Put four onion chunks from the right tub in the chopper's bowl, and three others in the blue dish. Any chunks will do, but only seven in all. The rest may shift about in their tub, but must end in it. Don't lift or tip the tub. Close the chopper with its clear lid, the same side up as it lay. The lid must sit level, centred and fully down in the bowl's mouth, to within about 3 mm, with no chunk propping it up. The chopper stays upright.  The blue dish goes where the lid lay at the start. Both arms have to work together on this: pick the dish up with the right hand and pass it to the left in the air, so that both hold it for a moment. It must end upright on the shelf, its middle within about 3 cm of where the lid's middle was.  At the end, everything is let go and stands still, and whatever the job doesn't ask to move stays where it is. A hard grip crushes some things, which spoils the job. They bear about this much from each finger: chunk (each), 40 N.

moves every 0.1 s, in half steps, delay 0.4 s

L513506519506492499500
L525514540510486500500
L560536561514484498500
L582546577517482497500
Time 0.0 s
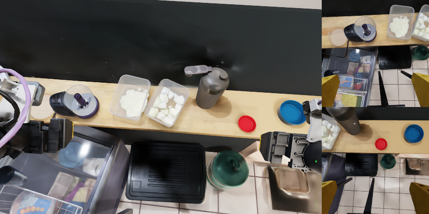C567 R572613280503588547600501492093 L435611290504587549600501491093

L599556584518484496495
L602558591519484494495
L602564594518484496494
L604566592516484495494
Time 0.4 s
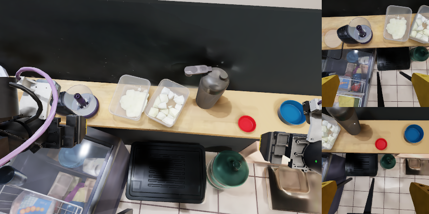C567 R572613280503588547600501492093 L443617294504587549600500491093

L606566592516484495494
L605568591516486495494
L605570591515486496494
L604572588514488495494
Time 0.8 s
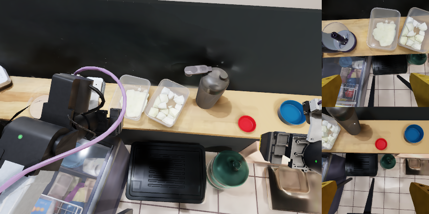C567 R572613280503588547600501492093 L462630304505586550600500491086

L605570586514488495494
L607558590516490495494
L601546588517492493494
L591542583516492495494
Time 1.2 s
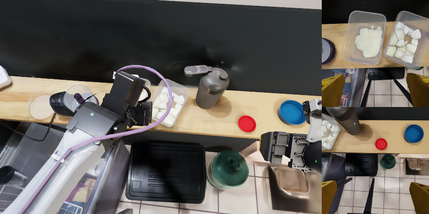C567 R572613280503588547600501492093 L481645314504586550600500492078

L566536565512494497494
L548532552510494500494
L527512534508496499494
L516496526510496497494
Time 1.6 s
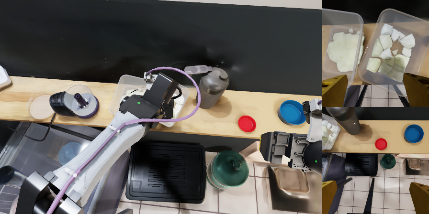C567 R572613280503588547600501492093 L497661324503587550600501493070

L509486521510496497494
L508486520510496497494
L507486517508496499494
L507486517508496499494
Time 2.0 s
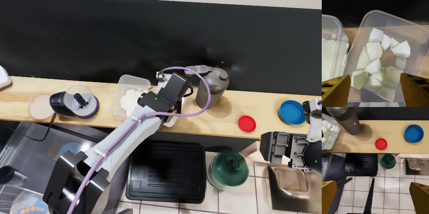C567 R572613280503588547600501492093 L504668329502586550600501493061

L505488516507496500494
L505496511506498499494
L502504504502498501494
L500506500499500502494
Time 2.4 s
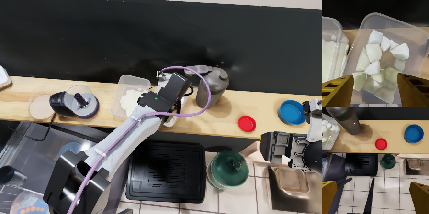C567 R572613280503588547600501492093 L504667330503586552600501493053

L500506497
L500504497
hold
hold
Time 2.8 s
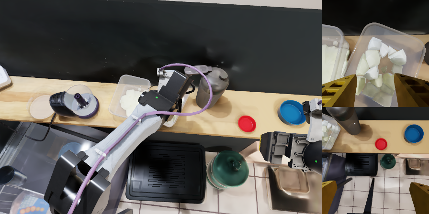C567 R572613280503588547600501492093 L505666332503584555600500495044

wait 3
L497514498
L494530498496502502500
L489548495494502505500
L486566492490502507500
L485578487486502509500
L486578485486502509500
L486568485487502508500
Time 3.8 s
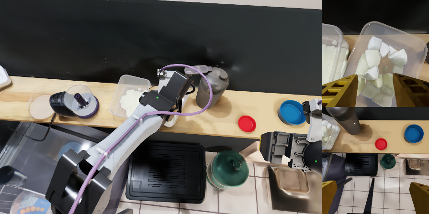C567 R572613280503588547600501492093 L505667332502584554600500495042

L488560486488502506500
L490544490491502506500
L493534490492502504500
L491524491495502504500
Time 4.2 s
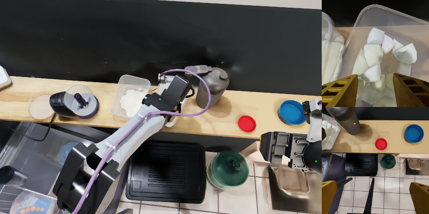C567 R572613280503588547600501492093 L504675331499587550600504495042

L491520491
L491520491
L491520491
L493520493
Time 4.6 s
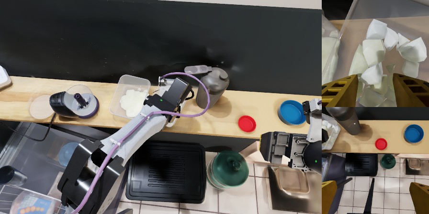C567 R572613280503588547600501492093 L504679331498588548600505495042

L493518493
L496516492
L497514490
L499512492494502498500
L501512491494502498500
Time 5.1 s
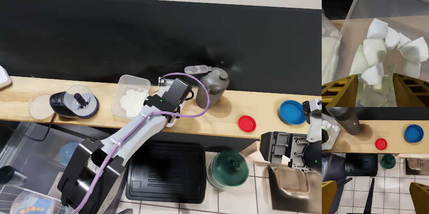C567 R572613280503588547600501492093 L504680331497588548600506495042

L501512491494502498500
L502510494495502496500
L502502497
hold
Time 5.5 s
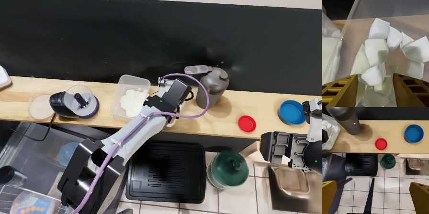C567 R572613280503588547600501492093 L503680331496587549600508494042

hold
hold
L501498498498500499495
L501498498498500499495
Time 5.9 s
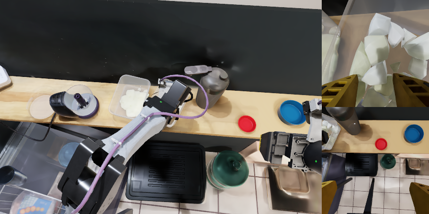C567 R572613280503588547600501492093 L503682330496588547600508494042

L500498500498500499494
L499498502500500500494
L499498502502498501494
L497496500502498501494
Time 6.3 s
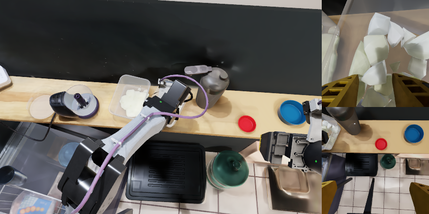C567 R572613280503588547600501492093 L503682330497588547600507493039

L497496500502498501494
L496498502502498501494
L497496500502498501495
L497496500502498501495
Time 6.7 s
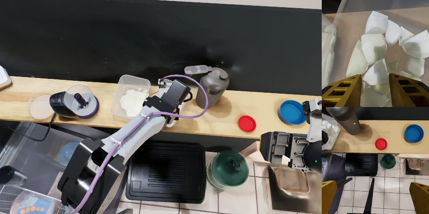C567 R572613280503588547600501492093 L503682329499589546600505493031

L499480504504498501507
L501462506508500499500
L501448508511500495500
L503432510515500493500
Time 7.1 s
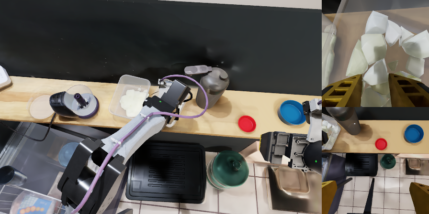C567 R572613280503588547600501492093 L503682329499589546600505493031

L503432510515498493500
L503434510515498493500
L503442510512498494500
L501448508511500495500
L501450508511500495500
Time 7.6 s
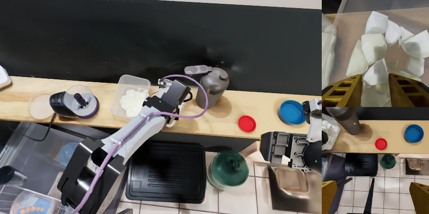C567 R572613280503588547600501492093 L503682329499589546600505493031

L501450508511500495500
L501454508510498497500
L501470506507498497500
L499488504
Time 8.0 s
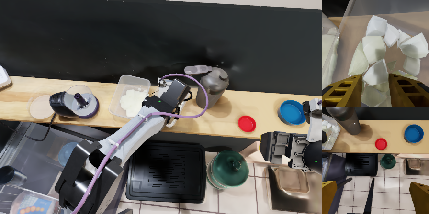C567 R572613280503588547600501492093 L504680330499588547600504493031

hold
hold
hold
hold
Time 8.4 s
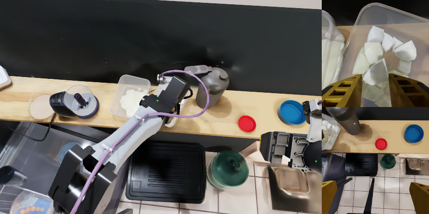C567 R572613280503588547600501492093 L504674330502586551600502493031

hold
hold
R483498513500492493500 L503478502504500498500
R468494524503482485500 L505454504509500494500
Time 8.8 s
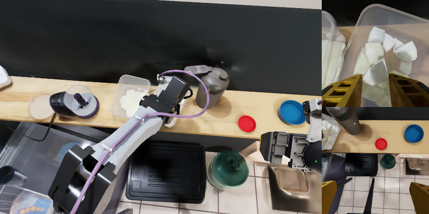C567 R572613280503588547600501492093 L504674331501586551600503493031

R430494548505464476500 L506422502513508492500
R408492569508452469500 L510392500517516490500
R395494587510440465495 L476386495511542498500
R394490596513436462495 L441398492503568510500
R396490603517434463494 L396432494497582518500
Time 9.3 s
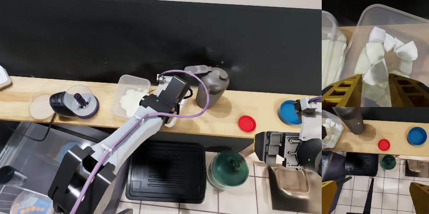C567 R568614282501588548600499500093 L504672330501586552600503494031

R394492606517432463494 L368468491494586523500
R395502607517432463494 L364500480488590526500
R397508608517430463494 L371514473487594525500
R400518610519428464494 L378516474486594522500
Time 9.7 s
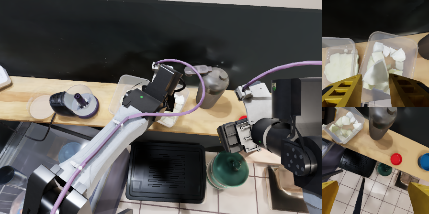C567 R547616293496588547593486534088 L498653332510581557597503478031

R402526612519426464494 L377510475489594519500
R406538612520426465494 L386500487493582513500
R407550611520424465494 L396500501497572508500
R418568603519426467494 L416524506493554503500
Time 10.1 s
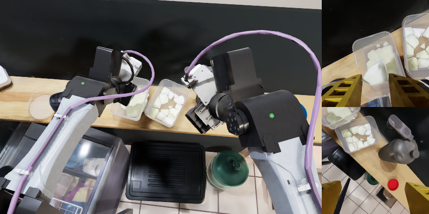C567 R528621309492588547571472564079 L469650334515585550585515449031

R423580600520428470494 L430542508491540499500
R439580581518438476494 L450550504490526493500
R450574570517448480494 L462546505494514488500
R460562552514462488494 L488536503495512486500
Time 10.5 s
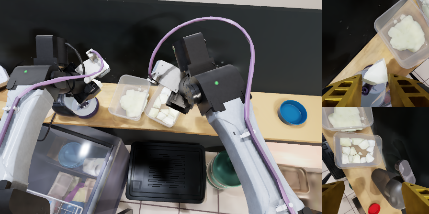C567 R514631325488588547538461584071 L444645335519588544564523427031

R466564540510472493494 L506530505495510486500
R473578527504478495494 L519526504495510486500
R476588522501480496494 L521524505496510485500
R479584515498482496494 L522522504496510485500
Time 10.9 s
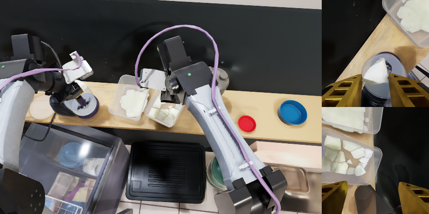C567 R507646336487587547509454588062 L431649336519590540558523422031

R483574507497486498500 L520522502495510486500
R485548504497488500500 L518520503497508488500
R485528504499492502500 L512512501497504490500
R485516504499492502500 L508502499499502494500
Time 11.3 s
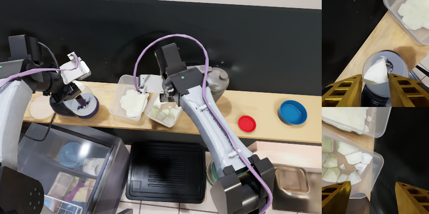C567 R505657340486587547499453588054 L431650336520590540558522421031

R486516502499494502500
R487516501499494502500
R487516501498494503500
R488516499496496502500
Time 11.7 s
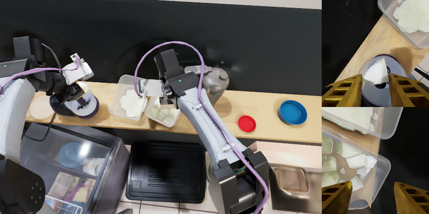C567 R505663340486588546495453588051 L433653336525589538556518419031

R492514497
R495506496
R497496498
R498494499
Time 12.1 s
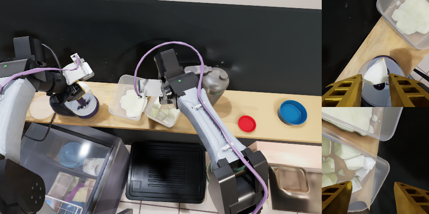C567 R504663341485588546495453588051 L433653336527589537556517419031

R500492500
R502492501
R500494500
R502494501
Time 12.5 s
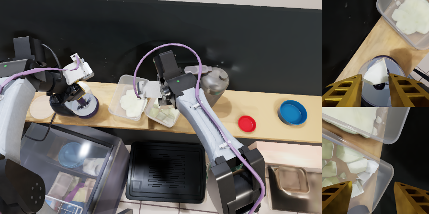C567 R503666340484588544494454589051 L433653336527589537556517419031

R502494501
R502494501
R500494500
R502494501
R502494501
R500494500
R500496500
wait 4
R502516501 L497504500503504500500
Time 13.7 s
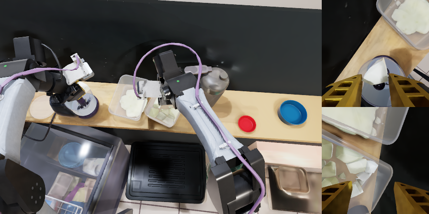C567 R503665341484588544494454589051 L433653336527589537556517419031

R502534501497500498500 L496508502505510496500
R502550501492500497500 L496520502502510494500
R503568500491502496500 L499530502499508494500
R504580498487502493500 L509548501494508491500
R504582495487500493500 L513566502490506490500
R504576495489500495500 L513578502485506489500
R505570494489502495500 L512578501485504489500
R505566494489502495500 L512568501487504491500
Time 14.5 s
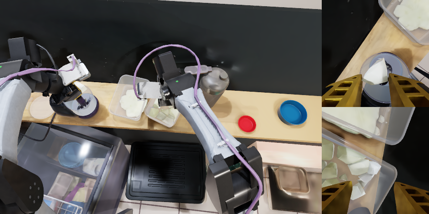C567 R503669340485589542493457590051 L431653336526589538555519418031

R505568494489500495500 L512558501490504490500
R504556495492500497500 L513544502494504491500
R504540498 L513532502496504492500
R503528500 L512524504499504492500
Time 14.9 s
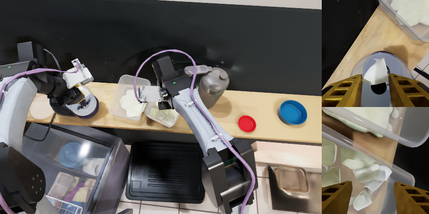C567 R503676339487592537492462592051 L431661336528591531555512417031

R503526500 L512522504499504492500
R503526500 L513522502499504492500
R503526500 L512520504499504492500
R503526500 L510518503499504494500
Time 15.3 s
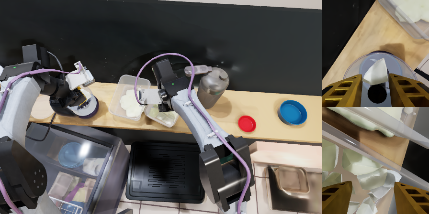C567 R504681339488593534492465593051 L431665335529592528555508417031

R504524495 L506512502
R504518495 L504506501
R504512495 L503502500
R504512495
R502512494
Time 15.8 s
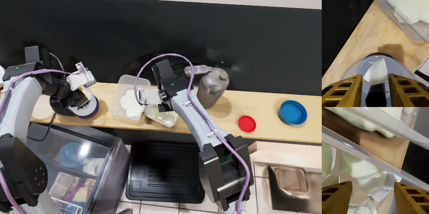C567 R503682339488593535492464593051 L432667336531591527554506416031

R502512494
R502510494497500498495 L501502498500500500514
R503510492497502498495 L501502498500500500508
R502510494497502498494
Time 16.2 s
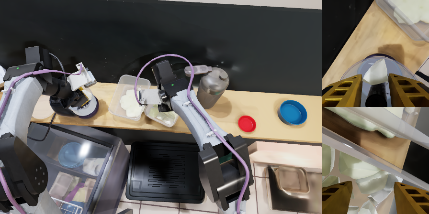C567 R503683339488593535492464593051 L432668336532591527553506416031

R504508495497502498494
R504506495497500498494
R504504495497500498494
R504502498498500499494
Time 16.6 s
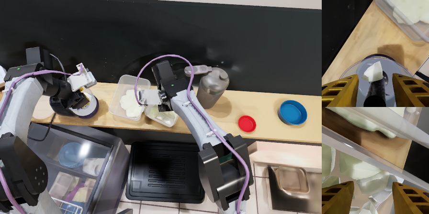C567 R503683339488593535492464593046 L432668336532591527553506416040

R504502498498500499494
R502500497498500499494
R502498497498500499494
R503498500498500499495
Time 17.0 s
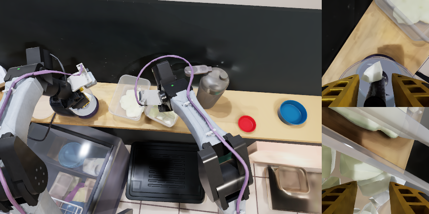C567 R503684339488593535492464593037 L432668336532591527553506416039

R503498500498500499495
R500482500503500500507
R498464503506500502500
R498450506509500504500
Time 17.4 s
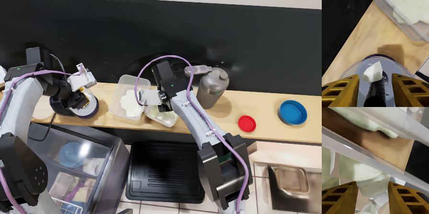C567 R503684339488593535492464593035 L432668336532591527553506416039

R499434509512500504500
R499436509512500504500
R497436508512500504500
R498436506512500504500
R497436508512500504500
R500436507512500504500
R500436507512500504500
R499440509512500504500
R496446512512500504500
R496464512509502504500
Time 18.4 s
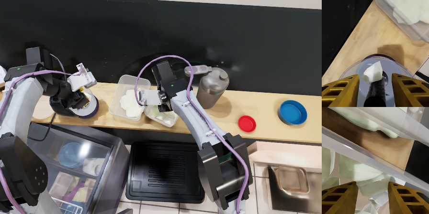C567 R503684339488593535492464593035 L432668336532591527553506416039

R497486508
R497498508
R498500506
R498500506
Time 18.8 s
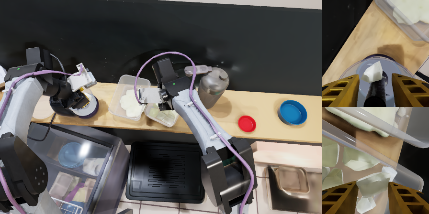C567 R503677339487592537492462592035 L432668336532591527553506416039

R498500506
R498500506
R498500506
R496500505
R496500505
R498500506
R499500504
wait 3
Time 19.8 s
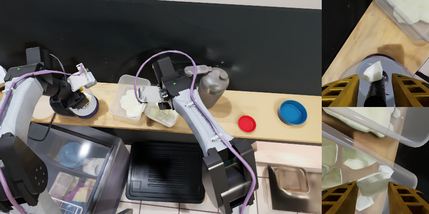C567 R503676339487592538493461592035 L432668336532591527553506416039

R498478503506500502500
R496452505510500503500
R498418503515500506500 L502478501504500501500
R498384503521500508500 L500460503509500501500
R501364496523500509500 L500432500515496503500
R507364487520502510500 L498404499520492502500
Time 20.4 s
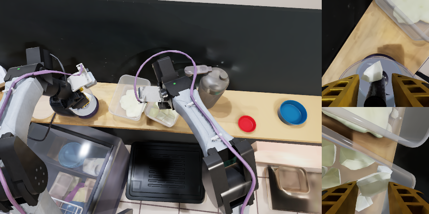C567 R503676340486591539493460591035 L432668336532591527553506416039

R519374450509510504500 L526394494516480499500
R532384415497516500500 L553400489509468494500
R552392387491518499500 L593438491500460490495
R567404370487518498500 L632470495496458485495
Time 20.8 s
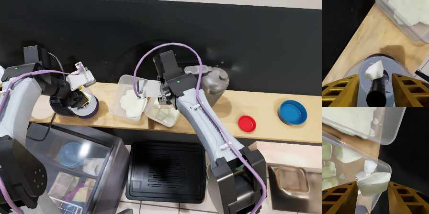C567 R503662341483586548495451587035 L432664336531590530554510416039

R589430370485516497500 L646502502493456483494
R608450375484516495500 L642516512493454483494
R627474387484516495500 L634524520496452485500
R640484396482516497500 L632530526499452484500
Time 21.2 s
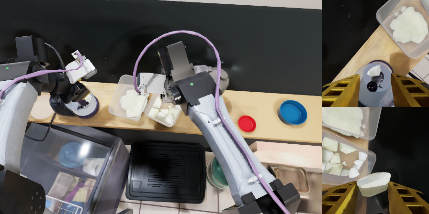C567 R506639332482582554503445584035 L441648335527587540563515424036

R643498408484512498500 L625544532496454485500
R641506417486506499500 L620558535496458485500
R639520431487502501500 L606572537492460487500
R637528444487500501500 L598570542495464489500
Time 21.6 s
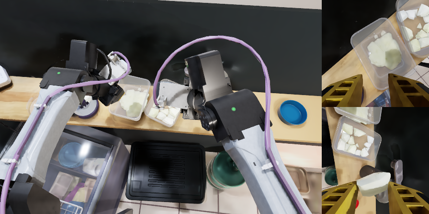C567 R522626315487583555511446584035 L467651333527588540575507434030

R635538460488500503500 L586554545499470492500
R634546471488498503500 L579542548503476492500
R632554485489500505500 L569536548506480492500
R628562497489500505500 L561540542506484495500
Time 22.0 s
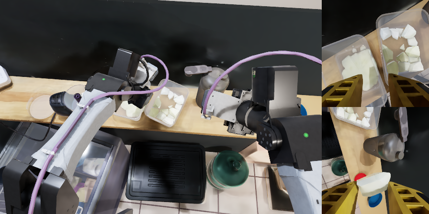C567 R550623306495583555523448582035 L488659333526588539584499445030

R626578517488502506500 L556542538505488496500
R629584534490504507500 L552542538506492499500
R626580552495506506500 L546542536506496499500
R625570563499506504500 L541542535506496499500
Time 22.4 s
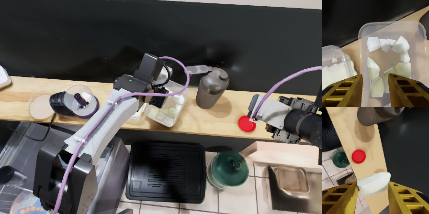C567 R577626302502585553533449580035 L500666336525589539588496453030

R608568569502506504500 L533542529506496499500
R595570566501506506500 L530544527
R576572562500506507500 L524532522
R565572560498506506500 L518524520
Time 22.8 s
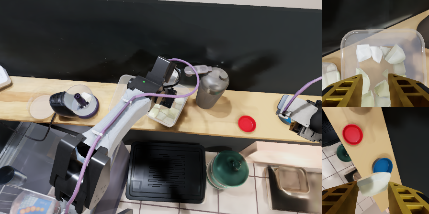C567 R601639305505589546543457579034 L507672338525589539589495454030

R550570554498504506500 L513518519
R541568549498504506500 L510518520
R530562537498504506500 L510518517
R525554530498502506500 L510518517
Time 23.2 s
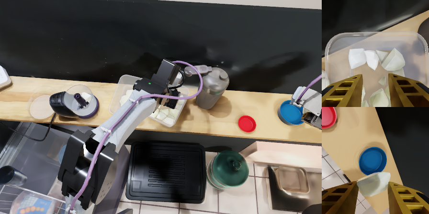C567 R617650315508589545548458577034 L510676339525588539589495454030

R518552526498502506500 L509516514
R518552526 L507508510
R515556523496502505500 L504498508
R514558525496502505500 L503492507
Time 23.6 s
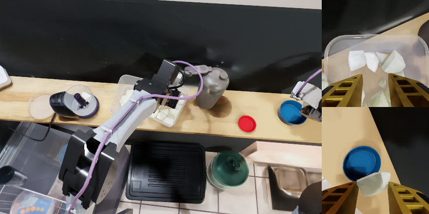C567 R623658323508589544550458576034 L510677340525588540589495455030

R511556523496502505500 L500494503
R509556521496500505500
R505544514496500505500 L497502498
R501536508496500505500 L497502498
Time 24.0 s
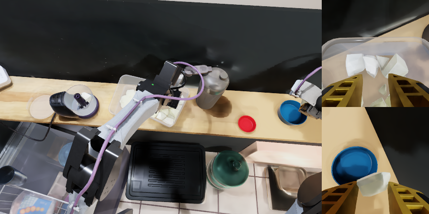C567 R626663327508589545551458575034 L511679341525588541589496456030

R498528503496500505500 L497502498
R499524502496500505500 L498502496
R497526500495500504500 L497502498
R497528500495498504500 L498502496
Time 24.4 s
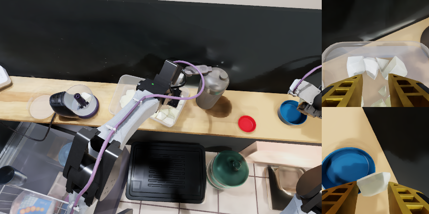C567 R628667330508589544551458575034 L511678342525587542590496456030

R497528498494498505500 L497502498
R498520496 L500502497
R495508496 L500502497
R494500495 L500502497
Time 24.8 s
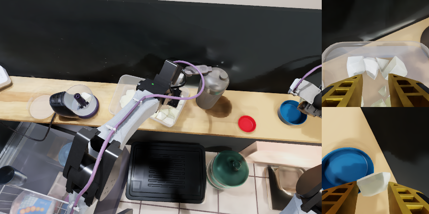C567 R629667331508589545552458575034 L511678342525587542590496456030

R494498495 L497502498
R495498496 L500502497
R495498496 L500502497
R497498498 L500502497
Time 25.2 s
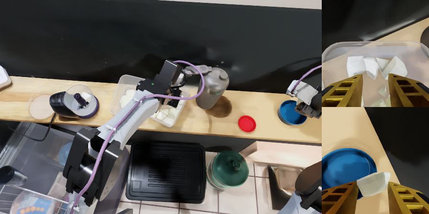C567 R629671331507590543552460575034 L511678342525587542590496456030

hold
hold
L500502497
hold
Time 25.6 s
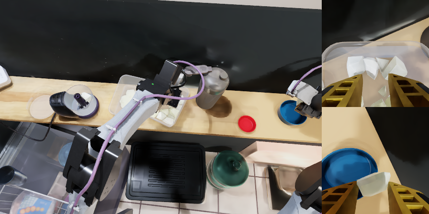C567 R628671331506590543552461576034 L511678342525587542590496456030

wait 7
R496504499 L496506499496500502500
R492508497 L493512500
R491516496499502502500 L493522500495498504500
R492514497499502502500 L496532499495500504500
R496516505500502500500 L497538498492500504500
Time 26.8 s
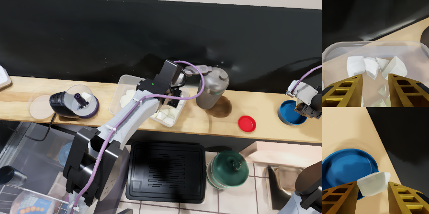C567 R628671330506590542552461576034 L511678342525587542590496456030

R498526506499502502500 L497540498492500504500
R496538505496502502500 L497528500
R496550502495502504500 L499516502
R496550502495502504500 L499510504
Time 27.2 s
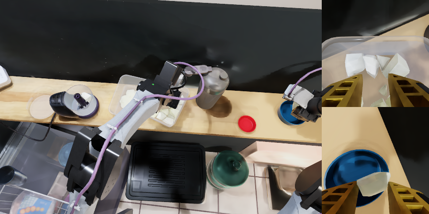C567 R626675328503592539553465577034 L511681341524589540590496456030

R498544503 L499508504
R498532506 L499508504
R500524507 L499508504
R500522507 L499506504
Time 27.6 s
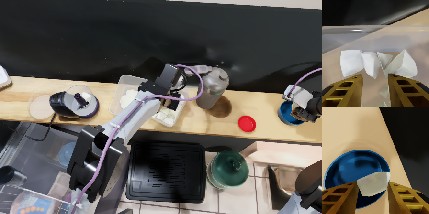C567 R626676328503592538553466578034 L510684340522590538590496456030

R500522507 L500502503
R498520506 L499498504
R498514503 L499496504
R499506502 L500496503
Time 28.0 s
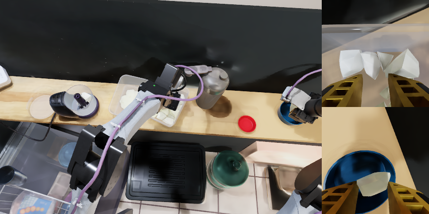C567 R626678328502593537554468578034 L510685340522590537590496456030

L499496502
L499496502
L499496502
L499496502
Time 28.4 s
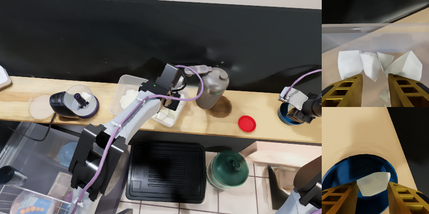C567 R626681329502593537554468578034 L511685340522590537590496456030

L499496502
L499496502
L499496502
hold
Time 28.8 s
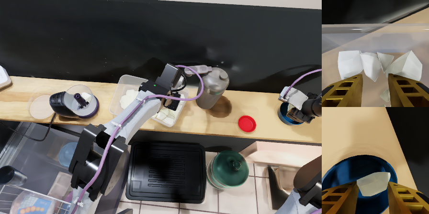C567 R626681329502593537554468578034 L510685340522590537590496456030

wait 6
R501502498498500499514 L500498500501500498495
R501502498498500499508 L500498500501500498495
L500498500500500500494
L500498500500500500494
L501498498500500500494
L501498498500500500494
L501498498500500500494
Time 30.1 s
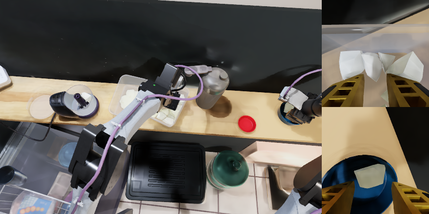C567 R626681329502593537554468578044 L510685341522590537590496456025

L500498500500500500494
L501498498500500500495
L503498500500500500495
L502482501504500498507
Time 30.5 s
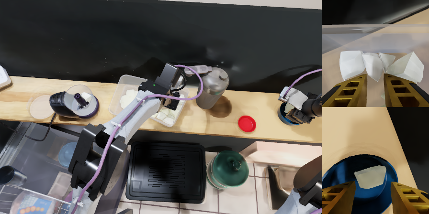C567 R626681329502593537554468578043 L510685341522590537590496456018

L505466504507500497500
L505454506509500494500
L507440507512500494500
L507440507512500494500
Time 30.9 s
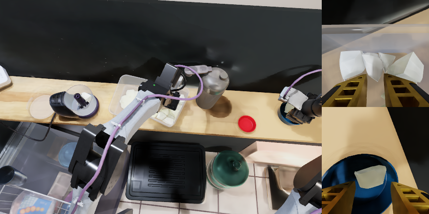C567 R626681328502593537554468578043 L510685341522590537590496456018

L505446506509500494500
L505456504508500496500
L505466504506500495500
L505468504505500496500
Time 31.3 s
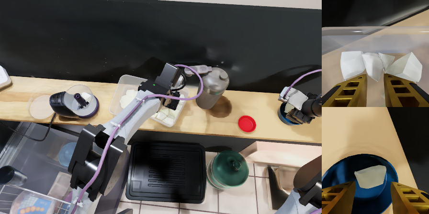C567 R626681328502593537554468578043 L510684341522590538590496456018

L505468504505500496500
L503470502507500497500
L503474502505500496500
L503486502
hold
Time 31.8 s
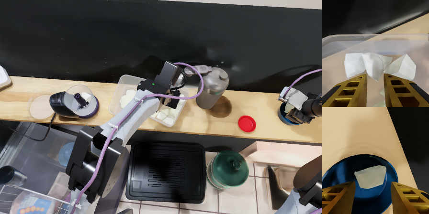C567 R626681329502593537554468578043 L510681341523589539590496456018

L501510498
L500512500
L500512500
L500510500
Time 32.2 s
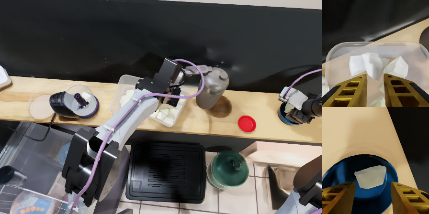C567 R626681329502593537554468578043 L511676342525587542590496456018

L500510500
L500510500
L500510500
L500510500
L500510500
L500510500
L500510500
L500510500
L500510500
L500510500
L500510497
L500510497
L500510497
L498508499
L498506499
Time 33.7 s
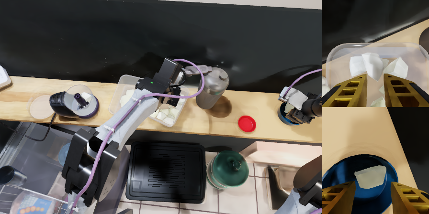C567 R626681329502593537554468578043 L511676342525587542590496456018

L500504500
hold
hold
hold
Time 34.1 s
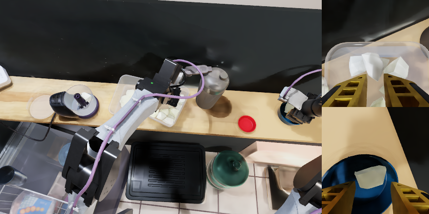C567 R626681329502593537554468578043 L511677342525587542590496456018

hold
hold
R502478504504500498500 L499474502506500499500
R504458505508500496500 L496450505511502495500
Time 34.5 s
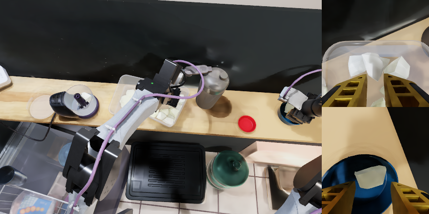C567 R626681329502593537554468578043 L511678342524588542590496456018

R505428504513498492500 L482424497510498493500
R503396502518498489500 L470396490511496491500
R484372461511498491500 L450366476501482491500
R461358420503498492500 L435346463490468490500
R436364387495498496509 L409358449475452490500
R418384374488498499509 L387374441465442490500
R405408372484500501496 L365400434457438491500
R391424374482500502494 L354416432454436492500
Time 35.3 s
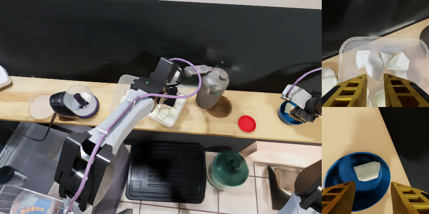C567 R625673327504592539553465577043 L507671340524587542591495459018

R376432385482502502495 L354430426453436490500
R368436392482506502500 L357438421453438490500
R364442404483510503500 L363442420454440489500
R361452412483514503500 L366442423454440489500
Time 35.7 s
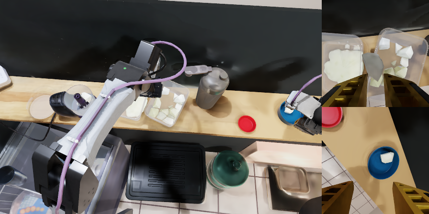C567 R613655310504593536552467579046 L490657337516592535598488487017

R357466428483516503500 L367452431457444488500
R355478442482516502500 L373468437458448489500
R353492465484516501500 L383498447464462491500
R356504480484516501500 L394514455470474493500
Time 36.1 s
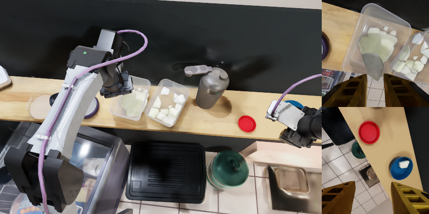C567 R591645298503595530550473582043 L466653332510598519596486522017

R363514502487516501500 L421518460477486494500
R370524522486514499500 L440516464485492494500
R380536546486514499500 L473508468489500495500
R387544557486512499500 L495504469489504495500
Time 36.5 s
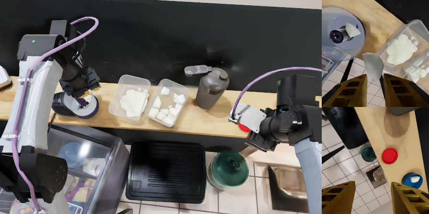C567 R564642295501597523547480586043 L443648329509599511586487549017

R400552563486510499500 L506494477495504494500
R406556568486508499500 L508492481495504494500
R424556564487506498500 L507492480495504494500
R438554554487506498500 L507490480495504496500
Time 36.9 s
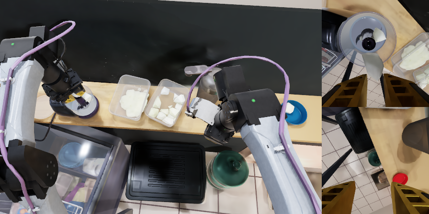C567 R539648301499599514546487588043 L432652327509599506582489556017

R453552545488506499500 L506492482495502496500
R458550544490504500500 L504492481
R468548534493504500500 L503492482
R474544526493504500500 L501492486
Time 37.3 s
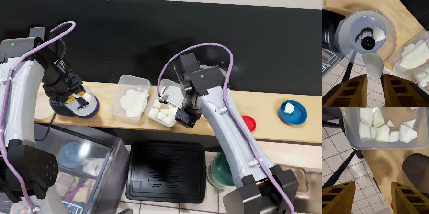C567 R521659315499600508545493589043 L433652326510599505583488555017

R481540516494504501500 L499490492
R484536515 L498490496
R489536509496504499500 L498490499
R489534509 L498490499
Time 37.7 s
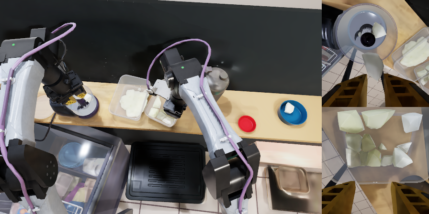C567 R514669324500600506545494589043 L433653325512599503583488555017

R490522503 L500490500
R496508499 L500494500
hold
R499494502
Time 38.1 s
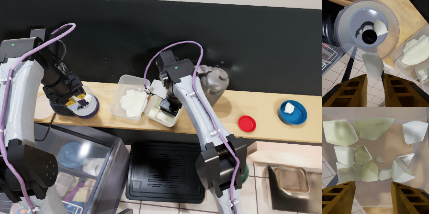C567 R512676328500600505545495589043 L433652324512599502583489555017

R500494500
R500496500
hold
hold
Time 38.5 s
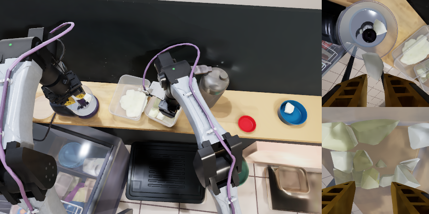C567 R511678328501600504545496589043 L433651324512599503583488555017

hold
hold
hold
hold
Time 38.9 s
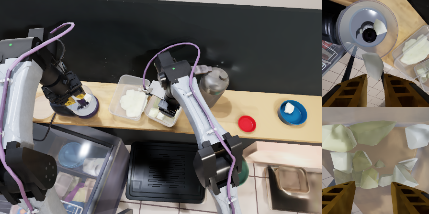C567 R511678328501600504546496589043 L433651324512599503583488555017

hold
hold
hold
hold
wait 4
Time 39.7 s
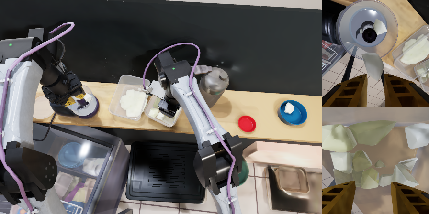C567 R511678328501600504546496589043 L433651324512599503583488555017

R500496500
hold
R500496500 L499500502500500500507
R500496500
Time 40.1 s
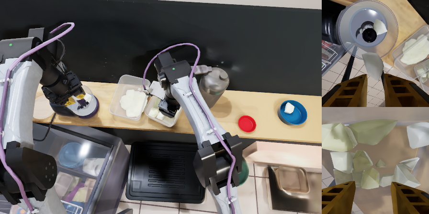C567 R511678328501600504546496589043 L433651324512599503583488555017

R500500500 L500500500
L500500500500500500507
hold
R498494506
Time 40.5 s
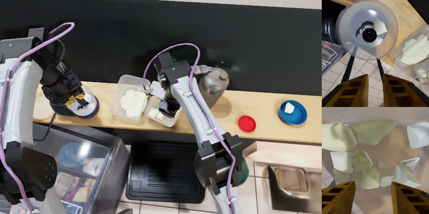C567 R511678328501600504546496589043 L433651324512599503583488555013

R498492506 L500500500500500500508
R496492505
R496492505
R496492505
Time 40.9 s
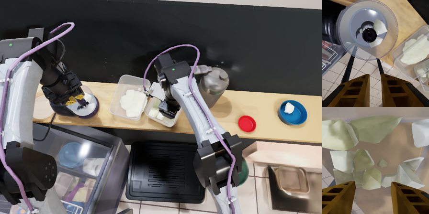C567 R511679327501600502546497589043 L433651324512599503583488555011

R499492504
R498492503
R499492502
R499492502
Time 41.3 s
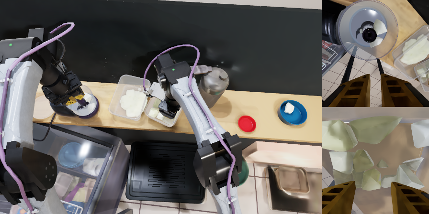C567 R511679327501600503546497589043 L433651324512599503583488555009

R500494500
hold
hold
hold
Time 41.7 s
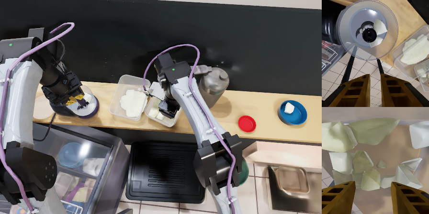C567 R511679328501600503546497589043 L433651324512599503583488555009

hold
hold
hold
hold
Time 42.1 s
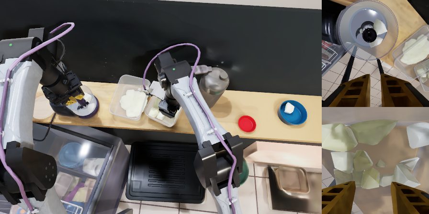C567 R511678328500600504546496589043 L433651324512599503583488555009

hold
R501506498497498498500
R501512496494494498500
R501524496492496497500
R503536492491496496500
R505548489486496495500
R505558486483496493500
R505558486485496494500
R505554486485498494500
R506544485486498495500
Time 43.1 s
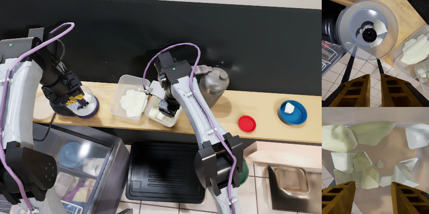C567 R511678328500600505546496589043 L433651324512599503583488555009

R505542486486498495500
R505542486486498495500
R505542486486498495500
R505536486489498495500
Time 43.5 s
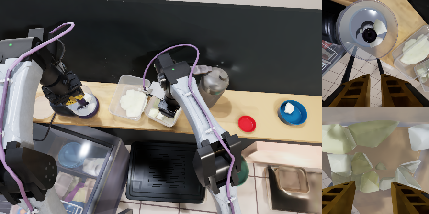C567 R511680328501600504546497589043 L433651324512599503583488555009

R504520491492498497500
R504508495
R504506495
R502506494
R502506494
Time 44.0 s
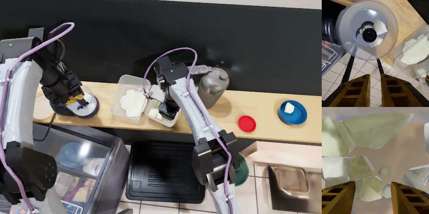C567 R511684327502600499545500589043 L433651324512599503583488555009

R502506494
R504506495
R504506495
R502506497
R501506496
R501504496
R501504496
R502504497
R502504497
R502504497
R501504496
R500504497
R501504498
R502504497498500499495
R501504498498500499495
R501502498498500499494
R502502501501500498494
R502500501501500498494
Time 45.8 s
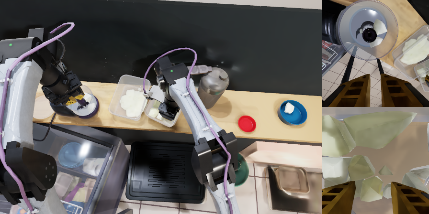C567 R511684327502600499545500590042 L433651324512599503583488555009

R502500504501500498494
R504500505501500498494
R503500507504500498494
R501498508504500498494
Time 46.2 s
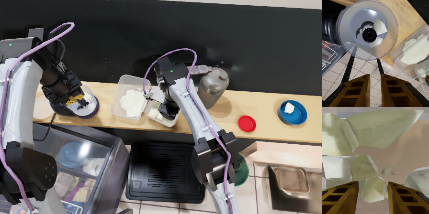C567 R511685326502600497545502589033 L433651324512599503583488555009

R501500506504500498494
R501498506503500500495
R501498506503500500495
R499484509506500502507
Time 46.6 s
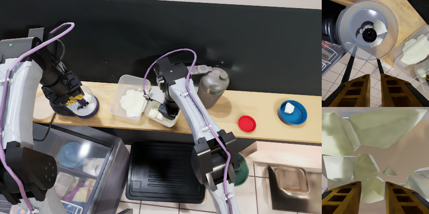C567 R511685326502600496544502590027 L433651324512599503583488555009

R497468510510500503500
R496454512512500504500
R495442516516500505500
R497442515516500505500
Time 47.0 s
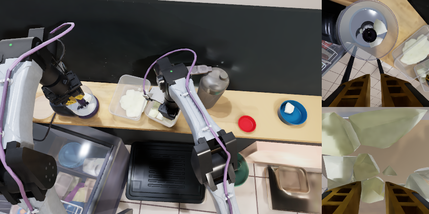C567 R511685326502600496544502590027 L433651324512599503583488555009

R497442515515500503500
R497442515515500503500
R497442515515500503500
R498442516515500503500
R497442515515500503500
R497444515514500505500
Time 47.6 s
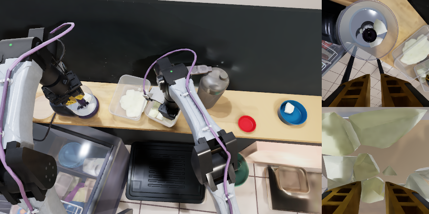C567 R511685326502600497544502590027 L433651324512599503583488555009

R497446515514500505500
R495456514512500504500
R496474509508500503500
R499494504
R500508500
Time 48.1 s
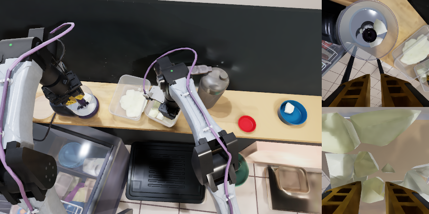C567 R511682326502600498544501590027 L433651324512599503583488555009

R498510499
R498510499
R500510500
R500510500
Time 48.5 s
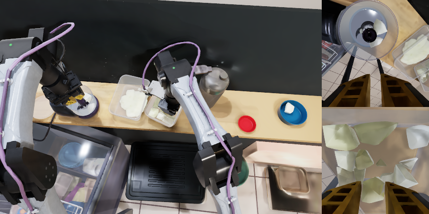C567 R510677328500600504544497590027 L433651324512599503583488555009

R500510500
R498510499
R498508499
R500508500
R500508500
R500508500
R498508499
R498508499
R498508499
R498484503505500504500 L515498506504514501514
R496458505509500504500 L530498510510528500500
R493424507520500507500 L560500516514550501495
R489388509527500510500 L583502518520564500494
R507364487529496511500 L607498523523576499507
R525354466530494510500 L612500522526580499511
R566386439521490505500 L608500521527580497505
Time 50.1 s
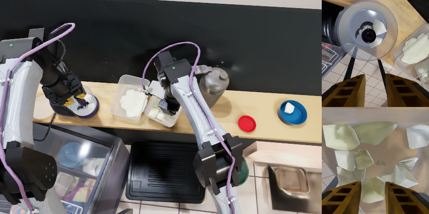C567 R510676328500600504544497590027 L434652324512599503585488551020

R599416436518490503500 L605504519525578496500
R632452445514490501500 L604506521525578496500
R647474454513492499500 L604506521525578496500
R649484465513488499500 L606516520524580498500
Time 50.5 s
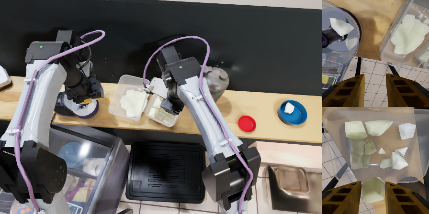C567 R513662322497599511543491590027 L449655325513599504597486518024

R644488471513486499500 L606524517522580496500
R645492481513484499500 L606536517520580497500
R644498486511484498500 L606548517517580497500
R645504494510486500500 L606558517514580498500
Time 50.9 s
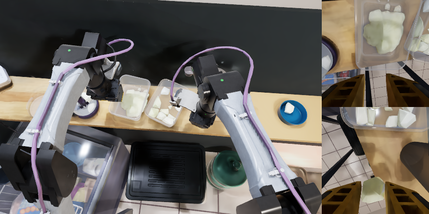C567 R535656309499599510541491591027 L464657327517598507597485480024

R643506500510486500500 L608560519514580498500
R641512511509486501500 L614554523517574497500
R639522517504486501500 L619550527518570496500
R636532534503488502500 L626558527516554495500
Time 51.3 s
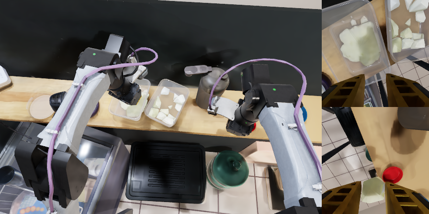C567 R562658305502599510540490591027 L478660328520597509582488444024

R635532546503490502500 L627568526512540494500
R620530552503492502500 L604568516506524495500
R607528550502492504500 L582562513502514497500
R578530546498494506500 L550540509501508496500
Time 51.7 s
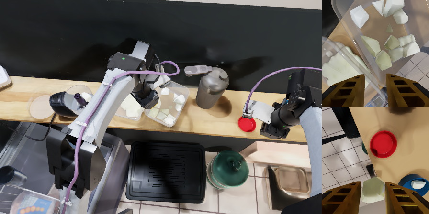C567 R588661304503599510540489591027 L493668330522597507558492419024

R559530545496496509500 L535520510504504495500
R540526547500498507500 L520512510
R528522547503498507500 L519510508
R508514523500498507500 L518510506
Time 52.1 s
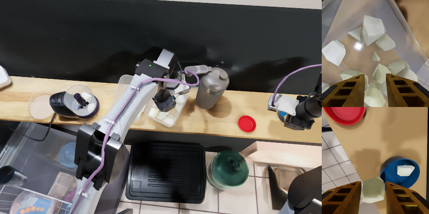C567 R612667314506599512539487591027 L508678331523597505547493412024

R498508506499498509500 L518510506
R488504489496500509500 L516510505
R489502492499500509500 L513510502
R490502493500500507500 L507508500
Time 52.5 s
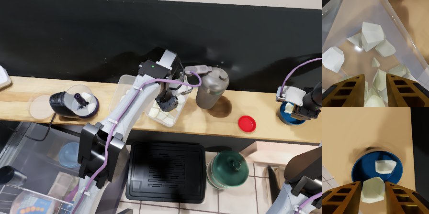C567 R621671324507599514538484591027 L509679332524597506546494412024

R491502496500500507500 L506504499
R492502494500500507500 L504500498
R495502494
R498502496
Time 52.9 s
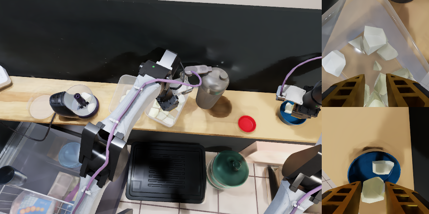C567 R621672325507599513538485591027 L510680333525597507546494411024

hold
hold
hold
hold
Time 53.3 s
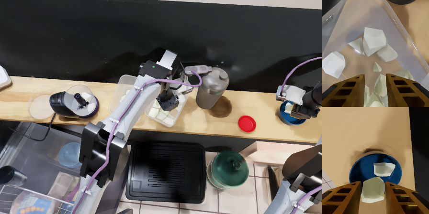C567 R621672324504599513538486591027 L510680333526596507546494411024

R499496502
R499496502
R499494502
R500500497498500499500 L498510499497500500500
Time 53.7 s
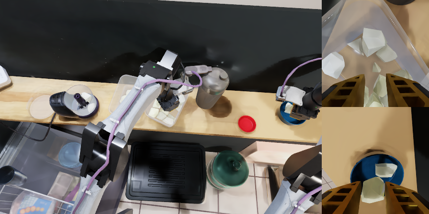C567 R620673324503599513539487591027 L511680333526596507546494411024

R501506496497500500500 L500520497496500502500
R500516493494500501500 L499530494492502504500
R500522493493500503500 L499536494492502504500
R499534492492500504500 L496536492492502504500
R500546490489500505500 L494534488491500506500
R500546493489500505500 L495522489492500504500
R500542493492502504500 L495514489493500503500
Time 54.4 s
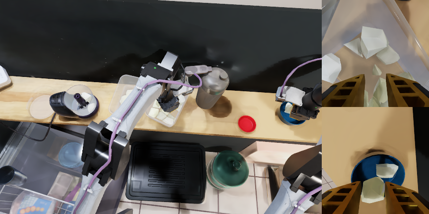C567 R620673323503599512539488591027 L511683333525597505546493412024

R501532496493502503500 L497508490
R504520498 L495508489
R504514501 L495508489
R504514501 L495508489
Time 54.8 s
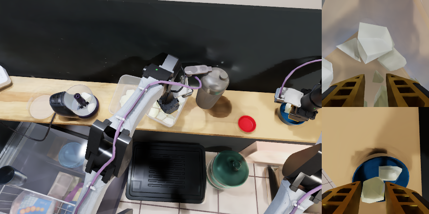C567 R620676323501599510538490592027 L511687333524597503546491412024

R504514501 L495508489
R504512501 L495508489
R506506502 L494508491
R506500502 L494508491
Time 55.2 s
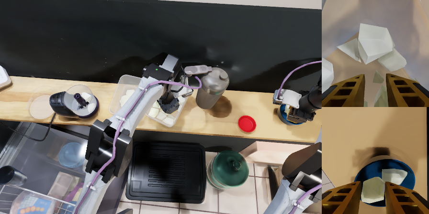C567 R619677322500600508539492592027 L511687333524597503546491412024

R506496502 L494508491
R505496504 L496506492
R505496504 L496508492
R503496502 L496506492
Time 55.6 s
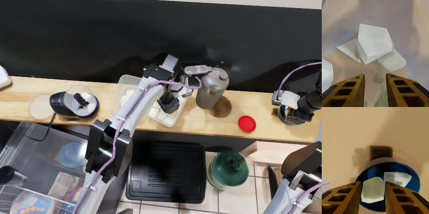C567 R619679322499600507539494592027 L511687333524597503546491412024

L496506492
L496506492
L496506492
L496506492
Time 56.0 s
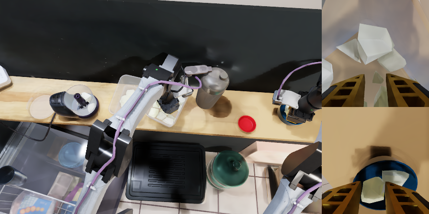C567 R620679322500600508539493592027 L511687333524597503546491412024

L495506494
L495506494
L496506495
L496504495
L496504495
R500502500500500500514 L496504495499502502495
R500502500500500500508 L496504495499502502495
L496504495499500502494
L498504496499500502494
L498502496499500502494
L498502496499502502494
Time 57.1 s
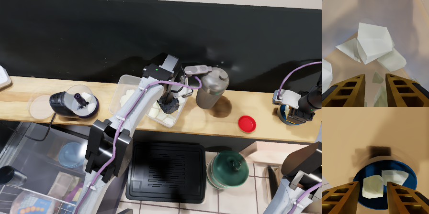C567 R620679322500600508539493592035 L511688332524597502546490412021

L498502496499502502495
L500502497
L500502497
L500502497499500502507
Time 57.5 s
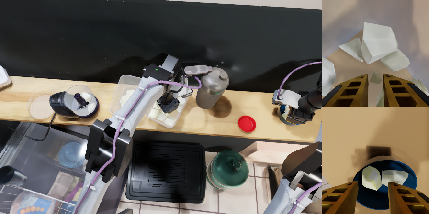C567 R620679322500600508539493592035 L511688332524597502546490412014

L500486500503500500500
L502470501506500499500
L504456505508502496500
L504442508511502495500
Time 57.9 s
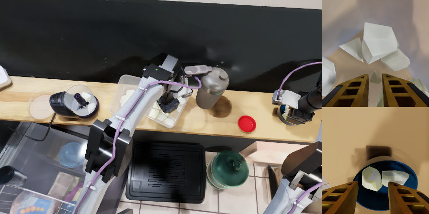C567 R620679322500600508539493592035 L511688332524597502546490412014

L505442506511502495500
L505442506511500495500
L504444508511500495500
L506444509512500494500
L506444509512502494500
L506444512512502494500
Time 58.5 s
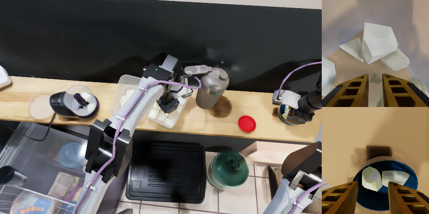C567 R620679322500600508539493592035 L510688332524597501546490412014

L508446516514502495500
L512448524517500493500
L514450528519500491500
L513460527517500493500
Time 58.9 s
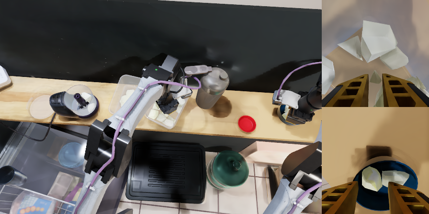C567 R620679322500600508539493592035 L510687330523597500546489412014

L511478523512500494500
L509498519508500496500
L505506516507500497500
L505506514
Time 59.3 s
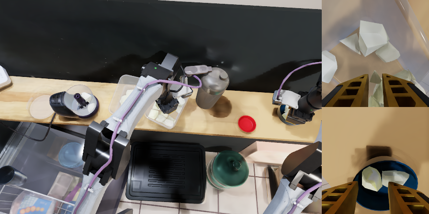C567 R620679322500600508539493592035 L510682330523597501546490412014

L503506510
L500508503
L497508500
L498508499
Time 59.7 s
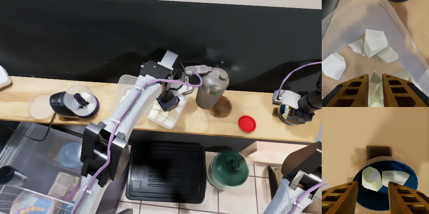C567 R620679322500600508539493592035 L511680332525597505546492412014

L497508498
L497508498
L497508498
L497508498
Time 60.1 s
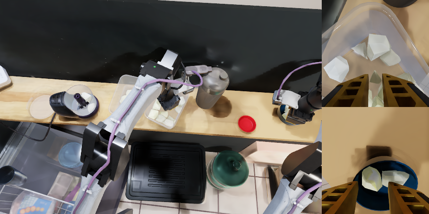C567 R620679322500600508539493592035 L511680333526596506546493411014

L497508498
L497508498
L497508498
R503478507507500497500 L486500499499472502500
R507456515512500494500 L473490503500446500500
R494428508520502492500 L453460493501436498500
R482398502529504491500 L446410496510438497500
R439390478532506496511 L442372495515448496500
R410392471534508500511 L434364496515456496500
R377418468533508506496 L402380496509474501500
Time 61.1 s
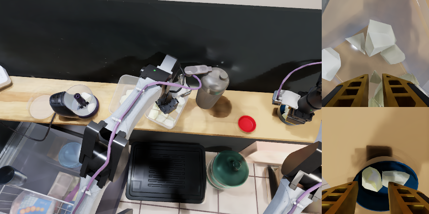C567 R620679322500600508539493592035 L508685330522597504556491418014

R358442478531508512494 L375398491500490510500
R346460487528508516500 L348420491495500516500
R347464493527510517500 L335426492494504518500
R346464505528512516500 L332426497500508517500
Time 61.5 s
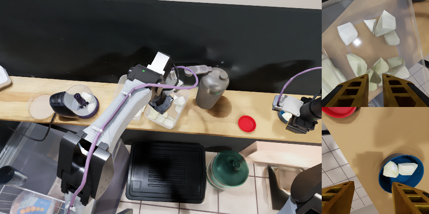C567 R611668311502599513543488590043 L502669328522596514572494431014

R344464511529512518500 L331422498501510516500
R342468521529512518500 L333430502504510515500
R341472528528514520500 L335440506504510515500
R340476540528514520500 L353462509503508512500
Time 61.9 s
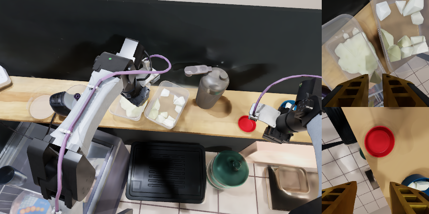C567 R587664303497598518545485588039 L480661330516598514575497434014

R341478545528514520500 L367478513503508512500
R346480556528514520500 L396508514500506507500
R351482562526514519500 L417534516496504505500
R356488576526512519500 L443552508492502501500
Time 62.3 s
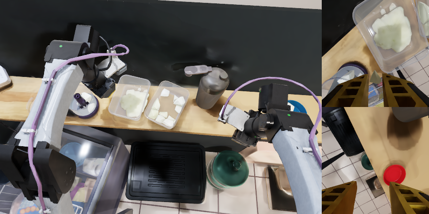C567 R561663303493596526548481586039 L453653334510598517575504434014

R357498584523512516500 L459554502492500501500
R362504598521512515500 L476538502
R365500605524510515500 L487528501
R384500602522508514500 L490518503
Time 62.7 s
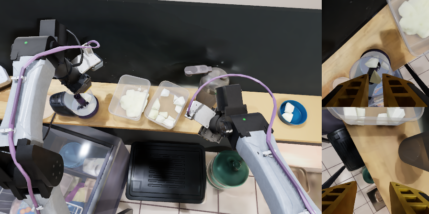C567 R535663307485593533550478584039 L436652337507598519574508433014

R399502595519506511500 L490518500
R415506587517504507500 L490516500
R420508583515504506500 L490516497
R434510571514502505500 L490516497
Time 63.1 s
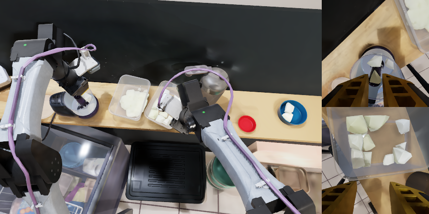C567 R514668316481591536552478583039 L433656337506598517574507433014

R444512561512500504500 L491514499
R463502545512500504500 L496508499
R473492534512502504500
R477484528512502504500
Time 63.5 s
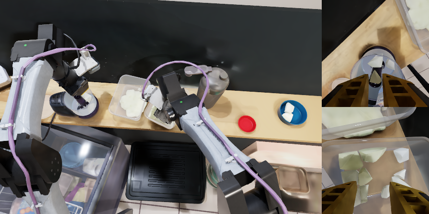C567 R502673327480590539553477582039 L433657337506598517574507433014

R477482528511500505500
R477482528511500505500
R477482525511500505500
R482488519509500504500
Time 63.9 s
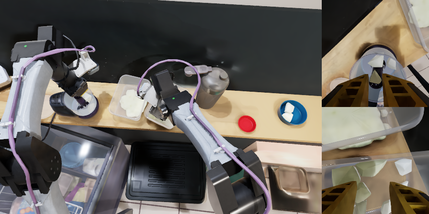C567 R499677330480590539553477581039 L432658337506599516574506433014

R487494511506500502500
R494498508
R500498507
hold
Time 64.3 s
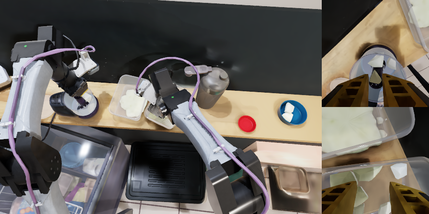C567 R498675332479588541554475581039 L432658337506599516574506433014

hold
hold
hold
R495504494496492505500 L505502506502500494500
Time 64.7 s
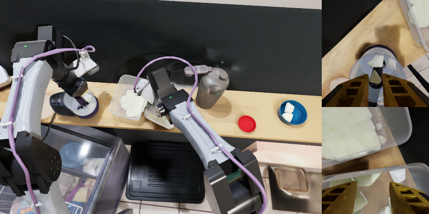C567 R496674333478588543554474580039 L432658337506599516574506433014

R487508488493484507500 L512504511505502489500
R485518487491482506500 L512510511505502486500
R483528485489482505500 L513514509505502484500
R489538485488486503500 L508522506501502486500
R493540485487488501500 L508530503497500490500
R494528488489490502500 L508534503494500491500
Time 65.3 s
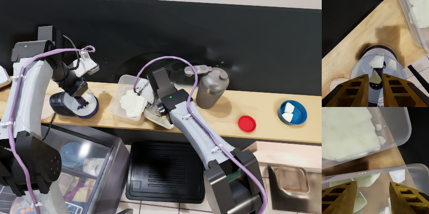C567 R496674333477587543553474581039 L432659337507598516574506433014

R495516489493490503500 L508540503491500491500
R496514485490492503500 L508532503493500493500
R497514483490492503500 L508518503496500492500
R497514483492492501500 L508504503500500493500
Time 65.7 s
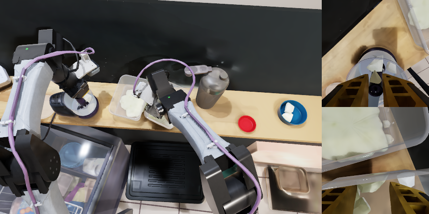C567 R495679333477589540551477583039 L432662337510598516574503433014

R497514483492492501500 L509500504502500494500
R497514483492492501500 L509500504502500494500
R499514484492494501500 L508500503500500493500
R501512486492496501500 L508500503500500493500
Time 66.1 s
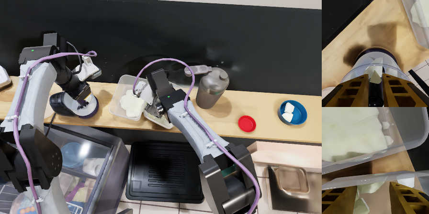C567 R495679333476589540551477583039 L432667337510599512574500433014

R501512486493496500500 L506500502
R501512488494498498500
R501510491
R503510492
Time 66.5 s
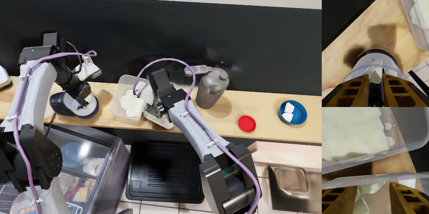C567 R494679333474589538549478584039 L433667337512599513574500433014

R505508494
R505508494 L497496500
R505508494 L499494502
R503508492 L498496503
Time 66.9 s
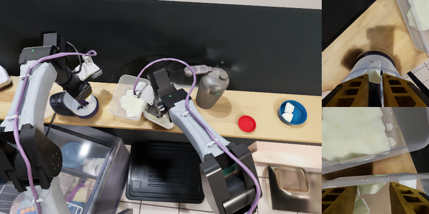C567 R494679333473589538548479585039 L434667338514598512574498433014

R505508494 L498496503
R505508494 L500496503
R505508494
R504508495
R504508495
R504506495
R504506495
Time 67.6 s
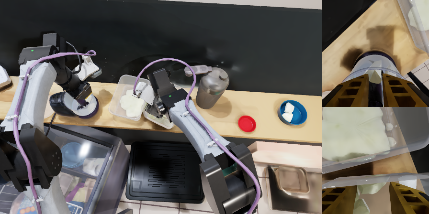C567 R494679333473589537548479585039 L433667338514598513574498433014

R504506495 L500498500500500500514
R504506495 L500498500500500500508
R504508495
R504506495
R504506495
R504506495
R504506495
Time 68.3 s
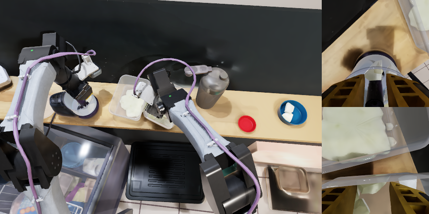C567 R494679333473589537548479585039 L433667338514598513574498433023

R507506497
R512504501
R514504505
R513502509
R515500513
R520500517
R523498519
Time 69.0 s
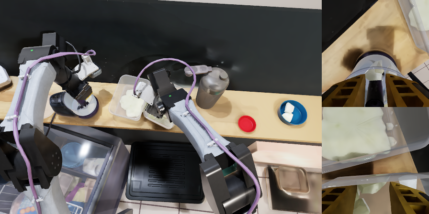C567 R494679333473589537548479585039 L433667338514598513574499433022

R526498522
R529494521505500496500
R529490521507500497500
R529486521508500499500
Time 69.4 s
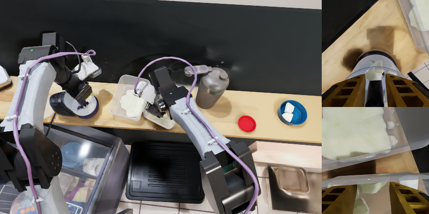C567 R495680333472590534548482586039 L433667338514598513574499433022

R524482522510500500500
R518476523512500501500
R514470528515500503500
R512468528515502503500
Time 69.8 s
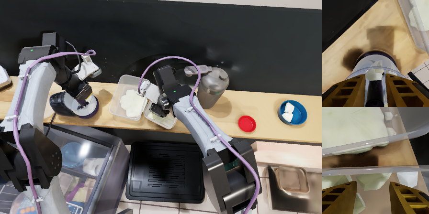C567 R498681333473591531548484586039 L433667338514598513574499433022

R508468530518502503500
R505468531518502503500
R505468531518502503500
R505468531518502503500
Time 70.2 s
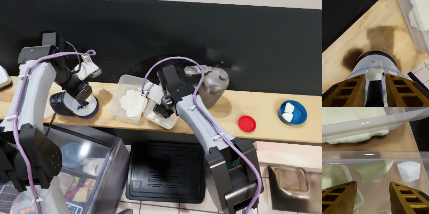C567 R501683332474592529547486587039 L433667338514598513574499433022

R505468531518502503500
R504468528516502502500
R503468527516502502500
R502470524515502503500
R500472520513500502500
R497470515512500501500
R496472512509500501500
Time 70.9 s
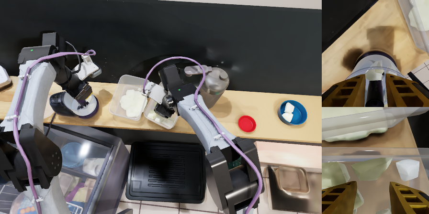C567 R502683333474592529547486587039 L433667338514598513574498433022

R494476508506500502500
R494482505
R496490502
R496494502
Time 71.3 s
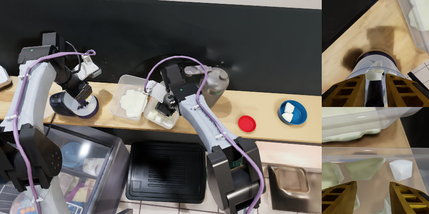C567 R503682335474591532548483586039 L433667338514598513574498433022

R496496502
R496496502
R496494502
R496496502
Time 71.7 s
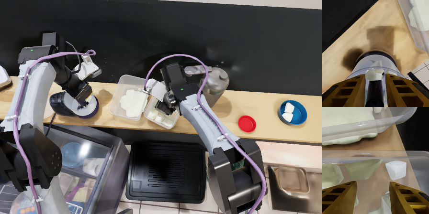C567 R503680335473590534548482586039 L433667338514598513574498433022

R498496503
R499496502
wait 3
R497488493495508506500
R494476488492516511500
R484476481476534522507
R479482475462548532507
R473498476458548534500
R471520472457540533500
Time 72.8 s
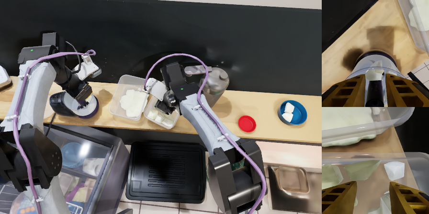C567 R503679336473590535549482585039 L433667338514598513574498433022

R480538470464526523500
R487552471469514515500
R491558471473508507500
R492558474476504505500
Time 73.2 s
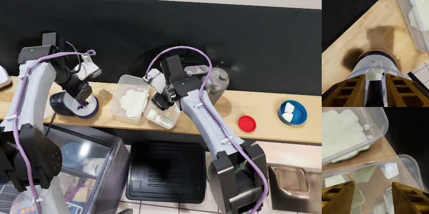C567 R500671337469588535566494575045 L433667338514598513574498433022

R492558474478502504500
R492558477479500505500
R495552479480500503500
R497538483486498502500
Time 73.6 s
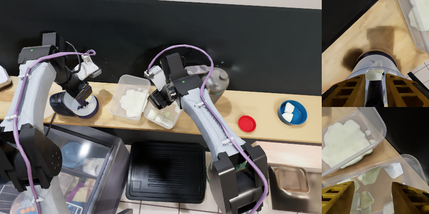C567 R499669336466588533573502569045 L433667338514598513574498433022

R499518487493498500500
R499504494
hold
hold
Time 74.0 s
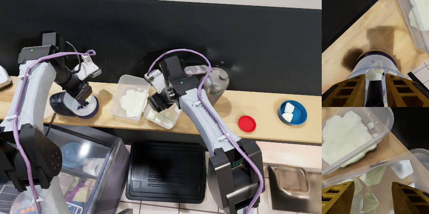C567 R498675334465590527573508568045 L433667338514598513574498433022

hold
R501508498498500499500
R500516497
R498528496494500498500
R499540494492500497500
R499548494491500496500
R499546494491500496500
R498530496494500498500
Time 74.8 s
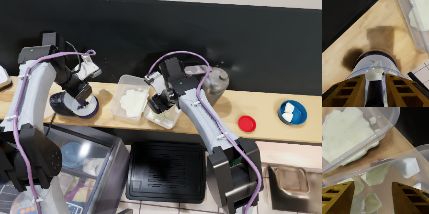C567 R498677333465590525573510568045 L433667338514598513574498433022

R498518499
R498518499
R497518498
R498518499
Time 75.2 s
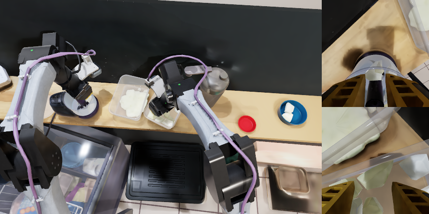C567 R498682332466592521573512567045 L433667338514598513574498433022

R498518499
R497518498
R500516497
R501514496
R502512494
R502512494
R502512494
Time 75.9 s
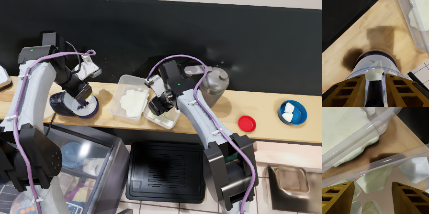C567 R498683333465591522573512567045 L433667338514598513574498433022

R502512494498500496495
R502512494498500496495
R502512494498500496494
R504510495498500496494
R504510495498500496494
R505510496498500496494
R505510496498500496495
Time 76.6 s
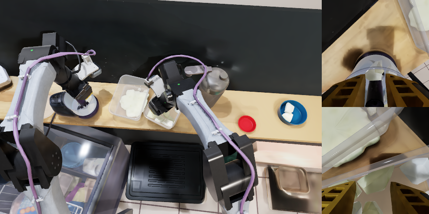C567 R497683333465591521573513567040 L433667338514598513574498433022

R505510496498500496495
R504492498502500497507
R503474500506500499500
R502460504508500499500
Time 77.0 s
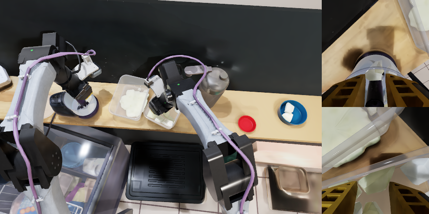C567 R497683333465591521573513567038 L433667338514598513574498433022

R501446506512500501500
R501446506512500501500
R501446506512500501500
R501448506510500500500
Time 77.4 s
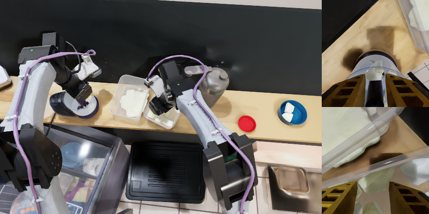C567 R497683333465591521573513567038 L433667338514598513574498433022

R501446506510500500500
R501448506510500500500
R500450507512500501500
R500458510510500503500
R501472513510502503500
R503490510
R501504508
R501508508
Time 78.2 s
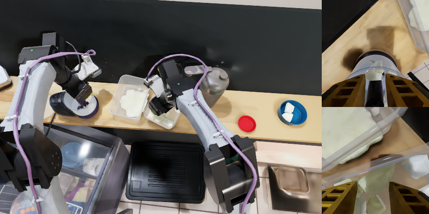C567 R497679332465591522573512568038 L433667338514598513574498433022

R500504507
R500504507
R499504504
R500502503
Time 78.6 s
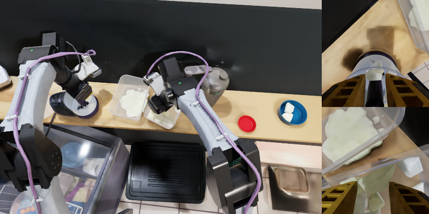C567 R497676332465590524573511568038 L433667338514598513574498433022

hold
R500504500
hold
hold
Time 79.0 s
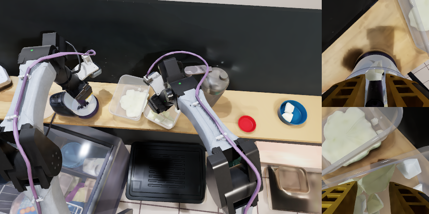C567 R497676333464590525573510568038 L433667338514598513574498433022

R502478501503500502500 L500482500504500501500
R500454503509500504500 L500462500509500501500
R504420501515500506500 L503430492513498502500
R507390500521500508500 L505400486520496502500
R520374480521500505500 L539388459514494501500
R532378456516502505500 L572388431508492499500
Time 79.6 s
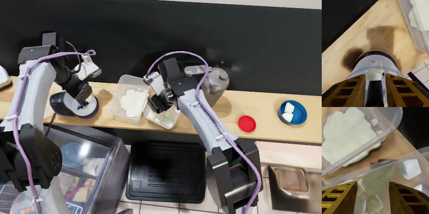C567 R497676333464590525573510568038 L433667338514598513574498433022

R567406428508502499500 L611428418499492494518
R596430412 L636468418492492494518
R623458409497502493500 L643502436487490493510
R636474411497500490500 L638516452487488493500
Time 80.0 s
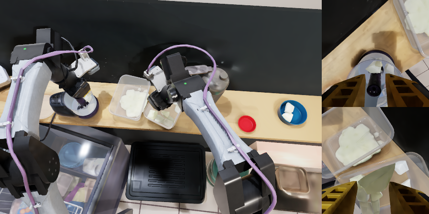C567 R498662331461586533572506569038 L435657337513597519575503434022

R637490419496498492500 L634524469490488493500
R637498424495494494500 L632530482493488493500
R636506431494492495500 L628544497493490493500
R633508436494490498500 L629564507489492495500
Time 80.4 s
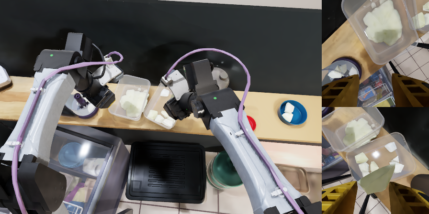C567 R514649319464585538576503565038 L459653325517598514573497432039

R631514442494490498500 L613568518491492496500
R629516448496488499500 L602554527496492495500
R629520458496488499500 L582538530502492494500
R626522466496490502500 L573530533505494494500
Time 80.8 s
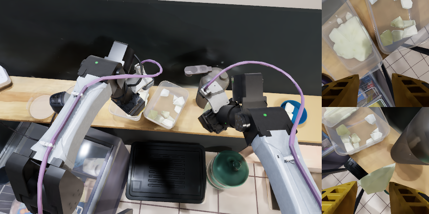C567 R540648310472587540580499560038 L481658320519598507573491432039

R626530476495490504500 L561532532506494495500
R627538488494492505500 L555538530505496496500
R628538504494492505500 L547538524
R627536513496494505500 L539534521
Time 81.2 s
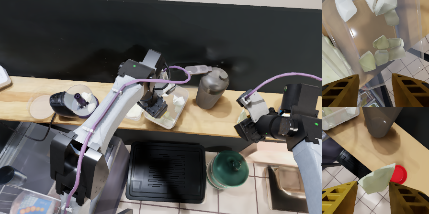C567 R567650304478588541583495555038 L497669322519598502573487432039

R622536522496496505500 L525520516
R620542525494496508500 L515506516506498499500
R609546534495498511500 L511498515506498499500
R599550537493498513500 L508496513506498499500
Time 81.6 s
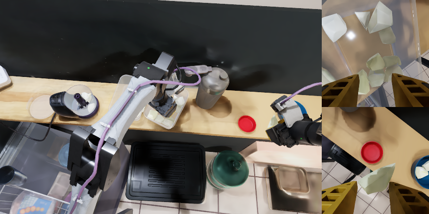C567 R593656303483590540586494551038 L505676325520598502573487433039

R572548540493496513500 L504502508
R554546544495496514500 L504504505
R534540542496494512500 L504504505
R523538539498494513500 L504502505
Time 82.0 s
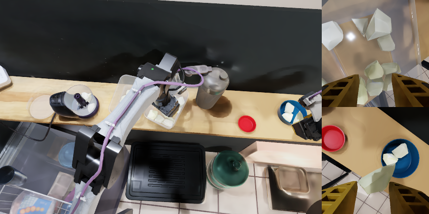C567 R617662309487591540588491547037 L507677326521598503573487433039

R504530518495494514500 L501502506
R489526502495494514500 L498500506
R478522489494494515500 L498500506
R480520490495494514500 L498500503
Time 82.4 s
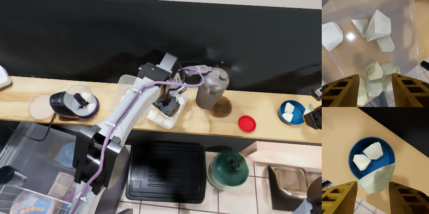C567 R630666319489590541588489546037 L507677326521598503573487433039

R480520490495494514500 L496500502
R480520490495494514500
R483518493496496512500
R488514496497496510500
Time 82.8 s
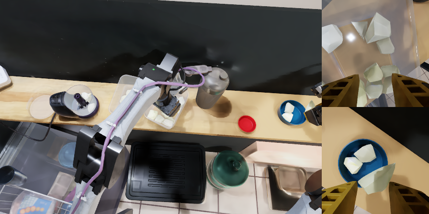C567 R632668321489590542588489546037 L508677327521598504573487433039

R493506500500498507500
hold
hold
hold
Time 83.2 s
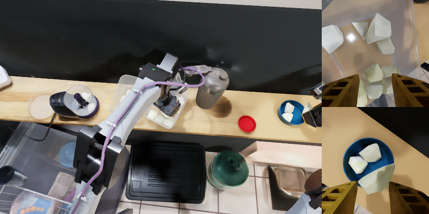C567 R630670320485591539588494548037 L508677327521598504573487433039

R503498502
hold
hold
hold
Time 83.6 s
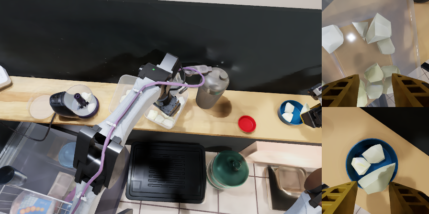C567 R630670320482590539587497549037 L508677327521598504573487433039

hold
hold
R498512489484502498500 L499512502492472497500
R495522479471502496500 L498522503485442494500
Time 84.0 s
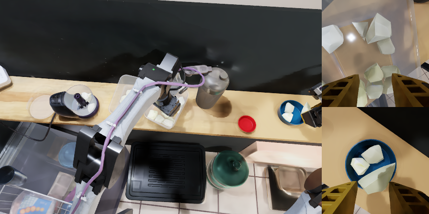C567 R630670320482590539587496549037 L508677327521598504573487433039

R496534482472500497500 L494538498481444496500
R495546484476500500500 L491552491480456500500
R489550487479500502500 L491558489482474502500
R490550493482500502500 L489558487483488503500
R492532494486500499500 L490542490489494502500
R494516495490500497500 L493526493492496501500
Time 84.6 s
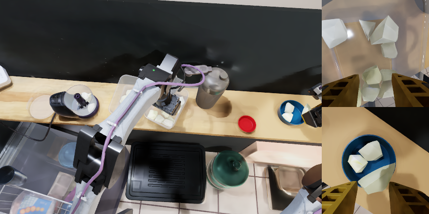C567 R631672320482592534588499548037 L508679327521598505584484448039

R496504495491500496500 L493518493493496500500
R496500495494500495500 L493518493493496500500
R496502495494500495500 L493516493493498500500
R495506494491500496500 L493516493493498500500
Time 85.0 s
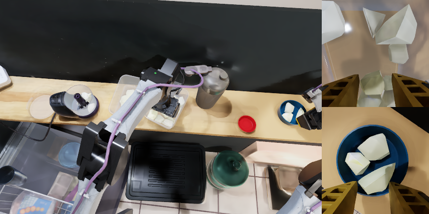C567 R630679319479593529587505549037 L507685326519598501588483455039

R494504495494500495500 L493516493493498500500
R495502496495500496500 L496512492493498500500
R498500496 L498504496
R506488502 L500502497
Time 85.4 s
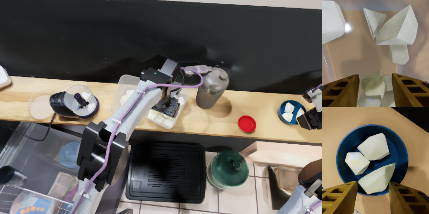C567 R630679319479594528587504549037 L507685326519598501588483455039

R507488500
R507488500
R507488500
R506488502
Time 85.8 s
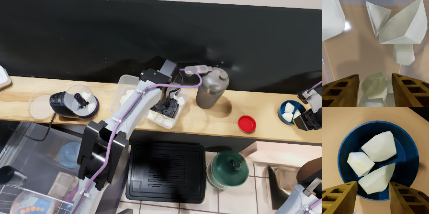C567 R629681318479595525587506549037 L507687326519598500588483456039

R505488504
R503488502
R503488502
R502490504
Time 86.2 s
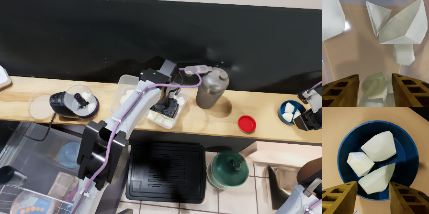C567 R629681318480595525587506549037 L507687326520598499588482456039

R501494506
R499498504
hold
hold
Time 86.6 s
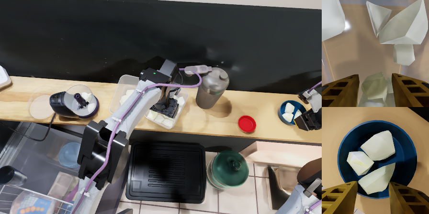C567 R629680318481595525587505549037 L507687326520598499588482457039

R500500503502500501514 L500500497500500500495
R500500503502500501508 L500500497500500500495
L501500498500500500494
L502500497500500500494
L502500497500500500494
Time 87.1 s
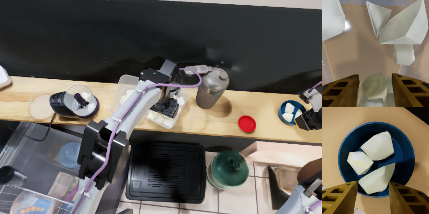C567 R629680318481595525587504549040 L507687326519598499588482457039

L502500497500500500494
R497504500 L502500497500500500494
R497504500 L502500497500500500495
R497504500 L501500498500500500507
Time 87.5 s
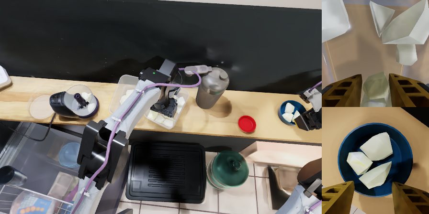C567 R630679318482595526587504549046 L506687326519598499588482457031

R496506499 L502484501504500498500
R496508499 L502468504507500497500
R494508498 L504454505511500495500
R495508496 L506440509512500494500
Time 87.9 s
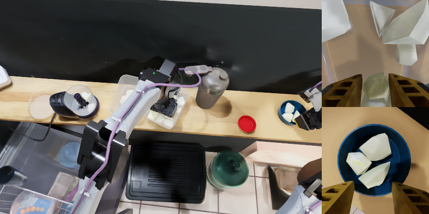C567 R630679319482595526587503549046 L506687326519598499589482457031

R497508498 L503442510512500494500
R497508498 L503442510512500494500
R497508498 L506442509512500494500
R498508496 L506444509512502494500
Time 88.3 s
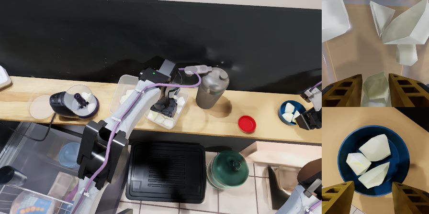C567 R630679319482595527587503549046 L506687326520598499589482457031

R498508496 L506444509512502494500
R497508498 L505444511512500494500
R497508498 L505446511512500494500
R498508496 L506454509511502495500
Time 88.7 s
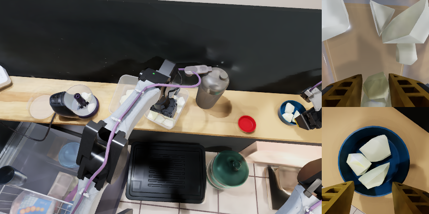C567 R630679319482595527587503549046 L506687326520598499589482457031

R498506496 L503474507507502497500
R498506496 L502496504
R497506498 L499506502
R497506498 L502508501
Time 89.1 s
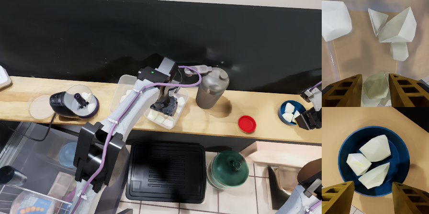C567 R630679319482595527587503549046 L507682327522598503588482457031

R497506498 L500508500
R498506496 L499508502
R498506496 L499508502
R500504497 L500506500
L500506500
L499506502
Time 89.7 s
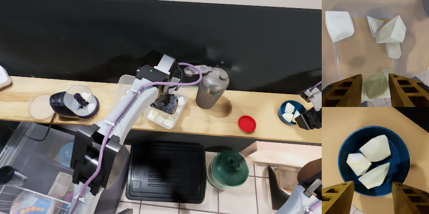C567 R630679319482595527587503549046 L507679327523597505588482456031

L499506502
L499506502
L502506501
L502506501
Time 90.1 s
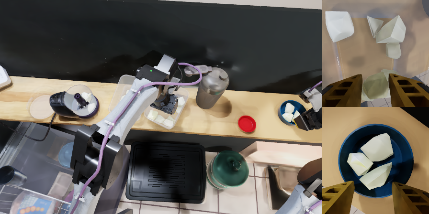C567 R629680318481595526587504549046 L507679327523597505588482456031

L500506500
L499506502
L499506502
R504476508505502496500 L496482505504500498500
R508456513509506494500 L494460508508500496500
R513436517514524498500 L483428510512498494500
R518420520519542501500 L470398510516494492500
R527418524521560505500 L447380508512472494500
R540414529525572506500 L426368503505452496500
R553422536528576506495 L402386498496434499500
R557436537528578506495 L386414494489424502500
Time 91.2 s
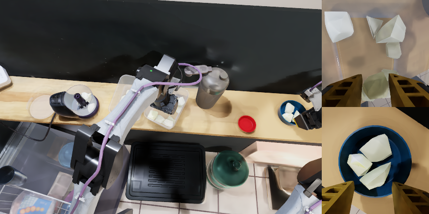C567 R629679319481594527589506544046 L507679327523597505588482455031

R555452537528572506494 L377434492485418504500
R550460536526566504494 L372444489483416507500
R543468533521544498494 L371450483481416509500
R538472530517522493494 L372452479481418509500
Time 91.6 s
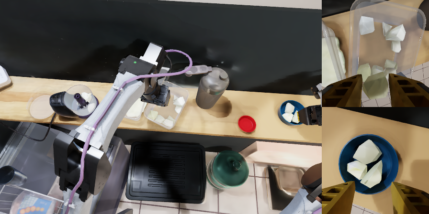C567 R631675320484592535598512514042 L498665329524597511594480473031

R532464523517510487494 L374452480484418508500
R526466519515506489494 L372448482486418509500
R525466516514504488494 L374446483486418509500
R522468514513504489494 L377446482486420509500
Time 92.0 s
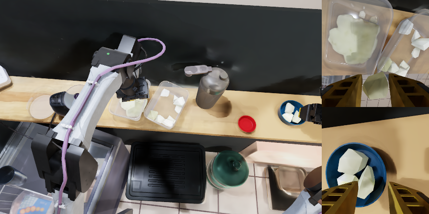C567 R635678322488591540597519487034 L480662330518598508598482512031

R521468512511504491494 L377458482486426509500
R522468511511504491494 L380474482483432510500
R520470510510502490500 L383494484484448508500
R514472508509502491500 L388508491487462508500
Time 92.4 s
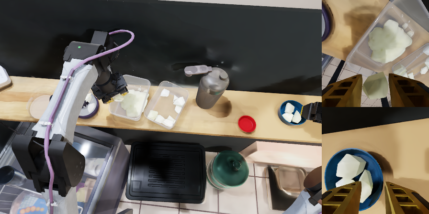C567 R636678323490590542597518485025 L462659330512599505586487550031

R508474506506500495500 L405522485487476508500
R504474505505500496500 L420524484488484506500
R502482504 L450516484491492506500
R500490503 L472510484492496504500
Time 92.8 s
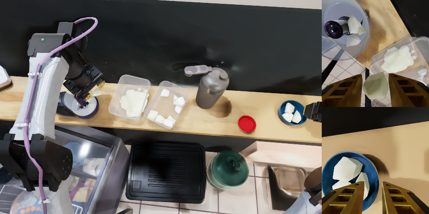C567 R638678324492589544597517484019 L444654332510599506567489573031

R500494503 L485508487494500505500
R500496503 L488508486494500505500
R502496501 L488508486494498505500
R502496501 L488508486494498505500
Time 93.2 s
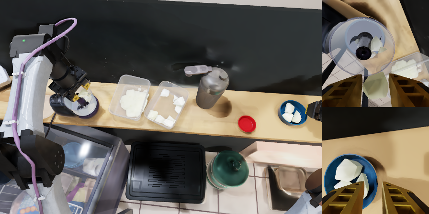C567 R638675324494588546598515484019 L433656332509600504560491579031

R502496501 L489508487492498504500
L491504489495498504500
L493502490
L496502492
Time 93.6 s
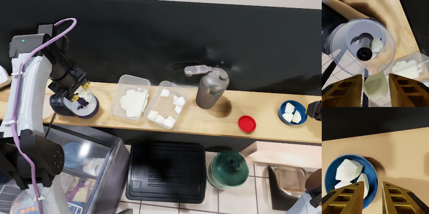C567 R638675325494588547598515484019 L433657332508600504561492579031

L496500495
L500498497
R498504499
R498504499
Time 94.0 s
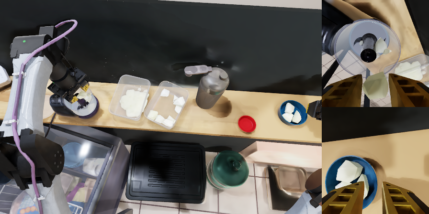C567 R638674325494588547598515485019 L432658331506600502561495579031

hold
R498504499
R497504498
R497504498
R497504498
R497504498
R497504498
R498504499
R498504499
R498504499
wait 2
L497502500
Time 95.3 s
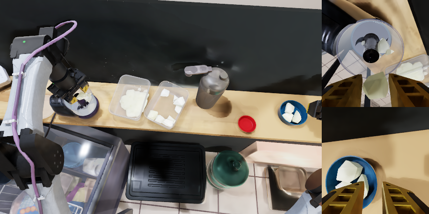C567 R639674325494588547598515484019 L432658330506600501560495580031

L496506499
L494512498498500499500
L490514503498500499500
L493522507498500499500
L495536506494502498500
L498548506491502499500
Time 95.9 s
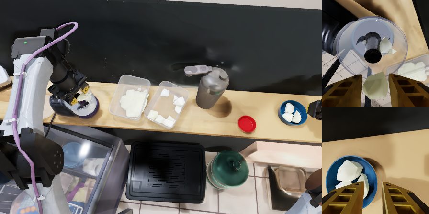C567 R638674325494588547598515484019 L432659329506600499560497580031

L498558506487502498500
L498552506490502497500
L498536506494502498500
L498518506
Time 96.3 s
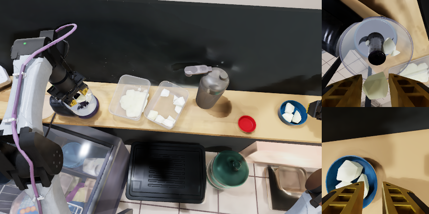C567 R638674325494588547598515484019 L431661328506600497560498580031

L500514507
L498514506
L497514508
L500514507
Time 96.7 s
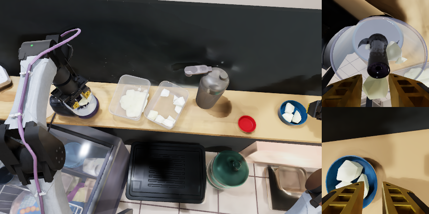C567 R638674325494588547598515484019 L431666328507599493560502580031

L500512507
L500512507
L500508507
L501504506
hold
L500496503
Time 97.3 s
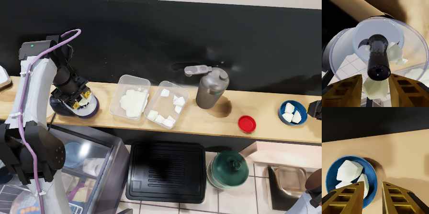C567 R638674325494588547598515484019 L431667328507599492560502580031

hold
hold
hold
hold
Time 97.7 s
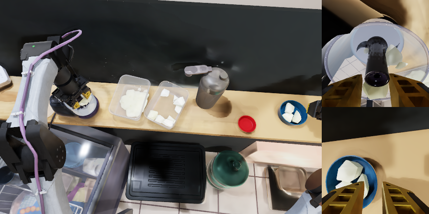C567 R638674325494588547598515484019 L431668329507599492560502580031

L500498500500500500514
L499498502500500500508
hold
hold
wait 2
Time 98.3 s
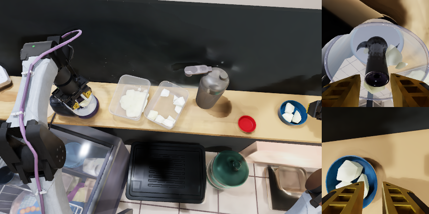C567 R638674325494588547598515484019 L431668329507599492560502580038

L501500496
L502478497504500501500
L501458498509502501500
L498428499520512502500
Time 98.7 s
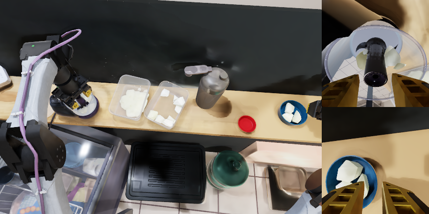C567 R638674325494588547598515484019 L430668329507600493560501580039

L494396501529522504500
L471382509539546508500
L448380514545568510500
L426402520548578512495
L414422527548582515495
L414440534550584516494
L420452536548586515494
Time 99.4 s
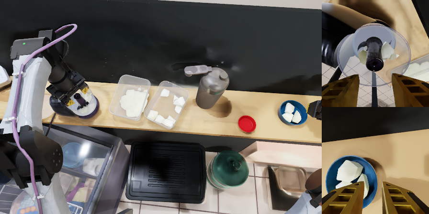C567 R638674325494588547598515484019 L428659330506600501570495571039

L423466538548588515494
L425470539551588515500
L427480539551586515500
L428486542551586515500
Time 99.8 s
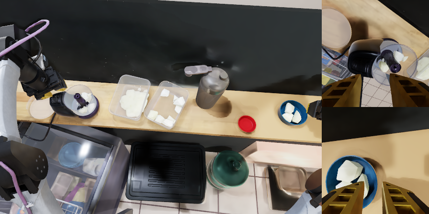C567 R638674325494588547598515484019 L413652331505599515591489541032

L434500543551586515500
L437518546548588515500
L439542550547584514500
L440550553547582517500
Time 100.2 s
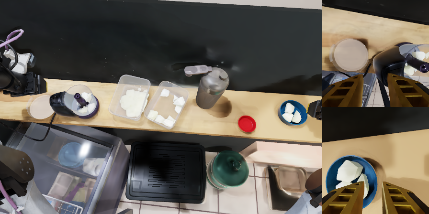C567 R638674325494588547598515484019 L398653333510595529599489503028

L444562553544566514500
L446570554539552514500
L466564544528532506500
L483556534519516501500
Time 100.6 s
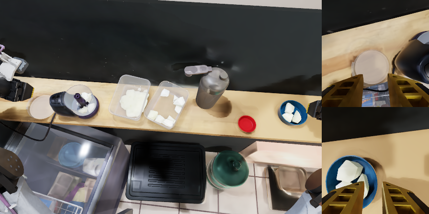C567 R638674325494588547598515484019 L386659336519590538594495465028

L496522526514508501500
L501496526514504501500
L505492521513504499500
L506494519511504498500
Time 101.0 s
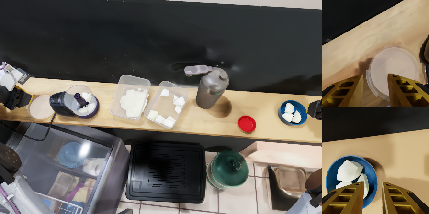C567 R638674325494588547598515484019 L377675339526587541584501446028

L507494517511504498500
L507494517512504497500
L507496515510502497500
L506496509507502497500
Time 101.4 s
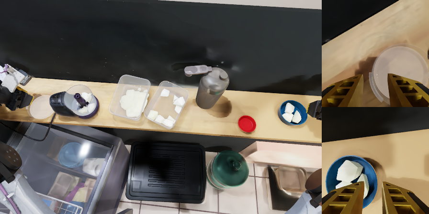C567 R638674325494588547598515484019 L376677340525587543583503445028

L504496505
L503494502
L503496500
L503494500
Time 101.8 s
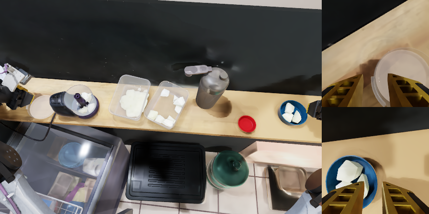C567 R638674325494588547598515484019 L376677342526585546583504444028

L500490500
L500490500
L500490500
L500490500
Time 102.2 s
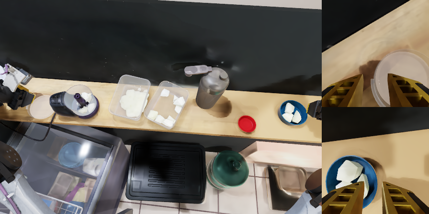C567 R638674325494588547598515484019 L377677342527584546582504444028

L500490500
L500490500
L500490500
L500490500
L500490500
L500492500
L500492500
L500492500
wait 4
R500508500 L496512495494500498500
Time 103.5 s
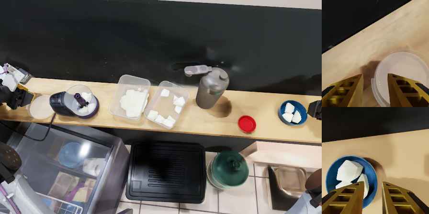C567 R638674325494588547598515484019 L377676342527584547582505444028

R501516498497500500500 L493522493492500497500
R501522498496500502500 L486528495492500497500
R504526501 L485548494489500495500
R503536500495500504500 L487572491486500492500
R503542500495500504500 L492594484484498488500
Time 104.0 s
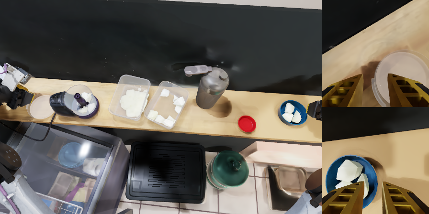C567 R638674324493588547598516484019 L377675342527584547582505444028

R503542500495500504500 L496598478481498486500
R503536500495500504500 L498592479482498487500
R504520501 L497580480484498488500
R506510502 L497568483487500491500
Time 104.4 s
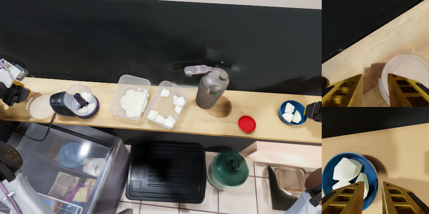C567 R638678324492589545597517484019 L375673344526583549582508443028

R508502503 L496556485489500492500
R508502503 L495550486490500493500
R508502503 L495550486490498493500
R506502502 L495554486490498493500
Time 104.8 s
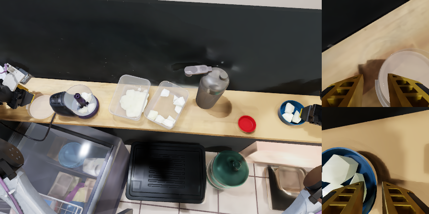C567 R637683323489590542597519483019 L375679343528584546582503443028

R504500501 L498552486490498493500
L500536490494500495500
L501516496
hold
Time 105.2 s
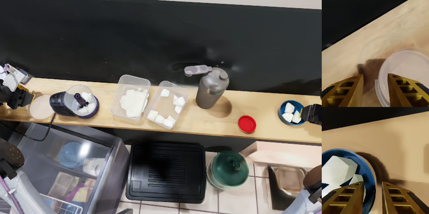C567 R638683324490590543597519484019 L375680343529585545582502443028

hold
hold
hold
R501498498500500500495 L502498501500500500495
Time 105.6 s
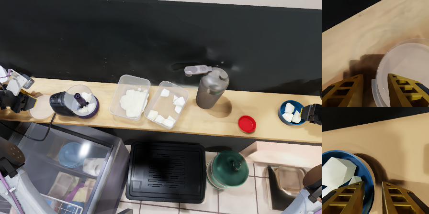C567 R638684324490590543597519484019 L375686341531585542583498444028

R501500498500500500495 L502498501500500500495
R501500498501500498494 L502498501500500500494
R500500500501500498495 L502498501500500500494
R500500500500500500495 L502498501500500500494
R498500499498500499495 L502500501500500500494
R498500499498500499495 L502500501500500500494
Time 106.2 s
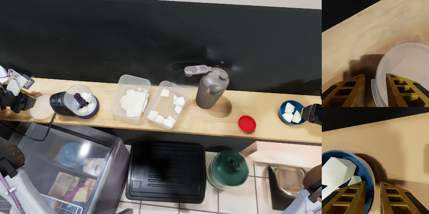C567 R638683324490590543597519483014 L375686341531586542583498444023

R498500499500500500495 L502500501500500500494
R498500499498500499495 L500500500500500500495
L500500500500500500495
R498500499500500500507 L500500500500500500495
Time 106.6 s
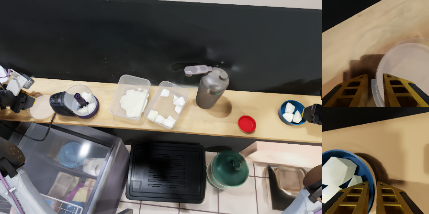C567 R638683324490590543597519483006 L375686341531586542583498444015

hold
hold
hold
hold
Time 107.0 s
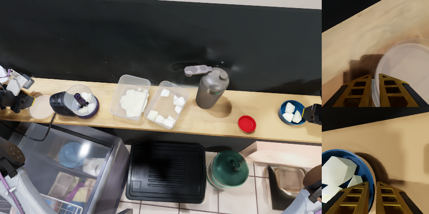C567 R638683324490590543597519483005 L375686341531586542583498444004

R502480501502500497500 L498480503503500502507
R502460504505500494500 L496460505505500506500
R494428501509498491500 L493426507512500511500
R484396498512498487500 L490394507517500515500
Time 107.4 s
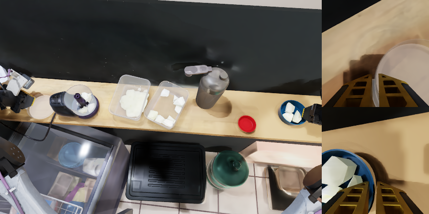C567 R638683324490590543597519483005 L375686341531586542583498444004

R451380492514494488500 L491360506520502517500
R424368489515492486500 L492334501523504519500
R399378493515490489500 L501312481524512518500
R387396499514490491500 L511304458524520515500
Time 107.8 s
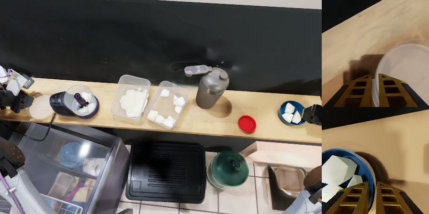C567 R637683323490590542597519483005 L375685341530585542583498444004

R384414500513492492500 L526300440522522514500
R386426497512496494500 L539302429522520511500
R388430498511498495500 L573318430513518507500
R388428501514498495500 L601336440506518502500
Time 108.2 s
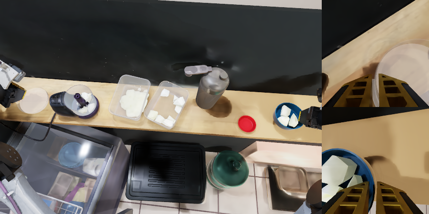C567 R623670316489591541598517488005 L374668341527584547580508441004

R386430504514498495500 L628386469497518498500
R384434503512500497500 L649428499494520495500
R383440504512500497500 L658484528491522496500
R383444504511502498500 L648518545494520498500
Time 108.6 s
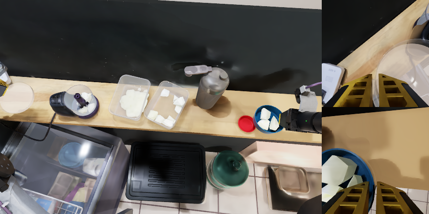C567 R601664311486591538598517494005 L378643333526582551575517436004

R383448504513502499500 L614548548497514500500
R382448506513502499500 L581556559508510506500
R381452508513504499500 L549552555511504508500
R379452511512504501500 L526540549515500511500
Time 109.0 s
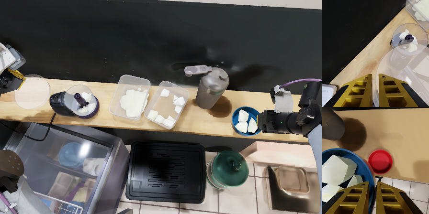C567 R580659308484592536599517500005 L401637334536583543565511425004

R377456512513504502500 L513524537513498509500
R379460514513504502500 L510526524508496506500
R376462514513504502500 L503510517508496506500
R375462518515504503500 L502498514508496506500
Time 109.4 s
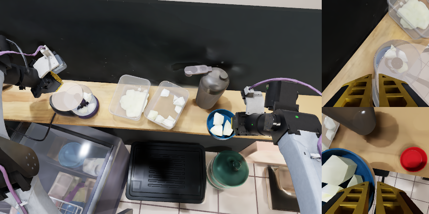C567 R558656306483592534598516506005 L419652340542585532557502418004

R375464523515502506500 L501486513508496506500
R373466532515502506500 L499484509508496506500
R385468543517504507500 L500484507506498505500
R393474549517506507500 L501486506506498505500
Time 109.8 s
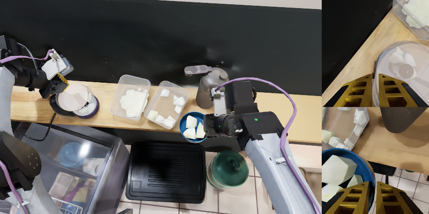C567 R536655303481593531598516512005 L420658342542585532558503418004

R408480549515506506500 L499484504506498505500
R412480553517506507500 L500482503505498504500
R425484552517506507500 L499478502506498502500
R435488549515504506500 L499480502
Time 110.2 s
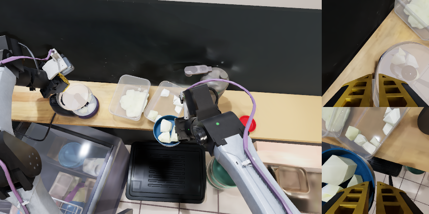C567 R516656302479593530597516518005 L420659343541585533558504419004

R454480546514506508500 L499488502
R468472544516506509500
R478466541517506507500 L500506500
R479464539517506507500 L500506500
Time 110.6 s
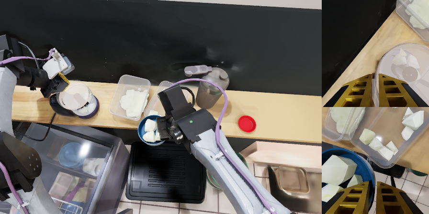C567 R505659303479593529597516519005 L420657343539585535559506419004

R479464539517506507500 L500506500
R479464539516506509500 L500506500
R481470533514504508500 L500506500
R488484521509502504500 L500506500
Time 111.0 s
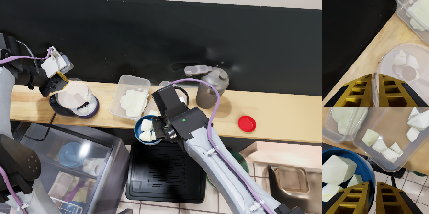C567 R503660304480594529597515519005 L420656343539584537559508419004

R494498508 L500506500
L501506498
L501506498
L501506498
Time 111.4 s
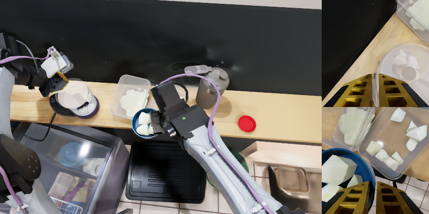C567 R501656308477591535597517518005 L420656343539584537559508419004

L501506498
L501506498
L501506498
L501506498
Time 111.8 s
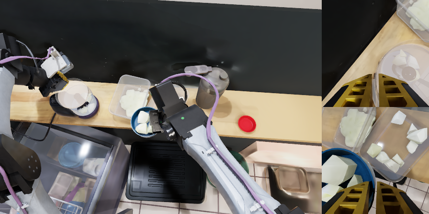C567 R500656309477590536597517518005 L420656343539584537559508419004

L501504498
L501504498
L501504498
L503504500
L503504500
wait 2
L506506499495500496500
L511512498489500495500
L510516503489500495500
L513516507489500495500
L512514504492500494500
L510514503494500495500
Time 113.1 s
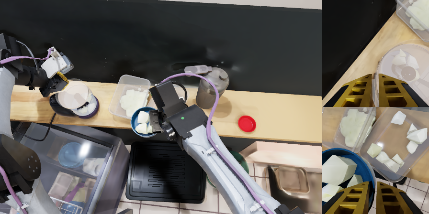C567 R500656309477590536597517518005 L420656343539585536559507419004

L507514500494500495500
L506516499494500495500
L506516499492500497500
L506520499492500497500
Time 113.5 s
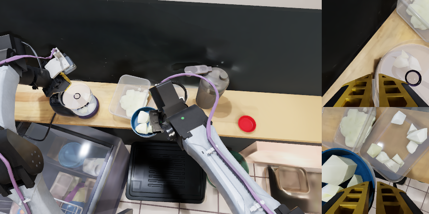C567 R500656309477590536597517518005 L420660344540585533559503419004

L506520499492500497500
L506520499492500497500
L506518499492500497500
L503514500494500498500
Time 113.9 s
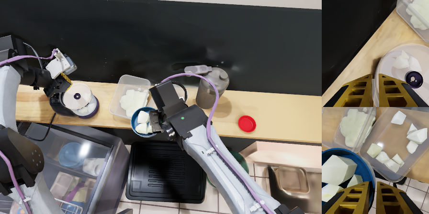C567 R500656309477590536597517518005 L421661344541585532559502419004

L502508501
L502508501
L502508501
L502506501
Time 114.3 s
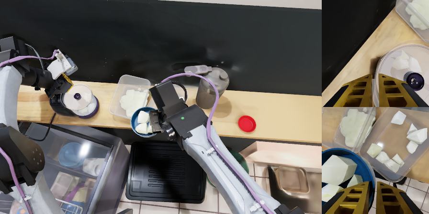C567 R500656309477590536597517518005 L421663344542585531559500419004

L502506501
L500506500
L502506501
L500506500
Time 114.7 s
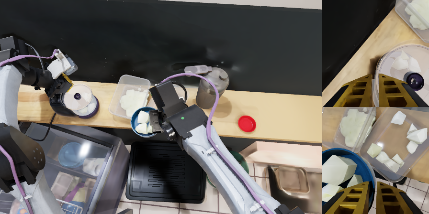C567 R500656309477590536597517518005 L421663344543585530559499419004

L500506500
L500506500
L500506500
L502506501
L500506500499502502514
L500506500499500502511
L501504498499500502506
L502504494
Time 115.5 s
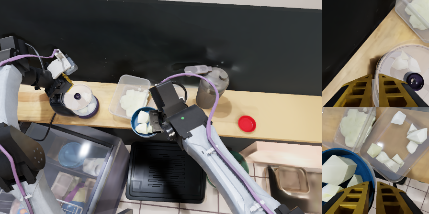C567 R500656309477590536597517518005 L421663344543585529559498419004

L501504496
L501504496
L501486496502500501500
L500466497506498502500
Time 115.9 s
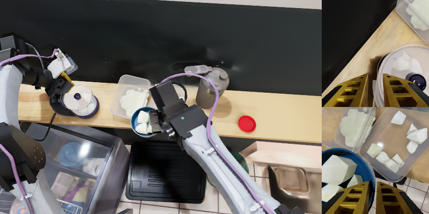C567 R500656309477590536597517518005 L421663345543585530559499419015

L501434498512488504500
L504402501516476505500
L534386480512454497500
L562372466512432494500
L588372443508422489512
L609382428503418482512
L611406425501414478496
L603432419495410476494
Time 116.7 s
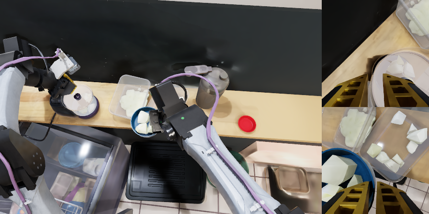C567 R500656309477590536597517518005 L425661342539586533569496428015

L597444424497410480500
L592434441507410483500
L591430453517428487500
L591430460523446489500
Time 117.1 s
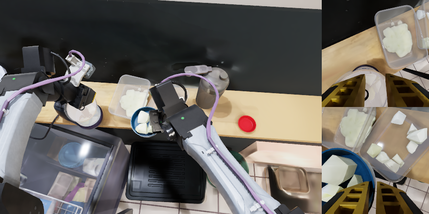C567 R500656309477590536597517518005 L446651327531587538589488455020

L570446474523468492500
L551460485524484495500
L519460504524490495500
L498450520525490496500
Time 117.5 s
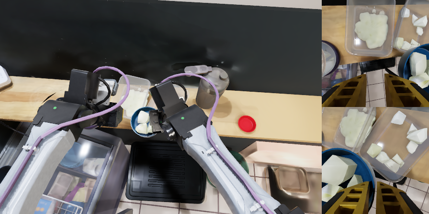C567 R500656309477590536597517518005 L468651310523590537597481485019

L489438529529490494500
L490436530529492494500
L490436527528492496500
L491436526526494494500
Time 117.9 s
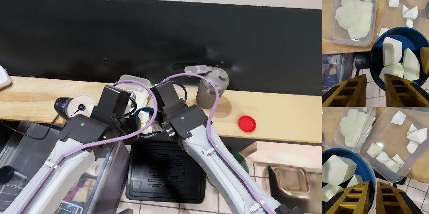C567 R500656309477590536597517518005 L478654303521591536598481489019

L492442521524494495500
L494458518518496496500
L495476514511498498500
L496490509
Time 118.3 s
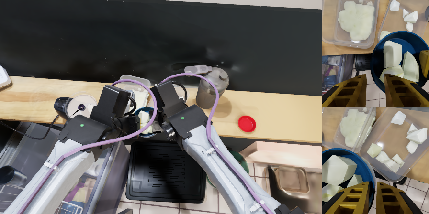C567 R500656309477590536597517518005 L478652304521589540598481490019

L498496506
L499496502
hold
hold
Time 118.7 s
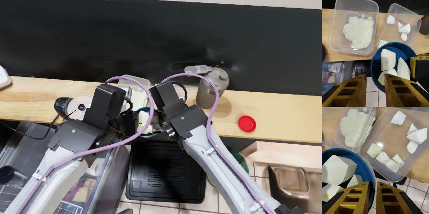C567 R500656309477590536597517518005 L477646306522585547598480490019

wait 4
L502506504497500500500
L505514506494500501500
L504526508492500501500
L504540508488500503500
L504556505484500505500
L505562504483500507500
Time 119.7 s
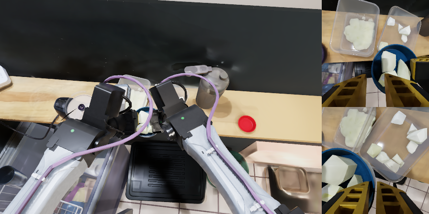C567 R500656309477590536597517518005 L477645307522585549598480491019

L503558502484500505500
L504556501484500505500
L504544501486500505500
L503534500490500503500
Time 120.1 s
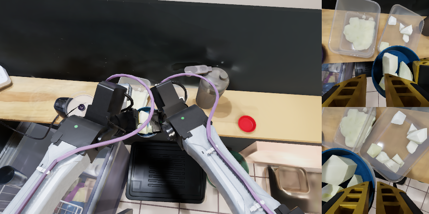C567 R500656309477590536597517518005 L477648308521586546598481492019

L503524500492500501500
L503522500493500503500
L503522500493500503500
L502522497493500503500
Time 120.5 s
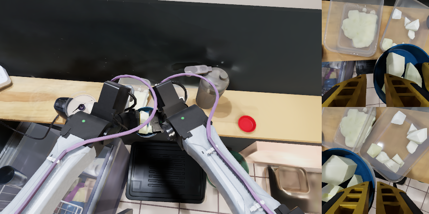C567 R500656309477590536597517518005 L478653308519589542598483492019

L502520497493500503500
L502514497
L502508497
L502504497
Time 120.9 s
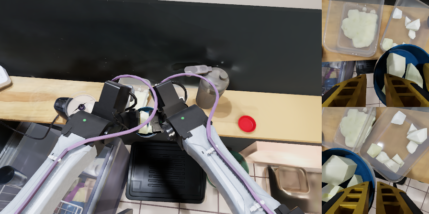C567 R500656309477590536597517518005 L478654309519589541598483493019

hold
hold
L500500497500500500495
L498502499500500500495
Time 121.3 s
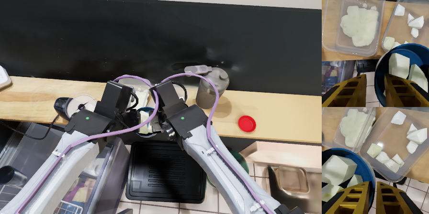C567 R500656309477590536597517518005 L478656309518590539598483493019

L498502499500500500494
L500502497500500500494
L500502497500500500495
L500500497500500500495
L498502499500500500495
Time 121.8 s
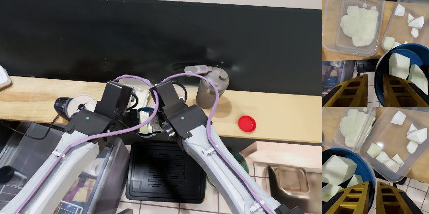C567 R500656309477590536597517518005 L478656309518590539598483493015

L498502499500500500495
hold
hold
hold
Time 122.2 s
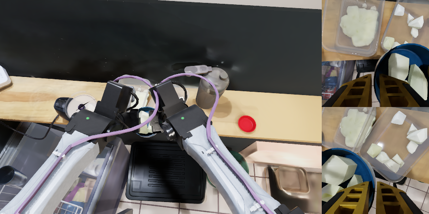C567 R500656309477590536597517518005 L478656309518590539598483493005

L500502497498500499507
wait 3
R500500500500500500514
R500500500500500500513
R500500500500500500508
hold
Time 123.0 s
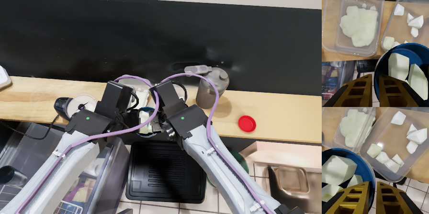C567 R500656309477590536597517518005 L478656309518590539598484492005

hold
hold
R500480497503500502500
R501460496508500506500
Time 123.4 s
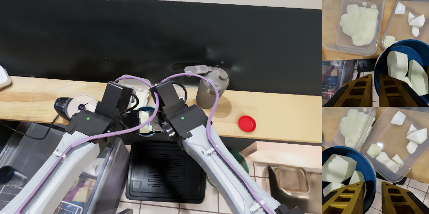C567 R500656309477590536597517518018 L478656308518590539598484493004

R509438491511496508500
R518418486516494509500
R556430481511492508500
R591452477503490502500
R620478474496492499500 L484494498499504502500
R624492469491492496500 L469492492497508500500
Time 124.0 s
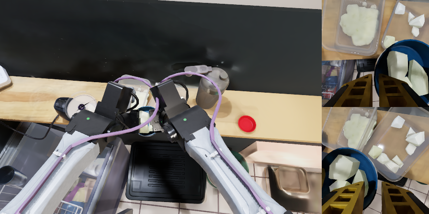C567 R500651309476588540597518519018 L478656308518590539598484493004

R598500470490494497500 L431482490497510500500
R575498475491496499500 L405470485497512500500
R538506475493492500500 L387460485501512498500
R513512475493492500500 L386458484501514498500
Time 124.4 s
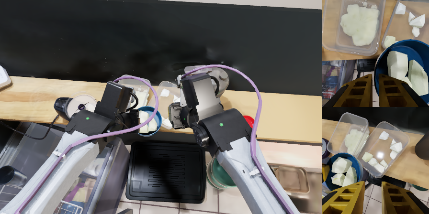C567 R515640310473584547596520518018 L476656309518591539598484493004

R500512476493490500500 L385462488501514496500
R496514478492492501500 L386462494501512496500
R498512479492494501500 L384460503504512495500
R498512479493494500500 L385464508504512495500
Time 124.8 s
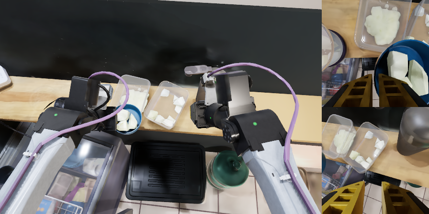C567 R528637309475584548597520516018 L458654309516591538599485495004

R500512483494496501500 L383480512501510496500
R501508488 L383492512496510495500
R499502494 L385496515496510492500
L388496522497510493500
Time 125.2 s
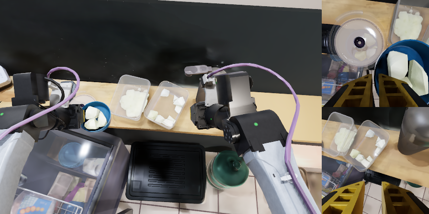C567 R527638308474585546596520518018 L435648309515591540599485498004

L393500529497510490500
L398506532495510489500
L405514535495510486500
L409518533492510484500
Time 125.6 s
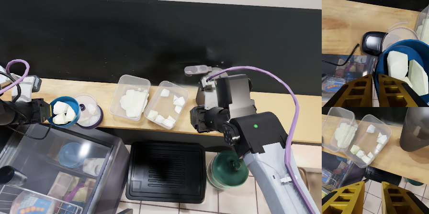C567 R527639306473586544596521519018 L411647313513591540599485502004

L404524544497508488500
L397526556501506491500
L411546569513506499500
L427564573518504506500
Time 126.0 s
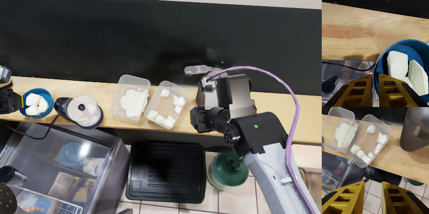C567 R527639306473586544596521519018 L388647320512591539599485503004

L477590555515504503500
L497596559521504505500
L521602540513504499500
L525566533514504501500
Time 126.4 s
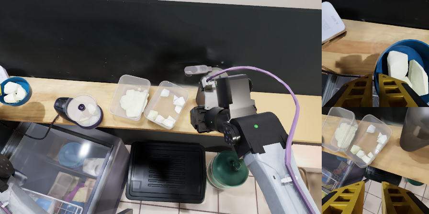C567 R527639306473586544596521519018 L367652331509590544599489503004

L524520535515504503500
L526506526510504500500
L520496520507504497500
L518500513504502495500
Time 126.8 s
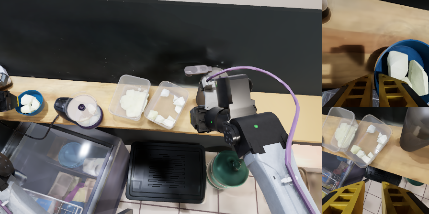C567 R527639306473586544596521519018 L367677331512591539599485504004

L517508510502502494500
L519518508501502491500
L519518508501502491500
L519516508500502493500
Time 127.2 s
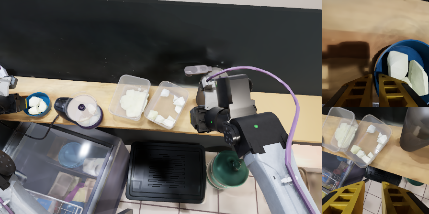C567 R527639306473586544596521519018 L369682333513591540599485503004

L520516507500502493500
L520516507501502491500
L520518507501502491500
L520516507501502491500
L520514507500502493500
L516514505499502494500
L514514505
L509512501
L506512499
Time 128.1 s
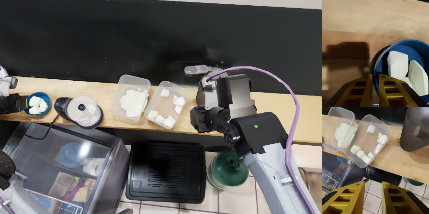C567 R527639306473586544596521519018 L370682333513590540599484503004

L504512498
L504512498
L504512498
L504512498
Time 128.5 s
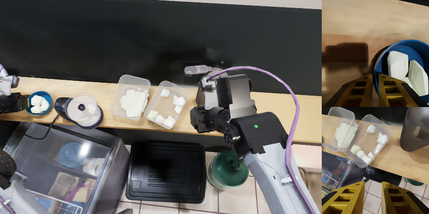C567 R527639306473586544596521519018 L371682334515590541599483502004

L502510497497500498514
L502512497497500498514
L501508496498500499508
L495488496
L494480498
L494482498
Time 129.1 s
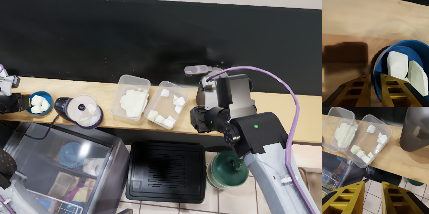C567 R527639306473586544596521519018 L372684334516590541598482502013

L493466500504500505500
L490448503507500507500
L489428505510500510500
L489408509515500513500
L489376509520498517500
L490354507523498519500
L506352495519496514500
L520360482513494509500
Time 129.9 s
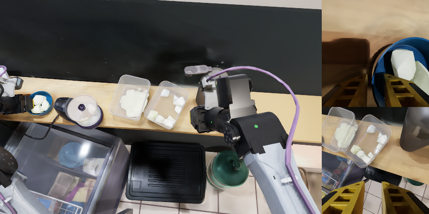C567 R527639306473586544596521519018 L372686334517590540598481502017

L546382467504492498500
L565396458495490489500
L576404454492490487500
L577404455492490487500
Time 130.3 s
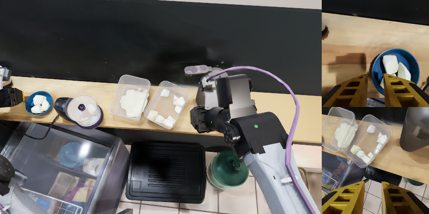C567 R527639306473586544596521519018 L371668336510587549599488501017

L564412463496492492500
L548422471501494496500
L528446478
L515464483
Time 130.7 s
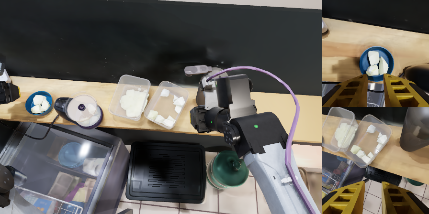C567 R527639306473586544596521519018 L380654332512587548599484504017

L508474489
L507476490
L506474492
L505474494
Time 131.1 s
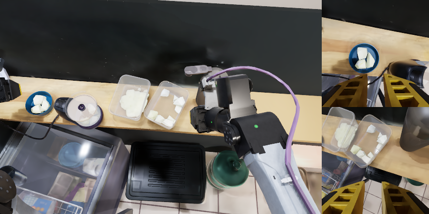C567 R527639306473586544596521519018 L386646329513587548598481507017

L504478495
L501488498
hold
L500506500
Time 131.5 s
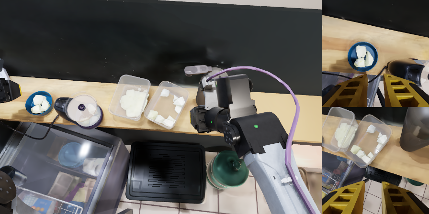C567 R527639306473586544596521519018 L387645328513587548598481508017

L499506502
L499506502
L497506500
L497506500
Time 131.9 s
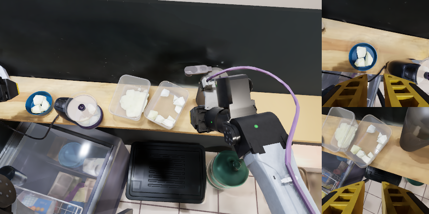C567 R527639306473586544596521519018 L387642328512586549598482507017

L497506500
L497506500
L497506500
L497506500
L497506500
L497506500
L499504502
L497504500
L499504502
L499504502
L500504500
L502508497492476494512
L507512493484452488512
L524514488476430482527
L538508485472416480521
L545500483471412482531
L546492477471408482522
L540490475475410484530
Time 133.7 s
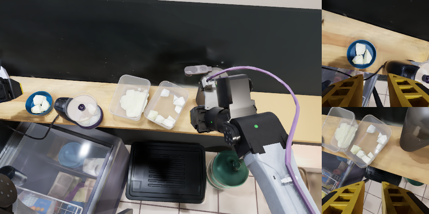C567 R527639306473586544596521519018 L389644327511588546596478520033

L538488475476410485520
L537490480478414486512
L541494485478416486500
L544504490478418486500
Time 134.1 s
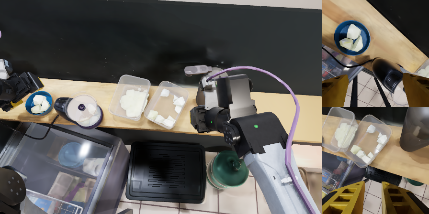C567 R527639306473586544596521519018 L398648327506594533578475557073

L547522490475420487500
L541534491474434488500
L537534493477448491500
L516518495485466497500
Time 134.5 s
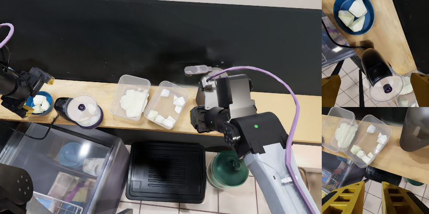C567 R527639306473586544596521519018 L406648325503597524549477584090

L502504494492478501500
L494496495495488504500
L492494494496492505500
L491494496496494505500
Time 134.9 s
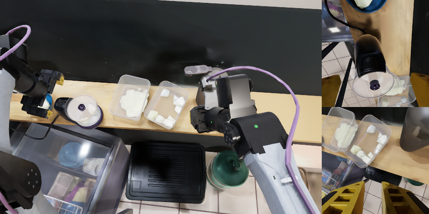C567 R527639306473586544596521519018 L415654325506599514522485596090

L491496496496496505500
L491496496496498505500
L494500495
L496504495
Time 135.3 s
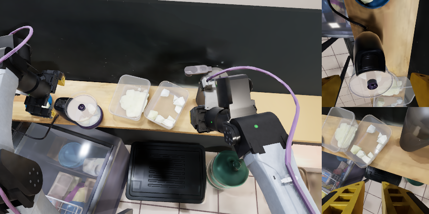C567 R527639306473586544596521519018 L416654325506599513516486598090

L500502497
hold
hold
hold
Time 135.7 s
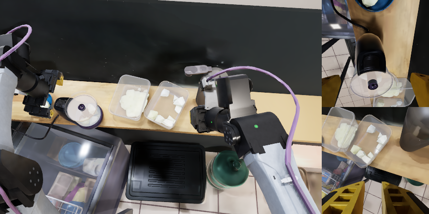C567 R527639306473586544596521519018 L415653325504599512515487598090

hold
L498516503497500498500
L496530505492498497500
L496546505490498497500
L499552502488498496500
L498550499488498496500
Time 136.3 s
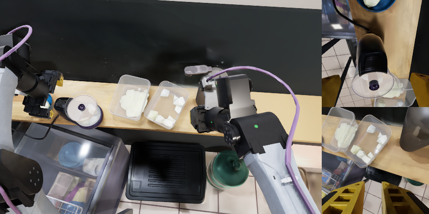C567 R527639306473586544596521519018 L415654324503599511515488598090

L498550499488500496500
L501548498488500496500
L501546498488500496500
L501528498494500498500
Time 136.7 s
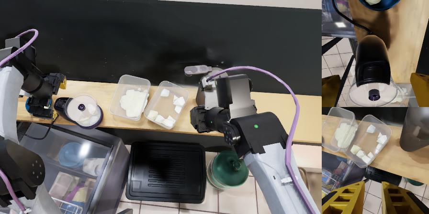C567 R527639306473586544596521519018 L414660325505600505514494599090

L500512500
hold
hold
hold
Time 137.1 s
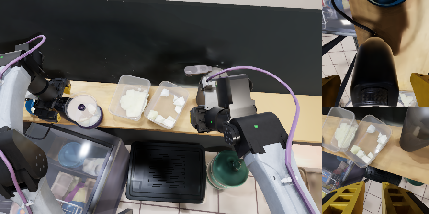C567 R527639306473586544596521519018 L415668325507600498514501599090

L500498500500500500495
L500498500500500500495
L500498500500500500490
L500498500500500500490
L500498500500500500490
L500498500500500500490
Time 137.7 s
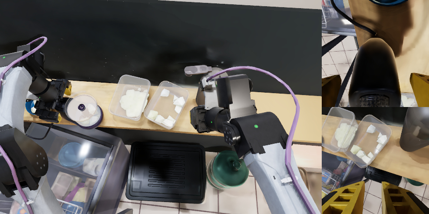C567 R527639306473586544596521519018 L415669324507600497514502599087

L500498500500500500490
L500498500500500500490
L500498500500500500490
L500498500500500500490
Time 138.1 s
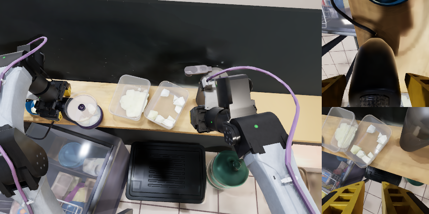C567 R527639306473586544596521519018 L415669324507600497514502599073

L502498501500500500490
L502498501500500500495
L500498500500500500495
L496498502500494500495
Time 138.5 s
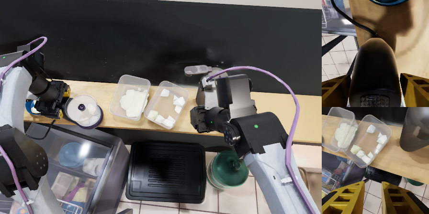C567 R527639306473586544596521519018 L415669324507600497514502599061

L496498502500488500505
L494498505500480500500
L490498507500474500500
L486498509500470500500
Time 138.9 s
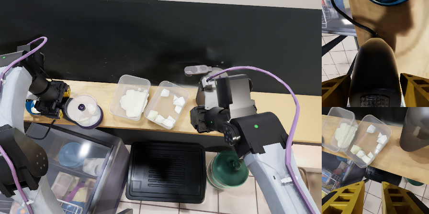C567 R527639306473586544596521519018 L415669324507600497514502599061

L481498513502468501500
L478498514503466500500
L474498516504466501500
L472498514504466501500
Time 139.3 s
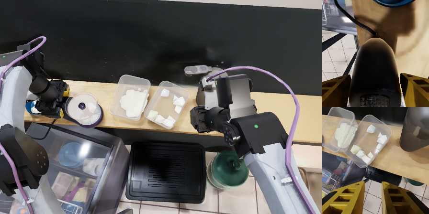C567 R527639306473586544596521519018 L415669325507600496507503600061

L471498516504468501500
L474498516504474501500
L476498512506480502500
L480500510504486501500
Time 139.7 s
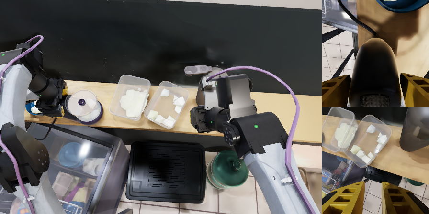C567 R527639306473586544596521519018 L414669326508600496494504600061

L483500507504488501500
L483498507504490501500
L483498507506492502500
L483498507506492502500
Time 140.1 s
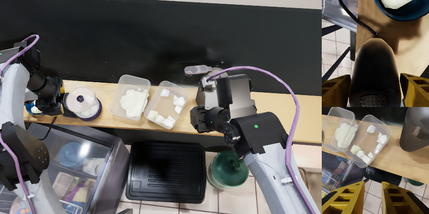C567 R527639306473586544596521519018 L412669327508600497485504599061

L483498507506494502500
L485500507506496502500
L488500506
L496498505
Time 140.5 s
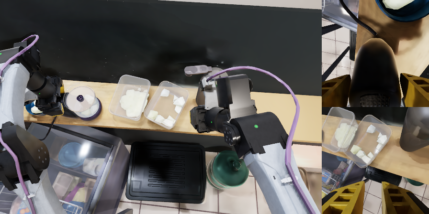C567 R527639306473586544596521519018 L412669327508600497483504598061

hold
L504498501
L504498501
L506498499500502500530
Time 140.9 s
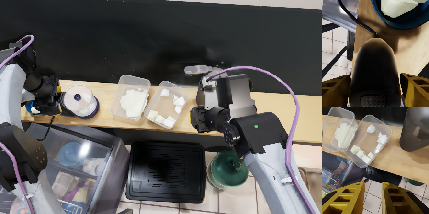C567 R527639306473586544596521519018 L410669328508600499479502598061

L504498498500502500530
L505498496497502500518
L507498493
L506498492
L507498493
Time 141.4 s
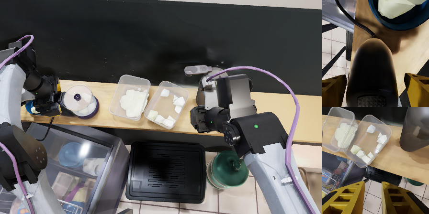C567 R527639306473586544596521519018 L409669329507600501479501598081

L507478493503502500500
L506460495506502502500
L505438494512500504500
L504422495516500505500
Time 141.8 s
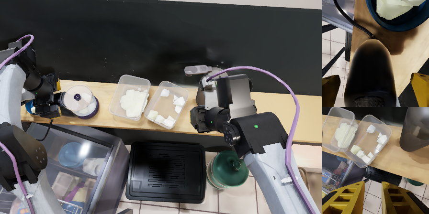C567 R527639306473586544596521519018 L409669329506600501479500598091

L504402491521500505500
L505392489524500508500
L507402487523500506500
L507414487518500506500
L504452491510500503500
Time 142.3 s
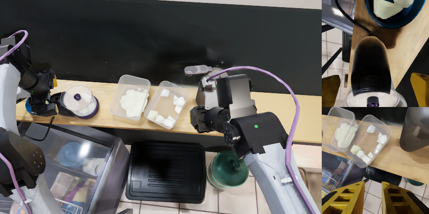C567 R527639306473586544596521519018 L409661329504600508479493598091

L504480495
L501494498
L503494500
L503494500
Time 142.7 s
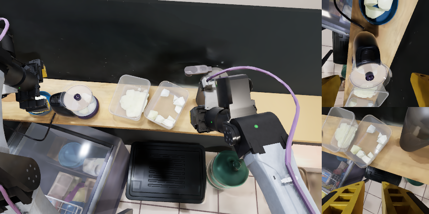C567 R527639306473586544596521519018 L409646328500598521480480596091

L503494500
L501494498
L500494500
L502494501
L502494501
L502496501
L500494500
L500496500
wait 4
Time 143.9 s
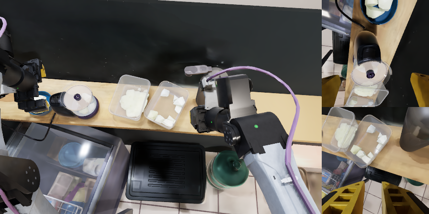C567 R527639306473586544596521519018 L409645328500598521480480596091

hold
hold
hold
hold
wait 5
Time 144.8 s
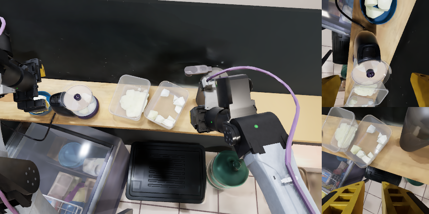C567 R527639306473586544596521519018 L409644328500598521480479596091

hold
hold
hold
hold
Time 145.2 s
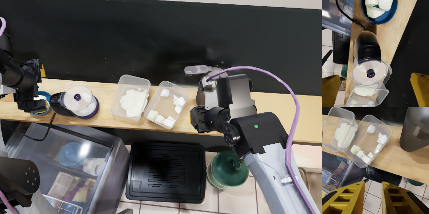C567 R527639306473586544596521519018 L409644327500598521480479596091

hold
hold
hold
hold
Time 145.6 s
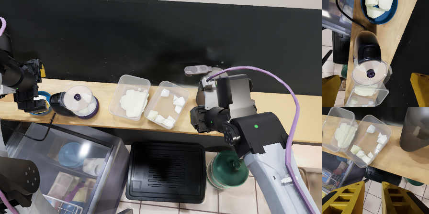C567 R527639306473586544596521519018 L409644327500598521480479596091

hold
hold
hold
hold
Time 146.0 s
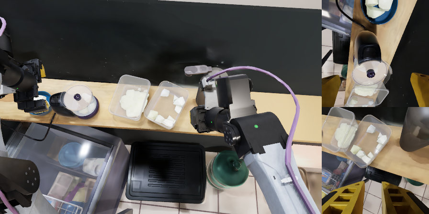C567 R527639306473586544596521519018 L409644327500598521480479596091

done
